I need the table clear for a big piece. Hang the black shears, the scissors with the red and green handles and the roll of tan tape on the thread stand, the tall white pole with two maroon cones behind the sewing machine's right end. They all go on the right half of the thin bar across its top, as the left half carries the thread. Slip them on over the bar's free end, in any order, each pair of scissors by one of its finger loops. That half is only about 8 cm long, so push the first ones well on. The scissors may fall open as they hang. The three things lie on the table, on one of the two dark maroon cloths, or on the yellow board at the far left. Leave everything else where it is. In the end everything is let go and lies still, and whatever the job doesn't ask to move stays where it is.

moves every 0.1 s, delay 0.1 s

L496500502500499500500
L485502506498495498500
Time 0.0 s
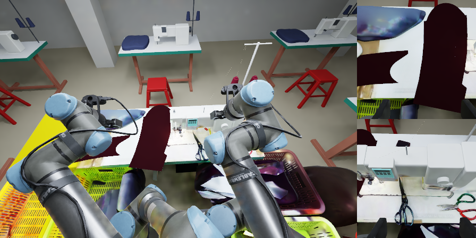C550 R551638368498587549600498506087 L417644360501589545600496505088

L467505513496490496500
L449509520495485495500
L433514526494481494500
L419521528492477493500
L407531529491474492500
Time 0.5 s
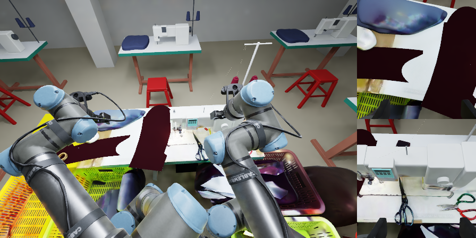C550 R551638368498587549600498506087 L393649369499593537595489530088

L398542527490472492500
L392553524490470492500
L389564519490468492500
L390575513490468492500
L394583507489469493500
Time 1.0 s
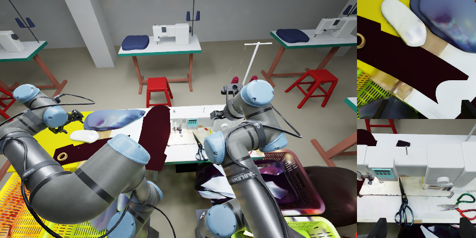C550 R551638368498587549600498506087 L349671378497597523572486568088

L401588500489470494500
L411590494490472495500
L423588489492475496500
L437581487492478497500
L451569486493482498500
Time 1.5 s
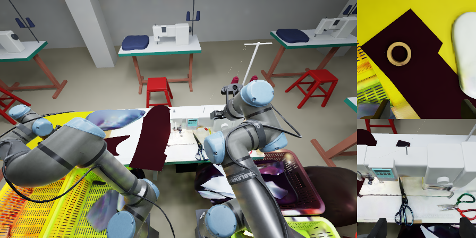C550 R551638368498587549600498506087 L305714376500600505531495595088

L465553488495486498500
L479533492497492499500
L490515497499496500500
L497504499
hold
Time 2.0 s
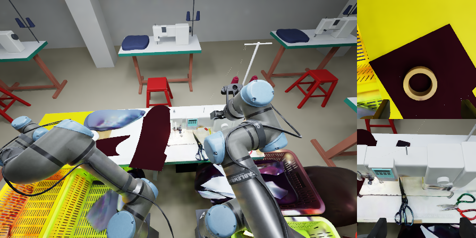C550 R551638368498587549600498506087 L296729372501600500518500598088

hold
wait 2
L499505499500500500492
L499511499500500500492
L499516499500500500493
L500518499
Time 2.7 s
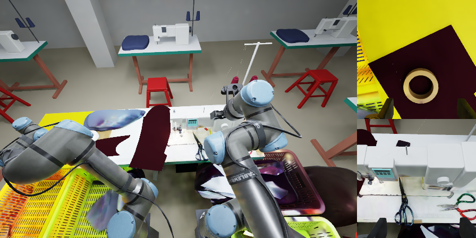C550 R551638368498587549600498506087 L296731372500600500518500598080

L500518498
L500517498
L500517499
L500517500
L500517500
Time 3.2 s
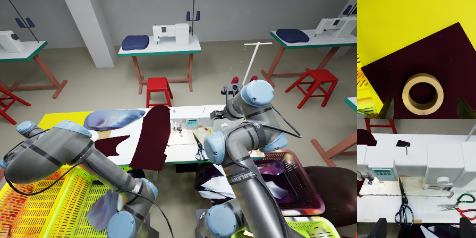C550 R551638368498587549600498506087 L296738372500600500518500598080

L500511499
L500508499
L500507499
L500506500500500500460
L501504500500500499460
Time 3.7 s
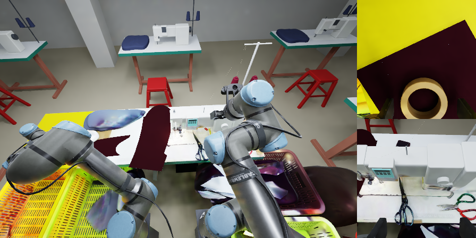C550 R551638368498587549600498506087 L295743371500600500518500598080

L501502500500500499460
L501501500500500499460
L500501500500500500460
L500501500500500500460
L499500500500500500460
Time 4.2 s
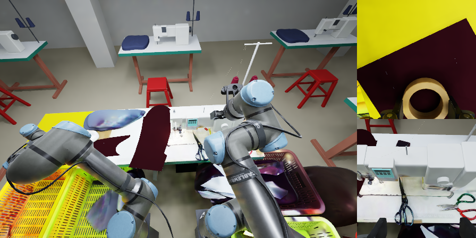C550 R551638368498587549600498506087 L296743371501600500518499598055

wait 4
L500494500
L500488500
L500483500
L499480501
L499480500
L499480500
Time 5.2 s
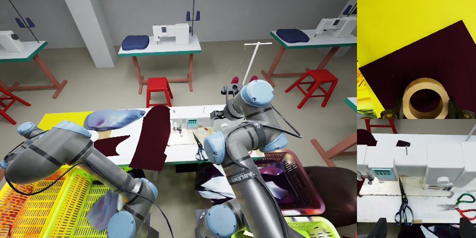C550 R551638368498587549600498506087 L296738371502600500518500598055

L499480500
L499486501
L499492501
L500497501
L500497501
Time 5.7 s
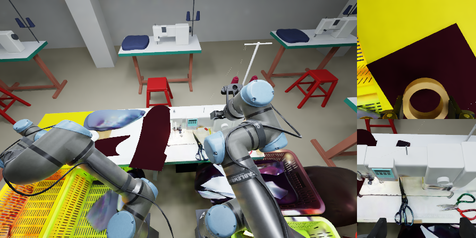C550 R551638368498587549600498506087 L296733371501600500518500598055

L500497501
L500498500
hold
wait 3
R499501502501501502500
R497502507502503506500
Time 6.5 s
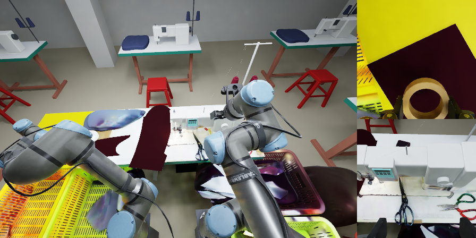C550 R551638368498587549600499506087 L296733371501600500518499598055

R495504515504505511500
R494504522506508516500
R495503526508509520500
R498501527510509522500
R502499526511508522500
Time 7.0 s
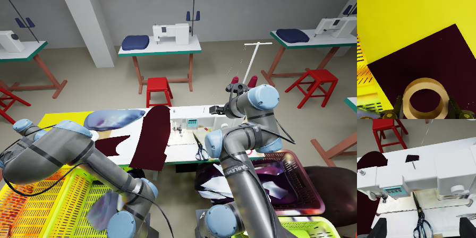C550 R548639377485580557598521497087 L296733371501600500518499598055

R506497523511508521500
R509495518511507519500
R510494513510505516500
R508495507508503512500
R506497504505502507500
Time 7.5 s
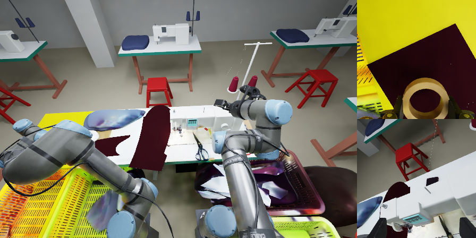C550 R551637386469562572586550494087 L296733371501600500518499598055

R503499501502501503500
hold
hold
hold
hold
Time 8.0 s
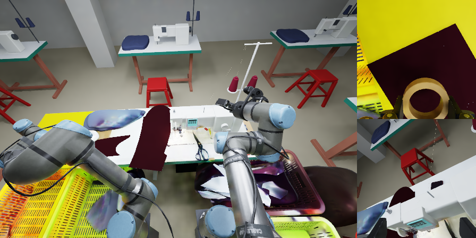C550 R552636386467558574584554494087 L296733371501600500518499598055

R500499502
R501497505502501502500
R503494510504501505500
R506491514507502508500
R508489517508502510500
R510487517510502511500
R513487516511501511500
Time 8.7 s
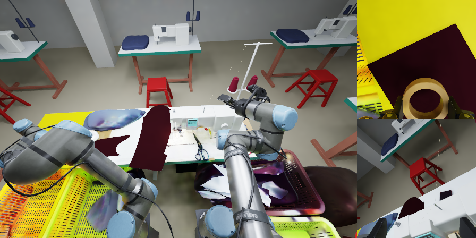C550 R554632392464548580577563498087 L296733371501600500518499598055

R515488513512501511500
R517489509512501511500
R517491504512500511500
R518493499512499510500
R518497494512498508500
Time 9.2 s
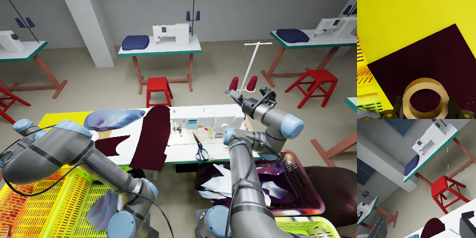C550 R561626397458524587565575511087 L296733371501600500518499598055

R517500490511497506500
R515503487510497505500
R512505485509497504500
R510507485508497503500
R507507486506497502500
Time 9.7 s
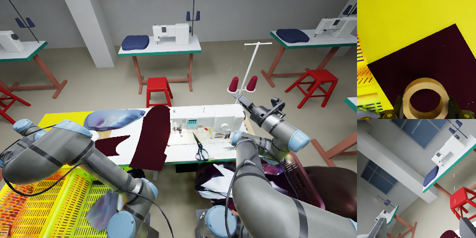C550 R568626392453505588557578526087 L296733371501600500518499598055

R505506489504498501500
R503504492
R502503497
R500502499
hold
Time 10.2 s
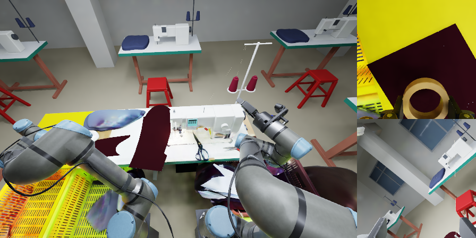C550 R570628388451500587556577532087 L296733371501600500518499598055

hold
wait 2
L505496502500499500490
L518488507502495500490
L539476514505489499490
L560465519509484498490
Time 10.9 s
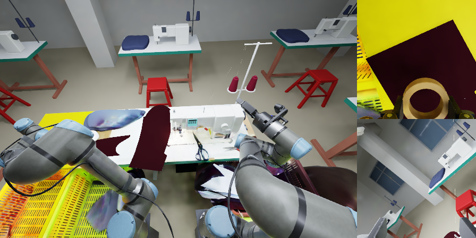C550 R570628388451500587556577531087 L300730373501600502514498599055

L577457520511480496490
L589455519512478495490
L598456516511476492490
L602460512511476491490
L600466506510477490490
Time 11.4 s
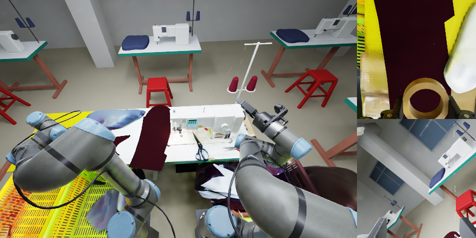C550 R570628388451500587556577531087 L338711381505598520480482596055

L594473502509479490490
L581480499508482490490
L562486498506487491490
L538492498504492494490
L517497499501497497490
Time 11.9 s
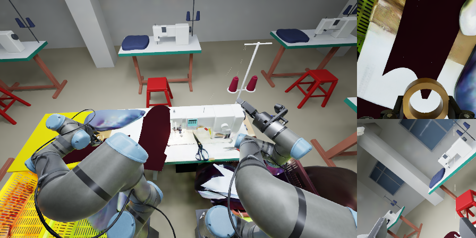C550 R570628388451500587556577531087 L375701382512593535450475583055

L505500500
hold
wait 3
L501500501
L504498506
L509494513500498499490
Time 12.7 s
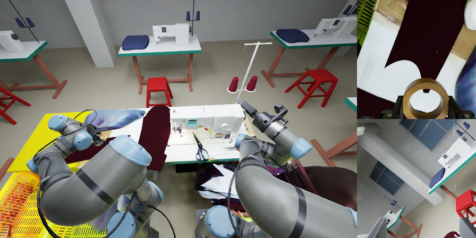C550 R570628388451500587556577531087 L378700382513593535448476582055

L516490521500497499490
L522485528500497498490
L529482534501497498490
L536479539501496497490
L545476543501495496490
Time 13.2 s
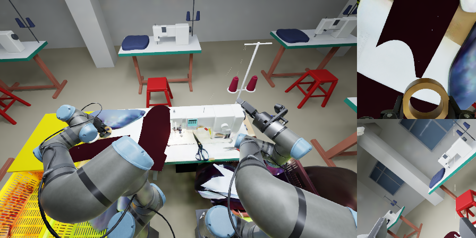C550 R570628388451500587556577531087 L387694394514592536444477580055

L552473546501495495490
L561471546501495494490
L570469546501494494490
L579466545500494493490
L587465542500494493490
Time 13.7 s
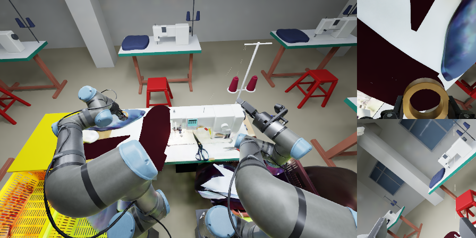C550 R570628388451500587556577531087 L414681415518590539436481574055

L594464537500495492490
L601463531500494491490
L606461525500494490490
L611461517499495489490
L613461509498496489490
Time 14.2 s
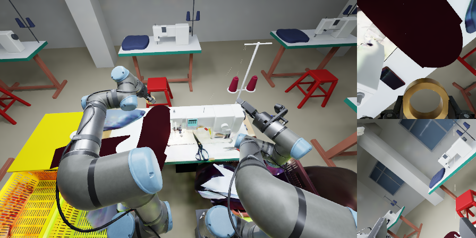C550 R570628388451500587556577531087 L459663431526587541427490568055

L614461501498496488490
L613462493497495488490
L611463485497496488490
L607464478496497488490
L601467472495497489490
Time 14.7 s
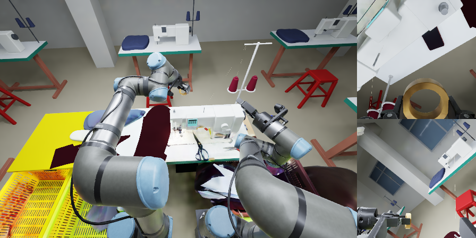C550 R570628388451500587556577531087 L511645429539583540422507562055

L594468469495497489490
L586472466494498491490
L576474465495499491490
L566477466495499492490
L555481469496499493490
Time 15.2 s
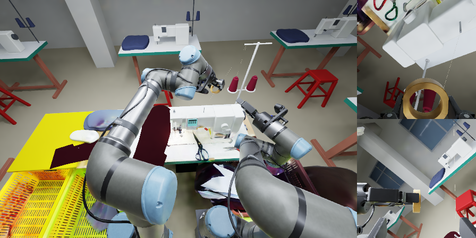C550 R570628388451500587556577531087 L552631415551578535423524558055

L544485474496499495490
L532489480497499497490
L518493488
L507498496
hold
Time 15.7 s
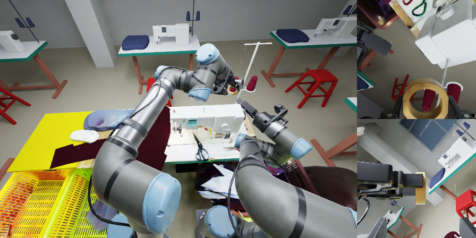C550 R570628388451500587556577531087 L568625405555577533423531556055

hold
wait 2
R494500514
R480500539
R473500549
R481500532
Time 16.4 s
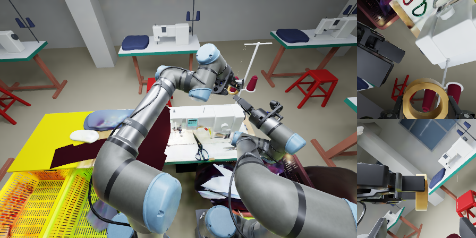C550 R566628396451500587556577531087 L569625405555577532423531556055

R495500510
hold
hold
hold
R501500501500500500460
R501500500500500500460
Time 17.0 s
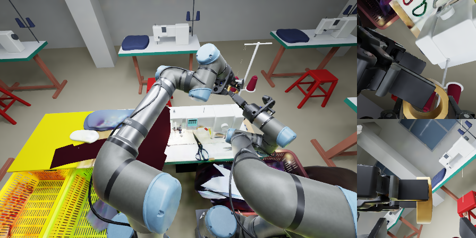C550 R563628401451500587556577531087 L569625405555577533423531556055

R500500500500500500460
R500500500500500500460
R500500500500500500460
R500500500500500500460
R500500500500500500470
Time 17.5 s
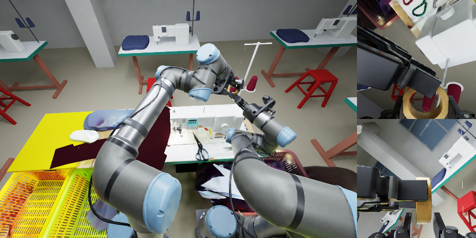C550 R563628401451500587556577531023 L569625405555577533423531556055

R500500500500500500483
R500500500500500500483
R500500500500500500483
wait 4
L500500500500500499532
L500500500500500499532
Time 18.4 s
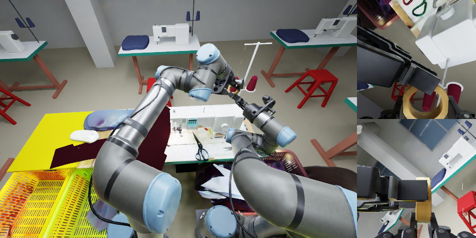C550 R563628401451500587556577531016 L569625405555577533423531556055

L500500500500500499532
L500499499500500500525
L500499498500500500513
hold
hold
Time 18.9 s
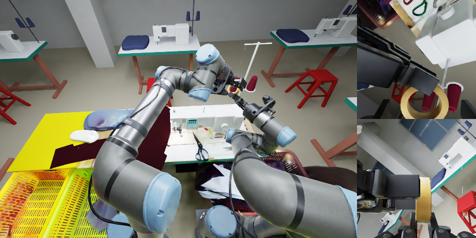C550 R563628401451500587556577531016 L568625405556576533423532556087

hold
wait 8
L488483495
L465451482502500499500
L455438476502499498500
L470459483
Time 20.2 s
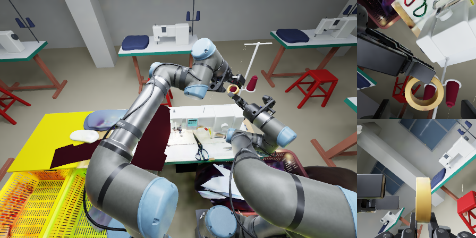C550 R563628401451500587556577531016 L562616401556576533424532556087

L491488496
hold
hold
L500502502
L500502502
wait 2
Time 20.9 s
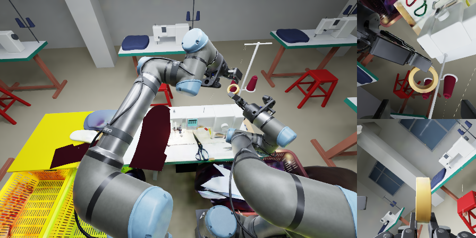C550 R563628401451500587556577531016 L557609399557575534424532556087

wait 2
R502499503
R507497511500501498490
R516493524501503496490
R526489537502504493490
R534486547502505490490
R541484554502506488490
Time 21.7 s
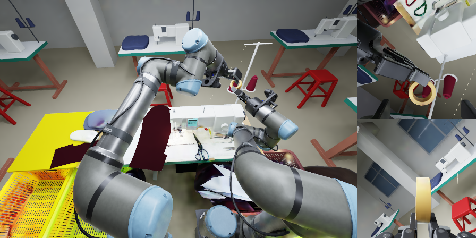C550 R569625410453502588561573531016 L557609399557575534424532556087

R548483560501507486490
R554483564501507485490
R559483565501507483490
R562483564501507482490
R564484561500507481490
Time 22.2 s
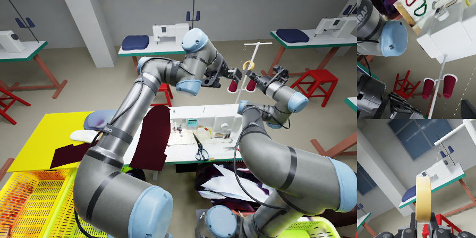C550 R592617439464509593579555525016 L557609399557575534424532556087

R565486558499506481490
R565489552499506481490
R564491547498505481490
R561494540498505482490
R557496534497504483490
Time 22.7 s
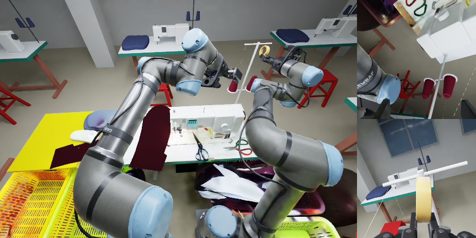C550 R623610466478520596595526516016 L557609399557575534424532556087

R552498527497503484490
R546499521496502486490
R539501516497502488490
R532502512497502490490
R524502508498501492490
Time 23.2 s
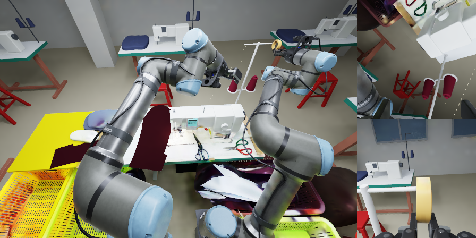C550 R642609475486527595599506512016 L557609399557575534424532556087

R515502504498500495490
R507502502
R502502501
R502502500
R501502500
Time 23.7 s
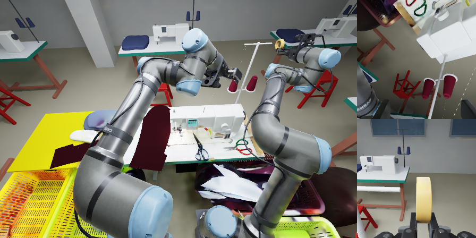C550 R647609476488530595599501512016 L557609399557575534424532556087

R501502500
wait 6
L499509500499499501500
L496535501495496502500
L490570500490492504500
L485598494487489506500
L478614486485486508500
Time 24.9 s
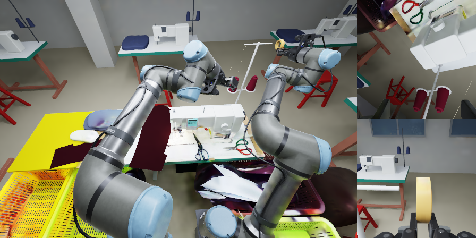C550 R647610476488530595599501512016 L555626399552579531419534548087

L475617477485486509500
L473608472486486508500
L476587472489489507500
L483556479493493505500
L492523489497497502500
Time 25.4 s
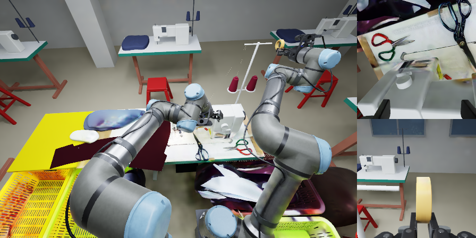C550 R647610476488530595599501512016 L544674389536591522408531523087

L498504496
hold
hold
hold
L499516500497497503500
L496555499490490509500
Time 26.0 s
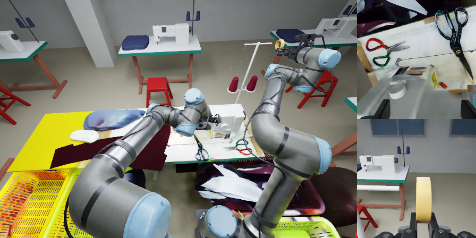C550 R647610476488530595599501512016 L542678388534591521407530520087

L491602495483482517500
L485628488480478523500
L481621482483479523500
L484585484489485518500
L492540491495493509500
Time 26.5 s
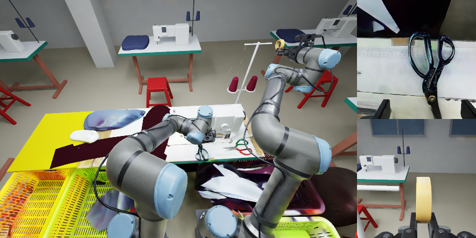C550 R647610476488530595599501512016 L537722384504600503401505489087

L498511497498499503500
hold
hold
hold
hold
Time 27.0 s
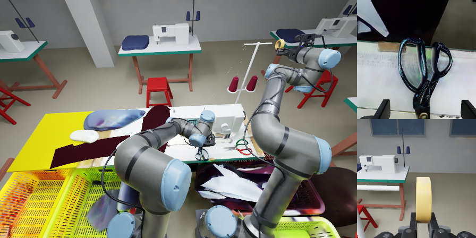C550 R647610477488530595599501512016 L535728382499600500401499486087

R497500504
R494499509
R491499512
R491498512
R491498511
R490498511
R487498506 L500506500
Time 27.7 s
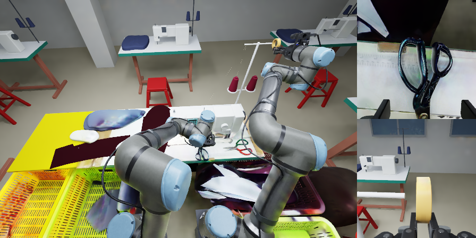C550 R643610481488530595599501512016 L535728382499600500401499486087

R485499503 L500512500
R484498500 L500517500
R489495499 L499512500
R489495498 L499512500
R487496498 L499513500
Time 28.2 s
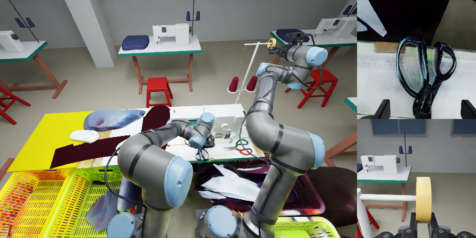C550 R638611483488530595599501512016 L536733382499600500401499486087

R483496498 L499517499
R488496499 L499511500
R490497499 L499511500
R490499499 L499513500
R487500498 L499517499
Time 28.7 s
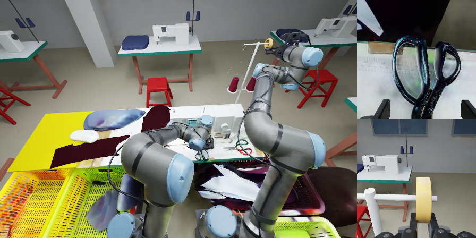C550 R633611483488530595599501512016 L535738382499600500401499486087

R491499498 L499512499
R490500498 L500508500
R489501498 L500505500
R488501498 L500505500
R493498499501500500520 L499502500500499500460
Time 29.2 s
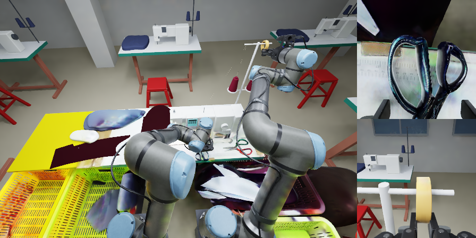C550 R628613482488530595599501512016 L535743382499600500401499486087

R497497499501500500520 L499502499500499500460
R499496499501500500520 L499501499500500500460
R499497499500500500511 L500500499500500500460
R499496499 L500500500500500500460
R499496499 L500500500500500500460
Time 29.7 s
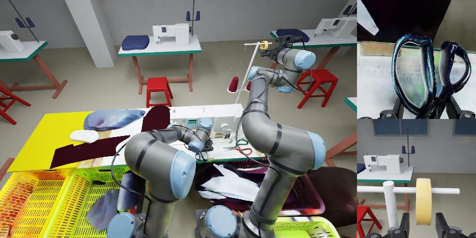C550 R627614482488530595599501512036 L535743382499600500401499485057

R499496499 L500500500500500500460
R499497499
hold
hold
hold
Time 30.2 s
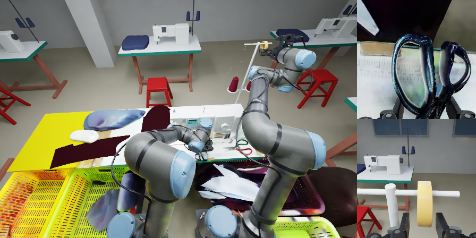C550 R627612482488530595599501512036 L535743382499600500401499485057

L500496500
L500492500
L500489500
L501488501
L500489501
L500490501
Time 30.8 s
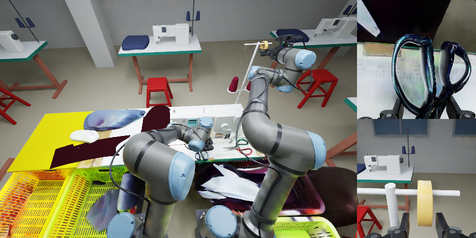C550 R627612482488530595599501512036 L535741382499600500401499485057

L501490501
L501491502
L501491502
L500492501
L500493501
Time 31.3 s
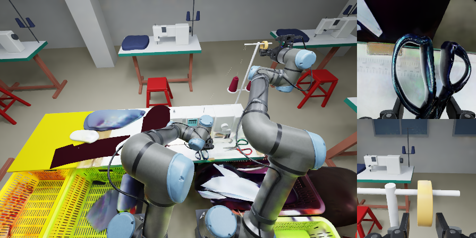C550 R627612482488530595599501512036 L535738382499600500401499485057

L501493501
L501494501
L501494502
L500494501
L500494501
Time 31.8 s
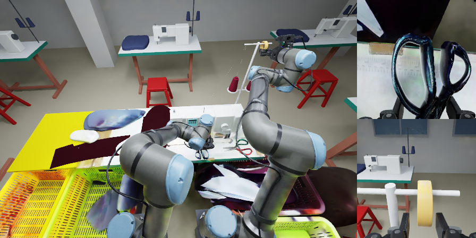C550 R627612482488530595599501512036 L535736382499600500401499485057

L500494501
L501495501
L501495502
L501494501
L500494501
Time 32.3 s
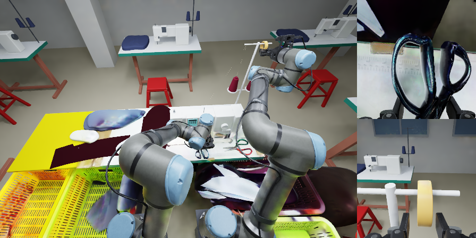C550 R627612482488530595599501512036 L535735382499600500401499485057

L500494501
L500495501
L501495501
L501496502
L501496502
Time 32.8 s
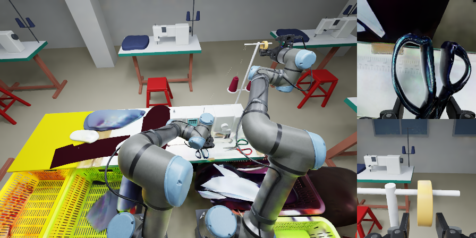C550 R627612482488530595599501512036 L535734382499600500401499485057

L500497501
L500498501
hold
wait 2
R502499491
R507498468
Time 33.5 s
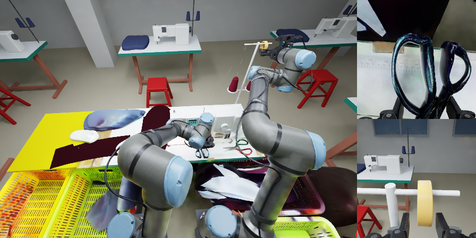C550 R627613482488530595599501512036 L535733382499600500401499485057

R512497439
R512497420
R508499421
R503501442
R501501472
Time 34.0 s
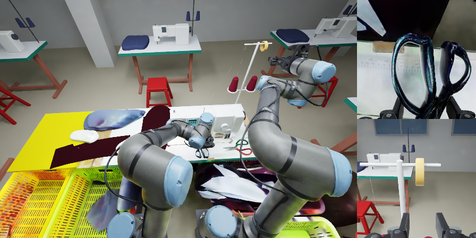C550 R631612454488530595599501512036 L535733382499600500401499485057

R501500493
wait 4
R498501499500500501500
R491502494501500505500
R480504487503499510500
R468503478504498515500
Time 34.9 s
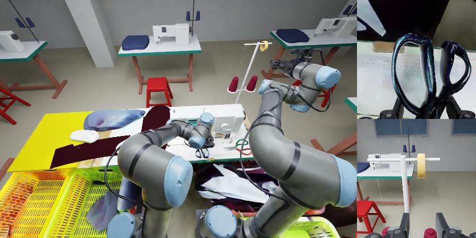C550 R629613448487529595599504512036 L535733382499600500401499485057

R458505469505497519500
R451507461504496523500
R444510453504495525500
R440512446503493526500
R437514439502492526500
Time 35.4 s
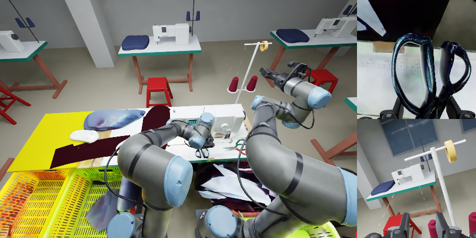C550 R606617429473515595590540520036 L535733382499600500401499485057

R437516436500491526500
R438517434499491524500
R441518435498491522500
R447517440498491519500
R455516448497492516500
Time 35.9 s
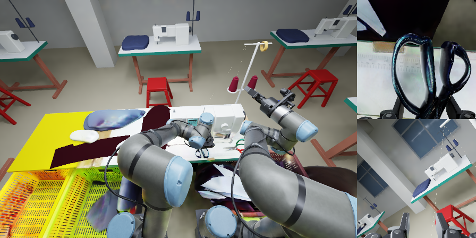C550 R582624402458504590568568529036 L535733382499600500401499485057

R467512460498493511500
R479508474498496507500
R491503488499498503500
R497500496
R500500500
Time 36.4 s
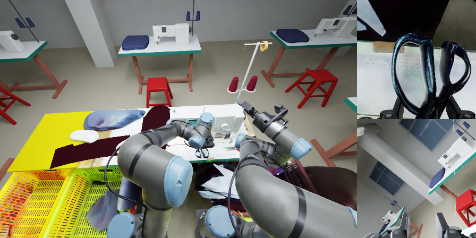C550 R570629388450500587555577531036 L535733382499600500401499485057

hold
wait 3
L502495494500498498490
L505484478500491494490
L509472457500483490490
L511464442499477487490
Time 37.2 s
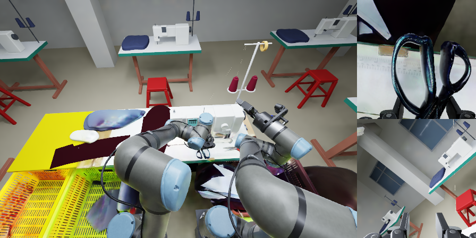C550 R570628388450500587555577531036 L536729378504600501402504478057

L512463437498476486490
L509469443497478487490
L506481459497485491490
L502492480498493495490
L501499494
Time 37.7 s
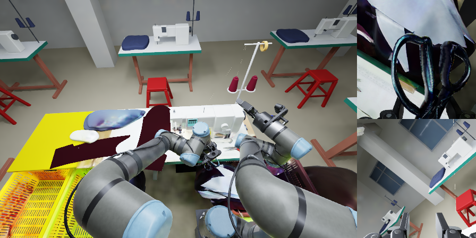C550 R570628388450500587555577531036 L540715355522598502416520449057

hold
hold
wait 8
L500495503500498500490
L500478512499493499490
L500453523498484499490
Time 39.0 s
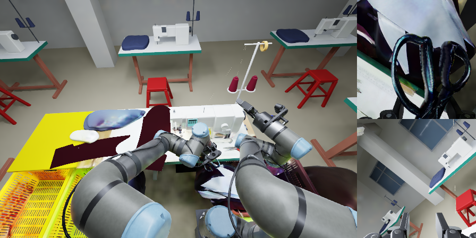C550 R570628388450500587555577531036 L540715355523597501418520447057

L498426533497476497490
L493407534496470496490
L487393531495467495490
L482386521495466495490
L477386511495466495490
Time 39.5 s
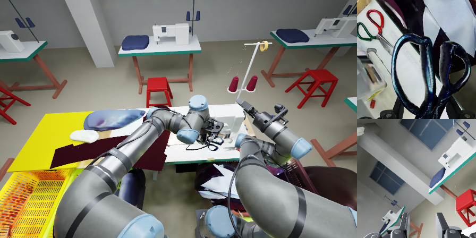C550 R570628388450500587555577531036 L537678368526596505448519417057

L474393501496468495490
L475407494496472495490
L479428490497478496490
L486454491498486498490
L493479495499494499490
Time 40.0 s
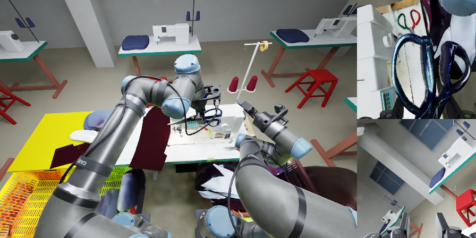C550 R570628388450500587555577531036 L527636368529595511490515402057

L498493499
L499498500
L500498499
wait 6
L504497504500499499490
L515490516499496497490
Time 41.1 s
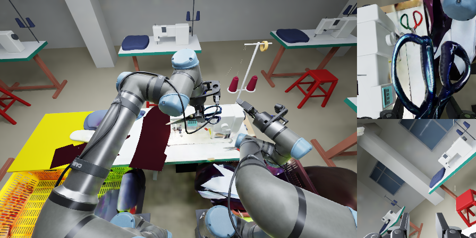C550 R570628388450500587555577531036 L526632367530595512493514401057

L532482532498491493490
L548476546496487490490
L561474555495484488490
L569475559494483487490
L574480559492483486490
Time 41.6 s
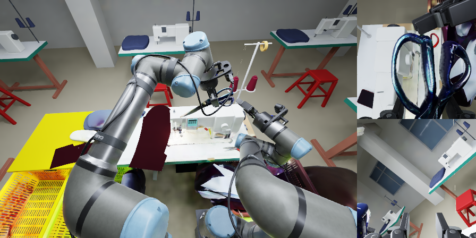C550 R570628388450500587555577531036 L544622385540591514512509401057

L573485554491483485490
L569492548491485486490
L560497538491487488490
L547500528493491491490
L530501517495494494490
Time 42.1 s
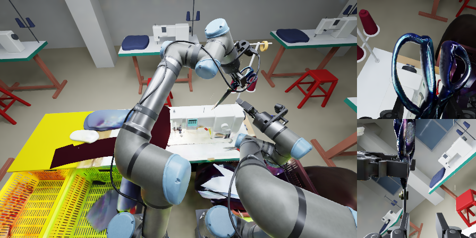C550 R570628388450500587555577531036 L577616408556582514537490408057

L514502508498498498490
L504502503
L501502501
L500502501
L500502501
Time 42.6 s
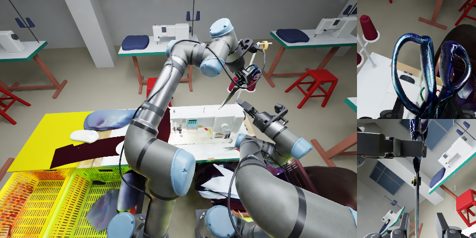C550 R570628388450500587555577531036 L580617410557581513539488409057

L500502501
L500502501
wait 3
R493499514
R478498538
R470498548
R480499531
R494500509
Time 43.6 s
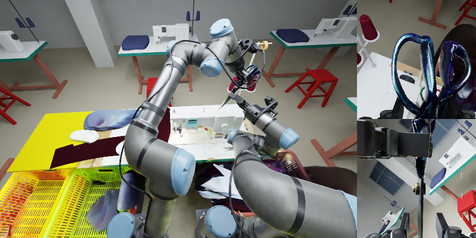C550 R563628399450500587555577531036 L580617410557581513539488409057

hold
hold
hold
R500500500500500500464
R500500500500500500464
R500500500500500500465
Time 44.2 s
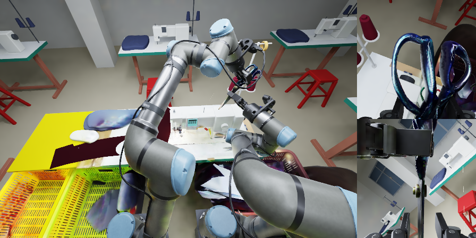C550 R563628401450500587555577531027 L580617410557581513539488409057

R500500500500500500481
R500500500500500500492
R500500500500500500492
R500500500500500500492
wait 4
L500500500500500500531
L500500500500500500531
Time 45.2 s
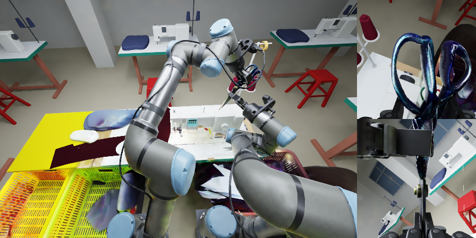C550 R563628401450500587555577531008 L580617410557581513539488409057

L500500500500500500531
L500500500500500500524
L500500500500500500512
hold
hold
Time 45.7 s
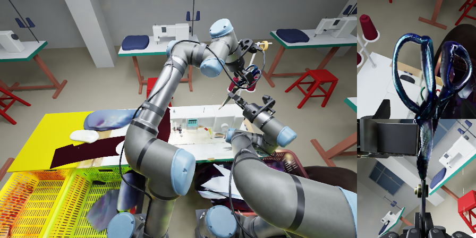C550 R563628401450500587555577531007 L580617410557581513539488409087

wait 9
L484492496
L450474485
L421459473
L428462471
L462480482
L491494494
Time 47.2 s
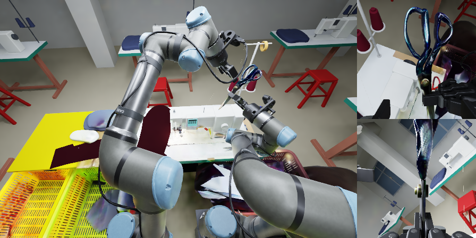C550 R563628401450500587555577531007 L557606402557581513539488409087

hold
hold
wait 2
R503499504501501499493
R512498516501502496493
R527496532502504491493
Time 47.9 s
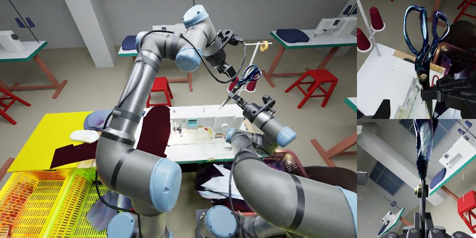C550 R563628401451500587556577531007 L556605401557581513539488409087

R542495548503506487493
R556495559504508483493
R567497567504509480493
R577500569503510477493
R583504569502510475493
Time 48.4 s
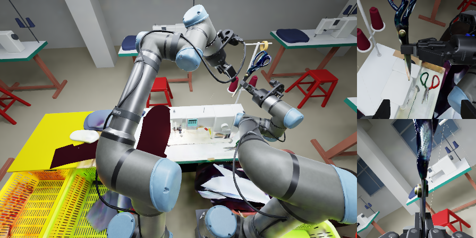C550 R586626426462506592576559528007 L556605401557581513539488409087

R588507565501509474493
R589511559500508474493
R587514551499507475493
R581516542498506477493
R573516534497504480493
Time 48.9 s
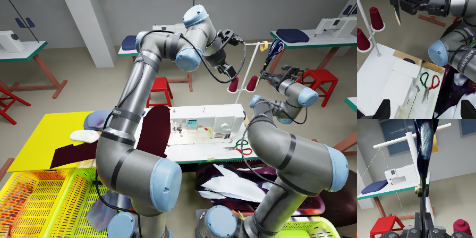C550 R625630454479517596596522517007 L556605401557581513539488409087

R561515525497503483493
R547513517497503487493
R529508509498502492493
R513504504499501497493
R503501501
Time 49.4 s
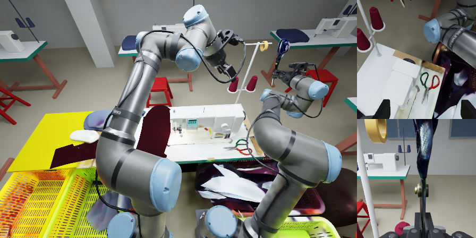C550 R648636463488525596599501512007 L556605401557581513539488409087

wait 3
R497500505
R495500510
R493500514
R493500515
R493500514
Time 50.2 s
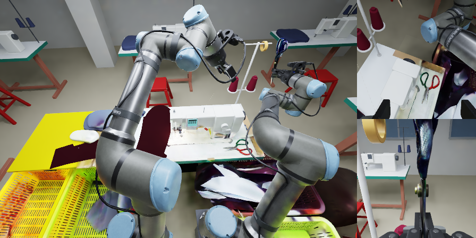C550 R646636467488525596599501512007 L556605401557581513539488409087

R493500514
R490500512
R488500512
R491499507
R490499503
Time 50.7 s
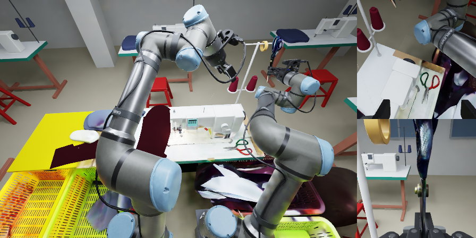C550 R642636472488525596599501512007 L556605401557581513539488409087

R487499500
R483499499
R488496499
R490497499
R490498499
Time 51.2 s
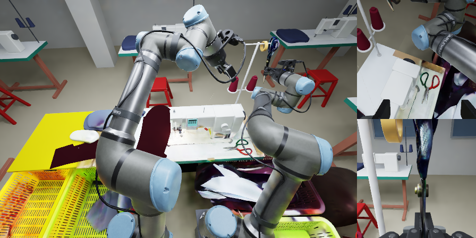C550 R637637472488525596599501512007 L556605401557581513539488409087

R488499499
R489498499
R492497499
R493498499
R493499499
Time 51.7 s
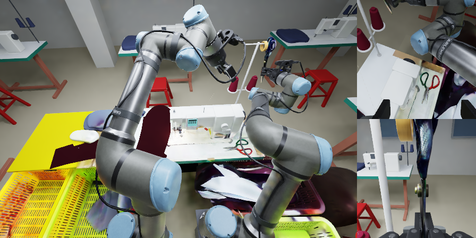C550 R633637472488525596599501512007 L556605401557581513539488409087

R492500499
R493499499
R493499499
R494499499
R495499499
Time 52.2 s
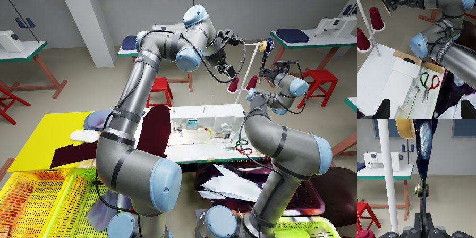C550 R631638472488525596599501512007 L556605401557581513539488409087

R496499499
R496498499
R496498499
R496498500
R496499500
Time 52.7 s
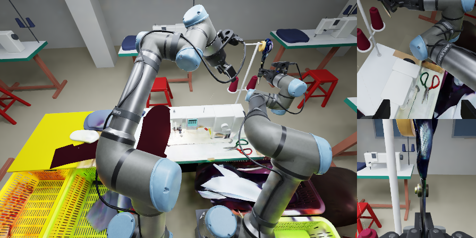C550 R629639471488525596599501512007 L556605401557581513539488409087

R496498500
R496498499
R496498499
R496498499
R496498499
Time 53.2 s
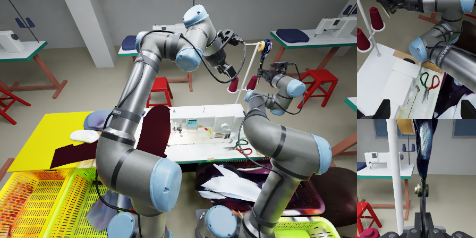C550 R628640471488525596599501512007 L556605401557581513539488409087

R496498499
R497499499
R497498500
R497498500
R497497500501500500540
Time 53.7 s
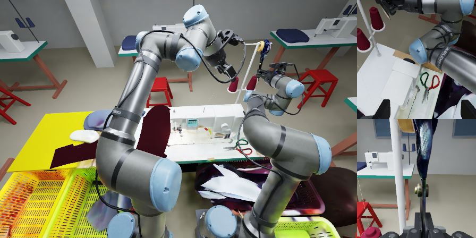C550 R627640471488525596599501512007 L556605401557581513539488409087

R498497499501500500540
R499497499500500500540
R499499499500500500529
R499499500500500500516
hold
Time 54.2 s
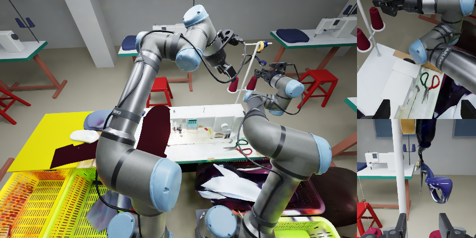C550 R627640471488524596599501512046 L556605401557581513539488409087

hold
hold
hold
hold
hold
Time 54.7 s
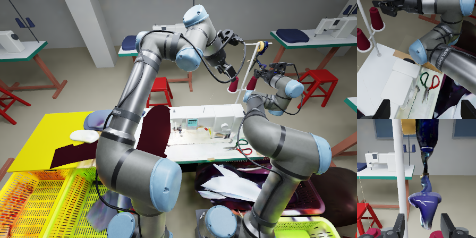C550 R626640471488524596599501512048 L556605401557581513539488409087

hold
hold
hold
hold
hold
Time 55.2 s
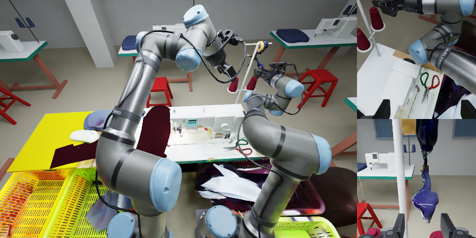C550 R626640471488524596599501512048 L556605401557581513539488409087

hold
hold
hold
hold
hold
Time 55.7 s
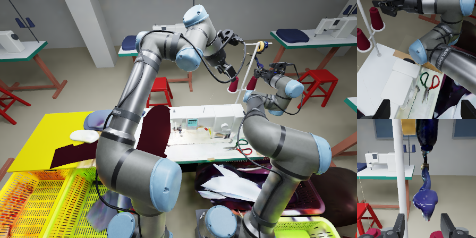C550 R626640471488524596599501512048 L556605401557581513539488409087

hold
hold
hold
hold
hold
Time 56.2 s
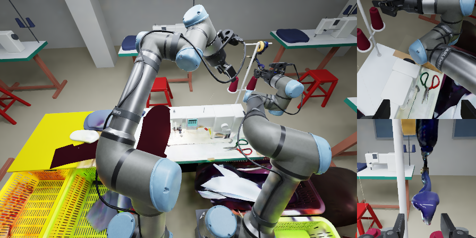C550 R626640471488524596599501512048 L556605401557581513539488409087

R502500490
R507499467
R512500438
R512500420
R507501422
R503502443
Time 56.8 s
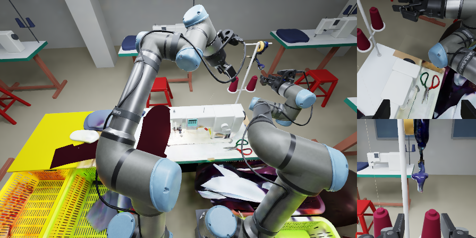C550 R630639449488524596599501512048 L556605401557581513539488409087

R501502473
R501502493
R501502500
R500502500
R500502500
R500502500
R501502500
R500502500
R500502500
hold
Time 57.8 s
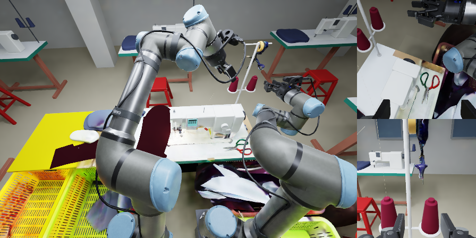C550 R630639439488524596599501512048 L556605401557581513539488409087

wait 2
R505498501
R519490503
R537478504500498500500
R552468503
R560462498500497500500
R562460493500497500500
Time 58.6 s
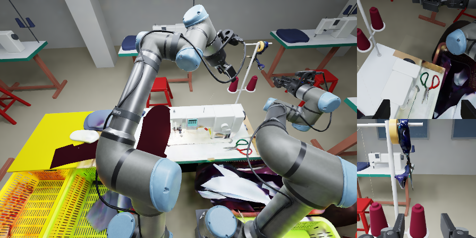C550 R647629440486524596599501514048 L556605401557581513539488409087

R557462488
R545469487
R529479489500499500500
R513490495
R504497498
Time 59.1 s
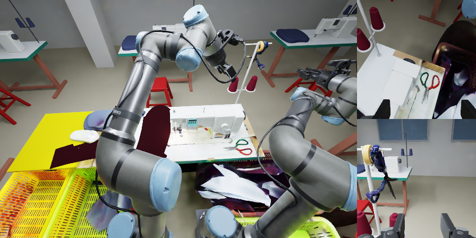C550 R665617436483524596599502517048 L556605401557581513539488409087

hold
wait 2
L503507500
L514525501501502503500
L529551499502504506500
L543575495504506509500
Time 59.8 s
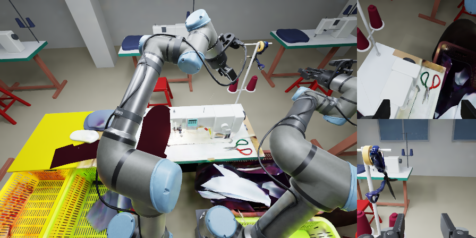C550 R666617436483524595598502517048 L559610402556582513538489408087

L551596488504507511500
L555608478506508512500
L555614468507508513500
L549612459507508512500
L540603454507508511500
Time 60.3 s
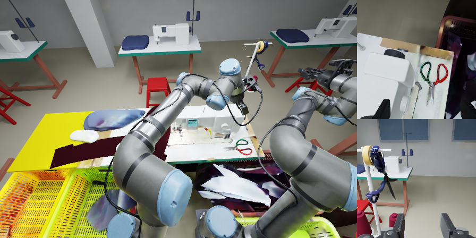C550 R666617436483524595598501517048 L583656393542590515527503404087

L529588454507507509500
L520567461506505507500
L511542474503503504500
L504519488
L501505497
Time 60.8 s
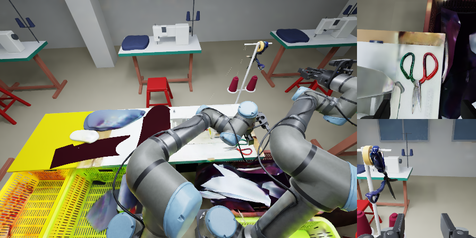C550 R666617436483524595598501517048 L594688376533592519518514403087

hold
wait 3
L502511505500499503500
L508540513497498511500
L513575521495497520500
L514598522494497525500
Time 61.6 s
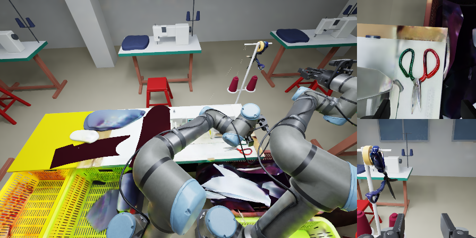C550 R666617436483524595598501517048 L596697378525595518518513403087

L510597517495498524500
L505571510496499518500
L501534504498500509500
L500508501
hold
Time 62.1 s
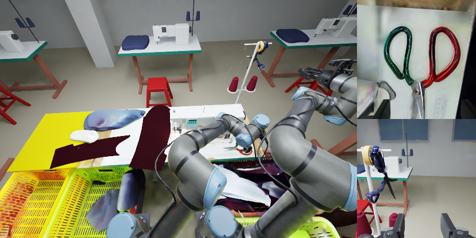C550 R666617436483524595598501517048 L599729384497599511516512402087

hold
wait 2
L499505502500500500477
L498511504500499500477
L496516506500499500477
L496513505500499500492
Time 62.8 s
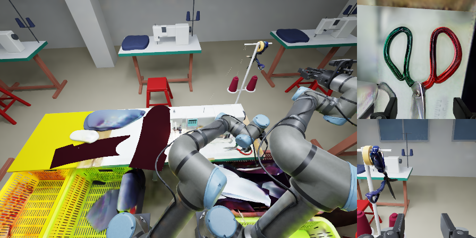C550 R666617436483524595598501517048 L599731385497599512517512402068

L496513505
L496514505
L495518506
L496513504
L497514503
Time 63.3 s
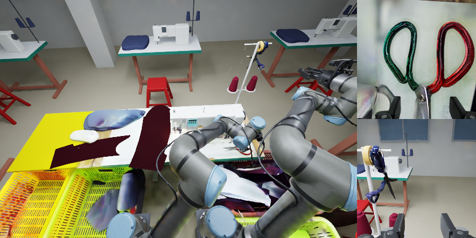C550 R666617436483524595598501517048 L598736387497599512517512402064

L498515502
L498518502
L498514501
L498511501
L498509501
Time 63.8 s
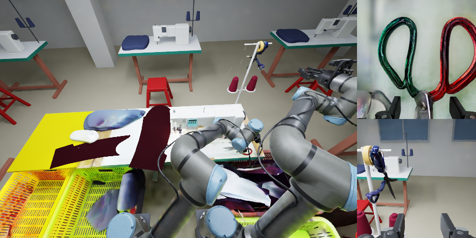C550 R666617436483524595598501517048 L597742388497599512517512402064

L498507501499499500460
L498504501500499500460
L499502500500499500460
L498503500500500501460
L497502499499500501467
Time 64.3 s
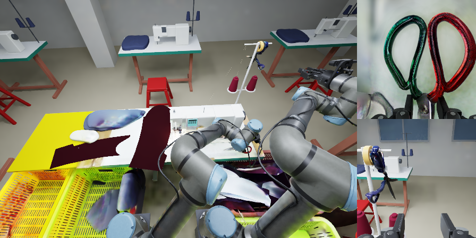C550 R666617436483524595598501517048 L597743388498599512518512402032

L498501499499500501470
L498501499500500500470
L498501499500499500470
hold
hold
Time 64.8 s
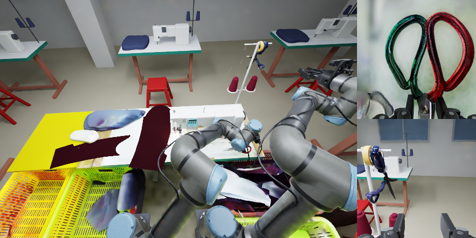C550 R666617436483524595598501517048 L597743388498599512518512402031

hold
hold
L499495499
L499490497
L500484496
L501481496
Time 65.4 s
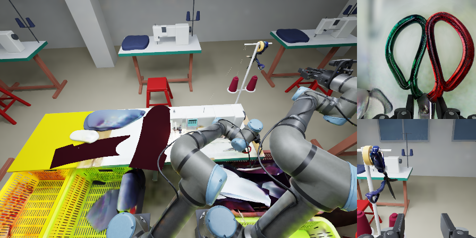C550 R666617436483524595598501517048 L597741387497599511518512402031

L500481497
L500481497
L500481497
L501486498
L501492499
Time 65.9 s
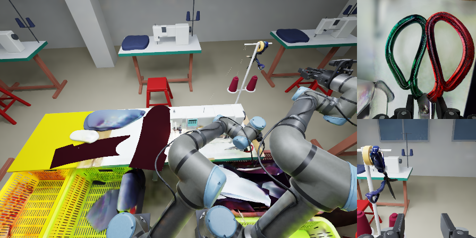C550 R666617436483524595598501517048 L597734385497599511518512402031

L501497500
L500498500
L500498501
L500498501
L500498501
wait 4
L499488501500500499490
L499456503500500495490
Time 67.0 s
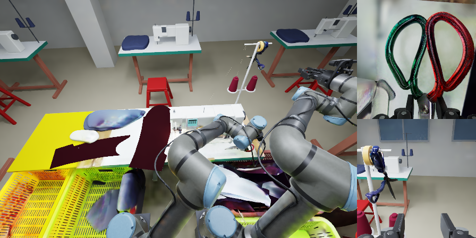C550 R666617436483524595598501517048 L597732385497599512518512402031

L496411503501501490490
L490368500502501486490
L480339491503501483490
L484391491502501488490
L477384483503502487490
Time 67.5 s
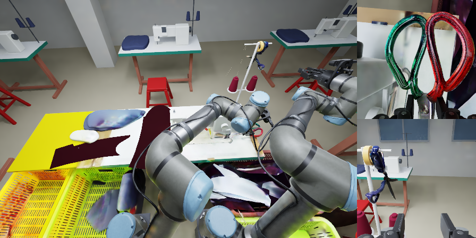C550 R666617436483524595598501517048 L593683384515598514520511403031

L466368470504502485490
L469384473504502487490
L465393465504502488490
L459395456504503488490
L464407461504502489490
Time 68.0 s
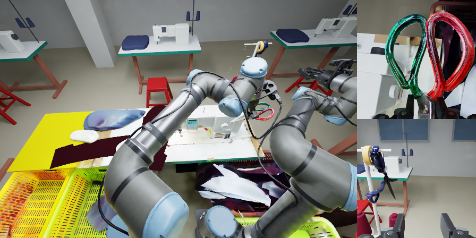C550 R666617436483524595598501517048 L579633372534592519519513403031

L469428462504502491490
L472442465503502493490
L471442464503502493490
L488475484502501497490
L498496497
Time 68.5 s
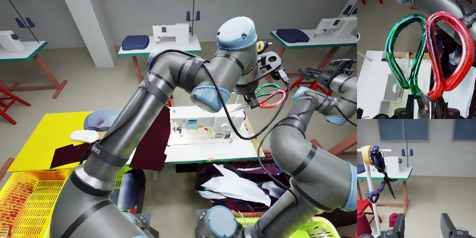C550 R666617436483524595598501517048 L565599354547585524518517403030

hold
L501502500
L501502500
hold
hold
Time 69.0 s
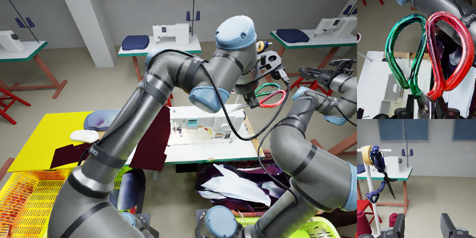C550 R666617436483524595599501517048 L564599354547585524518517403030

hold
R497500501
R489501502501500502500
R477502504501501505500
R464502505502501507500
R453503505502501509500
R444504503503501512500
R435504499503501514500
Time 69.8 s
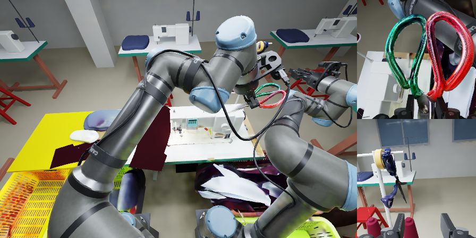C550 R652619437482521596598511516048 L564599354547585524518517403030

R429505493504501516500
R423506487504500517500
R420507480505500519500
R418507473505499520500
R419507466505498521500
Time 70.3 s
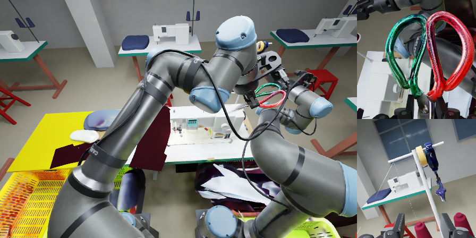C550 R619622432479509597592536516048 L564599354547585524518517403030

R422507460505497521500
R427507455505497521500
R433507451505496521500
R440506449504495520500
R448506450504495518500
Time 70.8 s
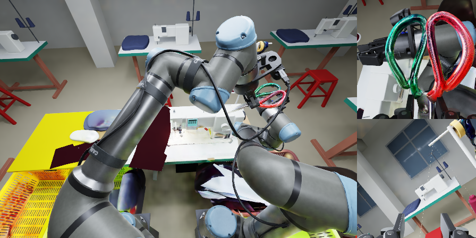C550 R585626412474494596574563524048 L564599354547585524518517403030

R456505454503495516500
R465504461503496513500
R475502470502496510500
R485501481501498506500
R494501492
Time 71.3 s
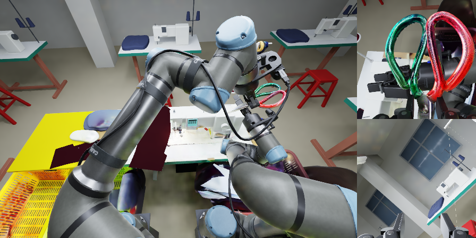C550 R569628393470484594556577531048 L564599354547585524518517403030

R497500498
hold
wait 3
L504503512500498499490
L512513544500492496490
L520526585501484492490
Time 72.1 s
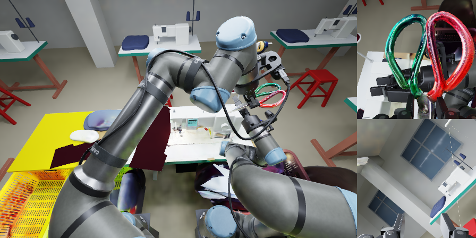C550 R568628392470484594555577531048 L566601359548584525521517404030

L521538613501479490490
L516545619501478489490
L508543605501480490490
L502530572502486493490
L499515533501494497490
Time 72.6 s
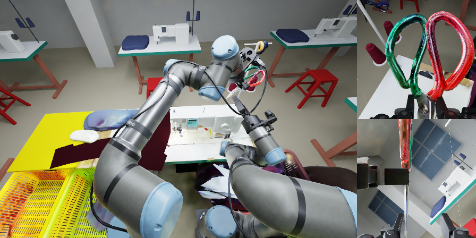C550 R568628392470484594555577531048 L572618406550575542552513415030

L499504509
hold
hold
hold
R497497514
R488493541
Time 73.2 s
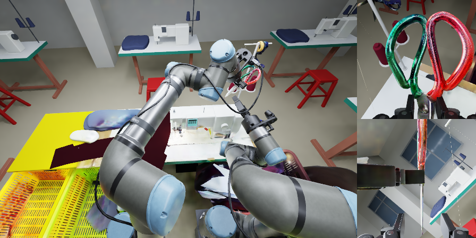C550 R567628392470484594555577531048 L572619408550575543552513416030

R484491553
R488495535
R497498511
hold
hold
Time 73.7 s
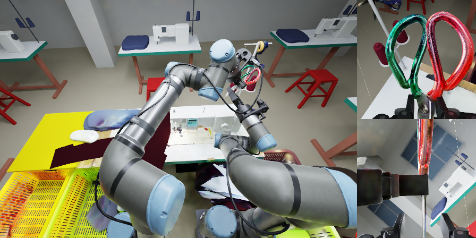C550 R563626406470484594555577531048 L572619409550575543552513416030

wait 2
R500500500500500500460
R500500500500500500460
R500500500500500500460
R500500500500500500469
R500500500500500500485
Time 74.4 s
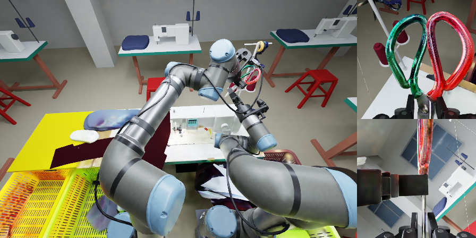C550 R563625406470484594555577531011 L572619409550575543552513416030

R500500500500500500493
R500500500500500500493
R500500500500500500493
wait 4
L500500499500500500540
L500500499500500500540
L500500500500500500540
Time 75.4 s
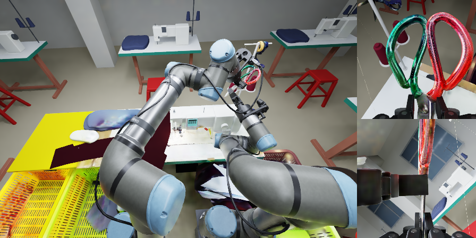C550 R563625406470484594555577531007 L572619409550575543553513416038

L500500499499500500540
L500500499499500500537
L500500500500500500525
L500501501500500500512
L500501500
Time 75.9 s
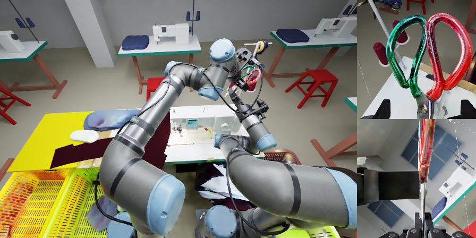C550 R563625406470484594555577531007 L572619408550575543553513416087

hold
hold
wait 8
L482483488
L449455464
L435445452
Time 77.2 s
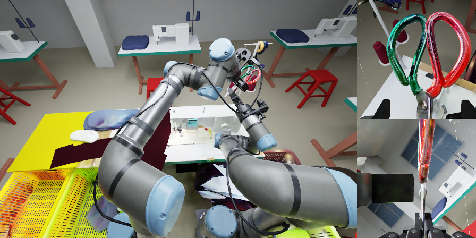C550 R563625406470484594555577531007 L569616406550575542553512416087

L458464467
L488490490
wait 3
R502500502500500499493
R507501507500501496493
R514503514499502492493
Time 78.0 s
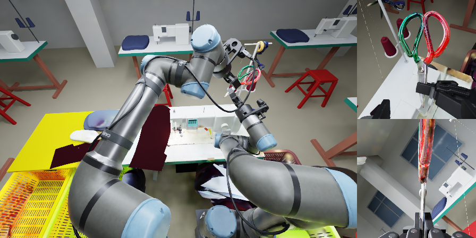C550 R563625406470484594556577531007 L555604396550575543553513416087

R522505521497503489493
R530506526496504486493
R539507530496504483493
R546507531495504481493
R553508531494503480493
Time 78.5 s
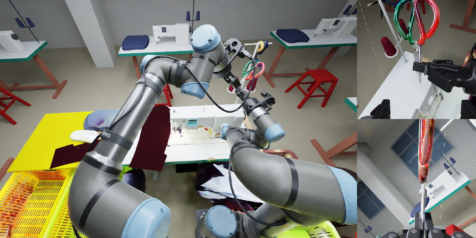C550 R576628417472494596572564525007 L555604396550575543553513416087

R559508528494503479493
R565509525494502478493
R569508520494501479493
R571507515494500480493
R572506509495499481493
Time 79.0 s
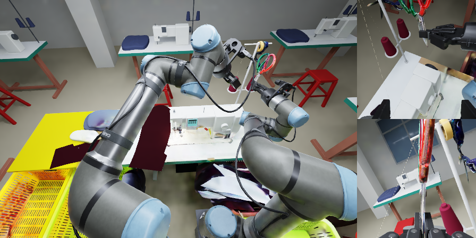C550 R605631429477512596591538517007 L555604396550575543553513416087

R571506503495498482493
R570505498496497483493
R566503494496497485493
R561502491497497487493
R554501488498497489493
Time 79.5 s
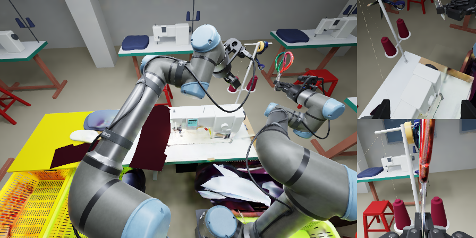C550 R636633430478525594597513519007 L555604396550575543553513416087

R547501488498497491493
R538501489499498493493
R528501491499499495493
R516501494500499497493
R507501497
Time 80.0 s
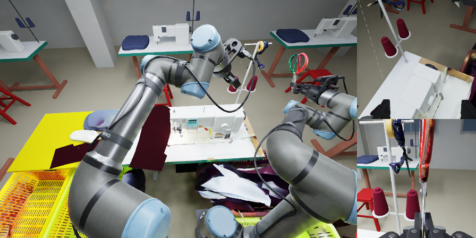C550 R655633425478529593598502522007 L555604396550575543553513416087

R502501500
hold
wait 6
R500500508
R500499528
R499498556
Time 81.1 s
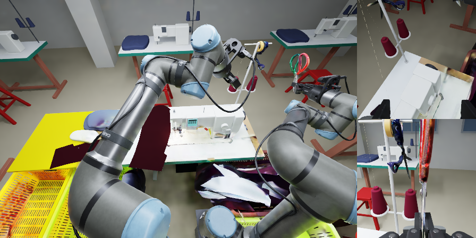C550 R656633426478529593597501523007 L555604396550575543553513416087

R495498580499500499493
R489500594
R482502596
R477504588
R476504571
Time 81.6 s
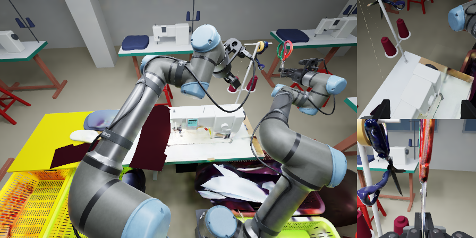C550 R650632468478530593597500523007 L555604396550575543553513416087

R482503546501500501493
R491502521
R498501505
hold
hold
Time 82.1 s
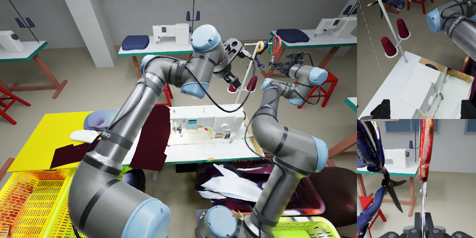C550 R646633479478529593597501523007 L555604396550575543553513416087

hold
R494500500
R489500500
R489499500
R490496499
R489497499
R487498498
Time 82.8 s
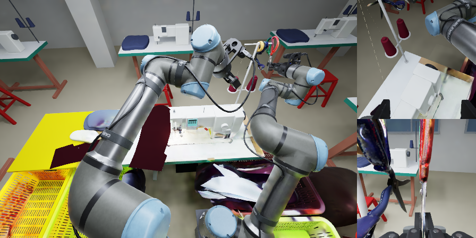C550 R642634479478529593597501523007 L555604396550575543553513416087

R488497499
R492497499
R492498498
R493499497
R492499497
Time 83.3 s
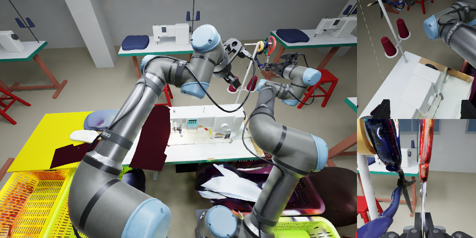C550 R638634479478529593597501523007 L555604396550575543553513416087

R493498498
R493498498
R494498498
R494499497
R496498498
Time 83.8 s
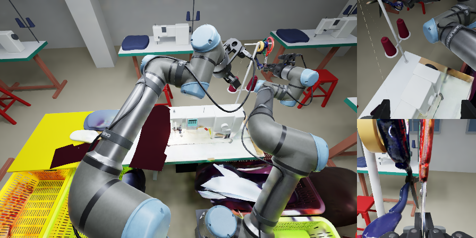C550 R635634478478529593597501523007 L555604396550575543553513416087

R497499498
R498499498
R498500497
R498499497
R498499497
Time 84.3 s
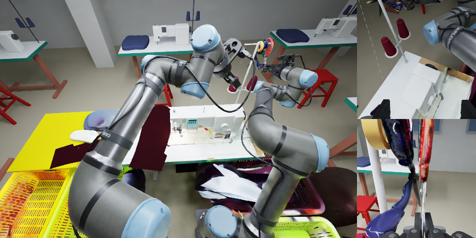C550 R634635477478529593597501523007 L555604396550575543553513416087

R498499497
R498499497
R498499497
R498499497
R499499497
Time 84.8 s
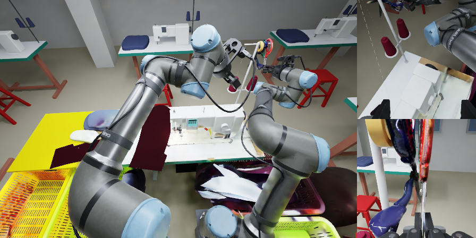C550 R634636476478529593597501523007 L555604396550575543553513416087

R499499497
R499499497
R498499496
R499499497
R499498498500500500521
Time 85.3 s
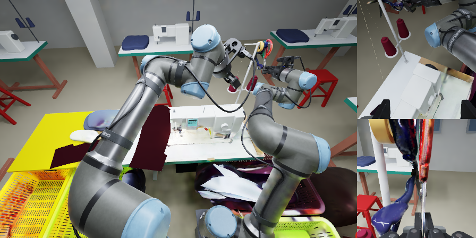C550 R633637475478529593597501523007 L555604396550575543553513416087

R500497499500500500521
R500498499500500500521
R500497499500500500510
R500498499
hold
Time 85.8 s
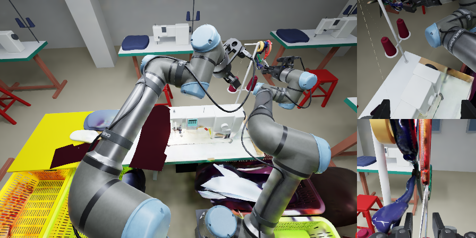C550 R633636475478529593597501523028 L555604396550575543553513416087

hold
hold
hold
hold
hold
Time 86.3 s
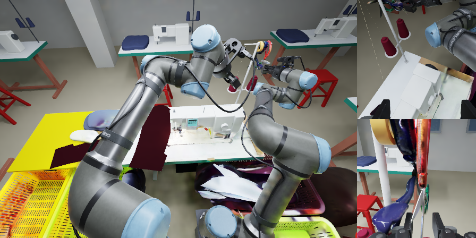C550 R633636475478529593597501523028 L555604396550575543553513416087

hold
hold
hold
hold
hold
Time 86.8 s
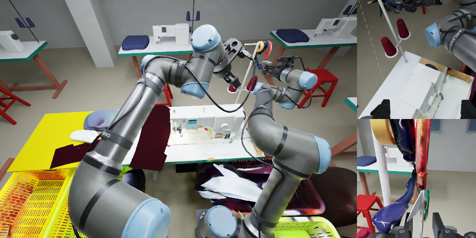C550 R633636475478529593597501523028 L555604396550575543553513416087

hold
hold
hold
hold
hold
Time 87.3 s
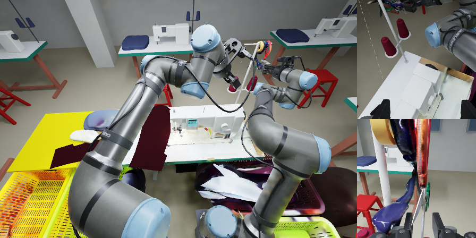C550 R633636475478529593597501523028 L555604396550575543553513416087

R504499489
R512499463
R521499431
R522500411
R516500412
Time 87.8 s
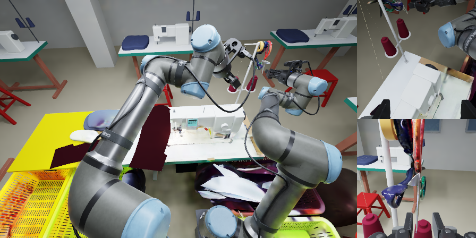C550 R639636459478529593597501523028 L555604396550575543553513416087

R508501437
R503501470
R501501493
hold
hold
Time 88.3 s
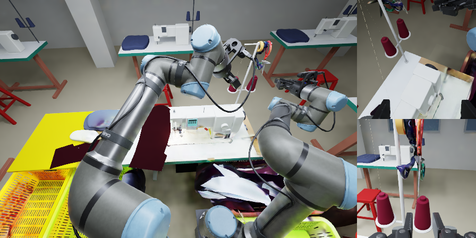C550 R642636438478529593597501523028 L555604396550575543553513416087

hold
hold
hold
hold
hold
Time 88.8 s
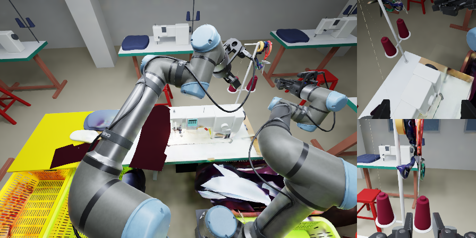C550 R642636438478529593597501523028 L555604396550575543553513416087

hold
hold
hold
hold
hold
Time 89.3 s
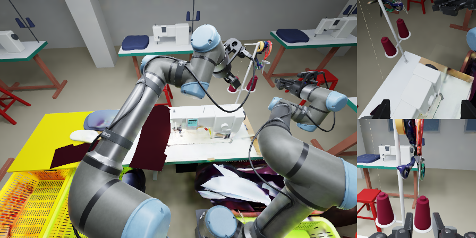C550 R642636438478529593597501523028 L555604396550575543553513416087

done
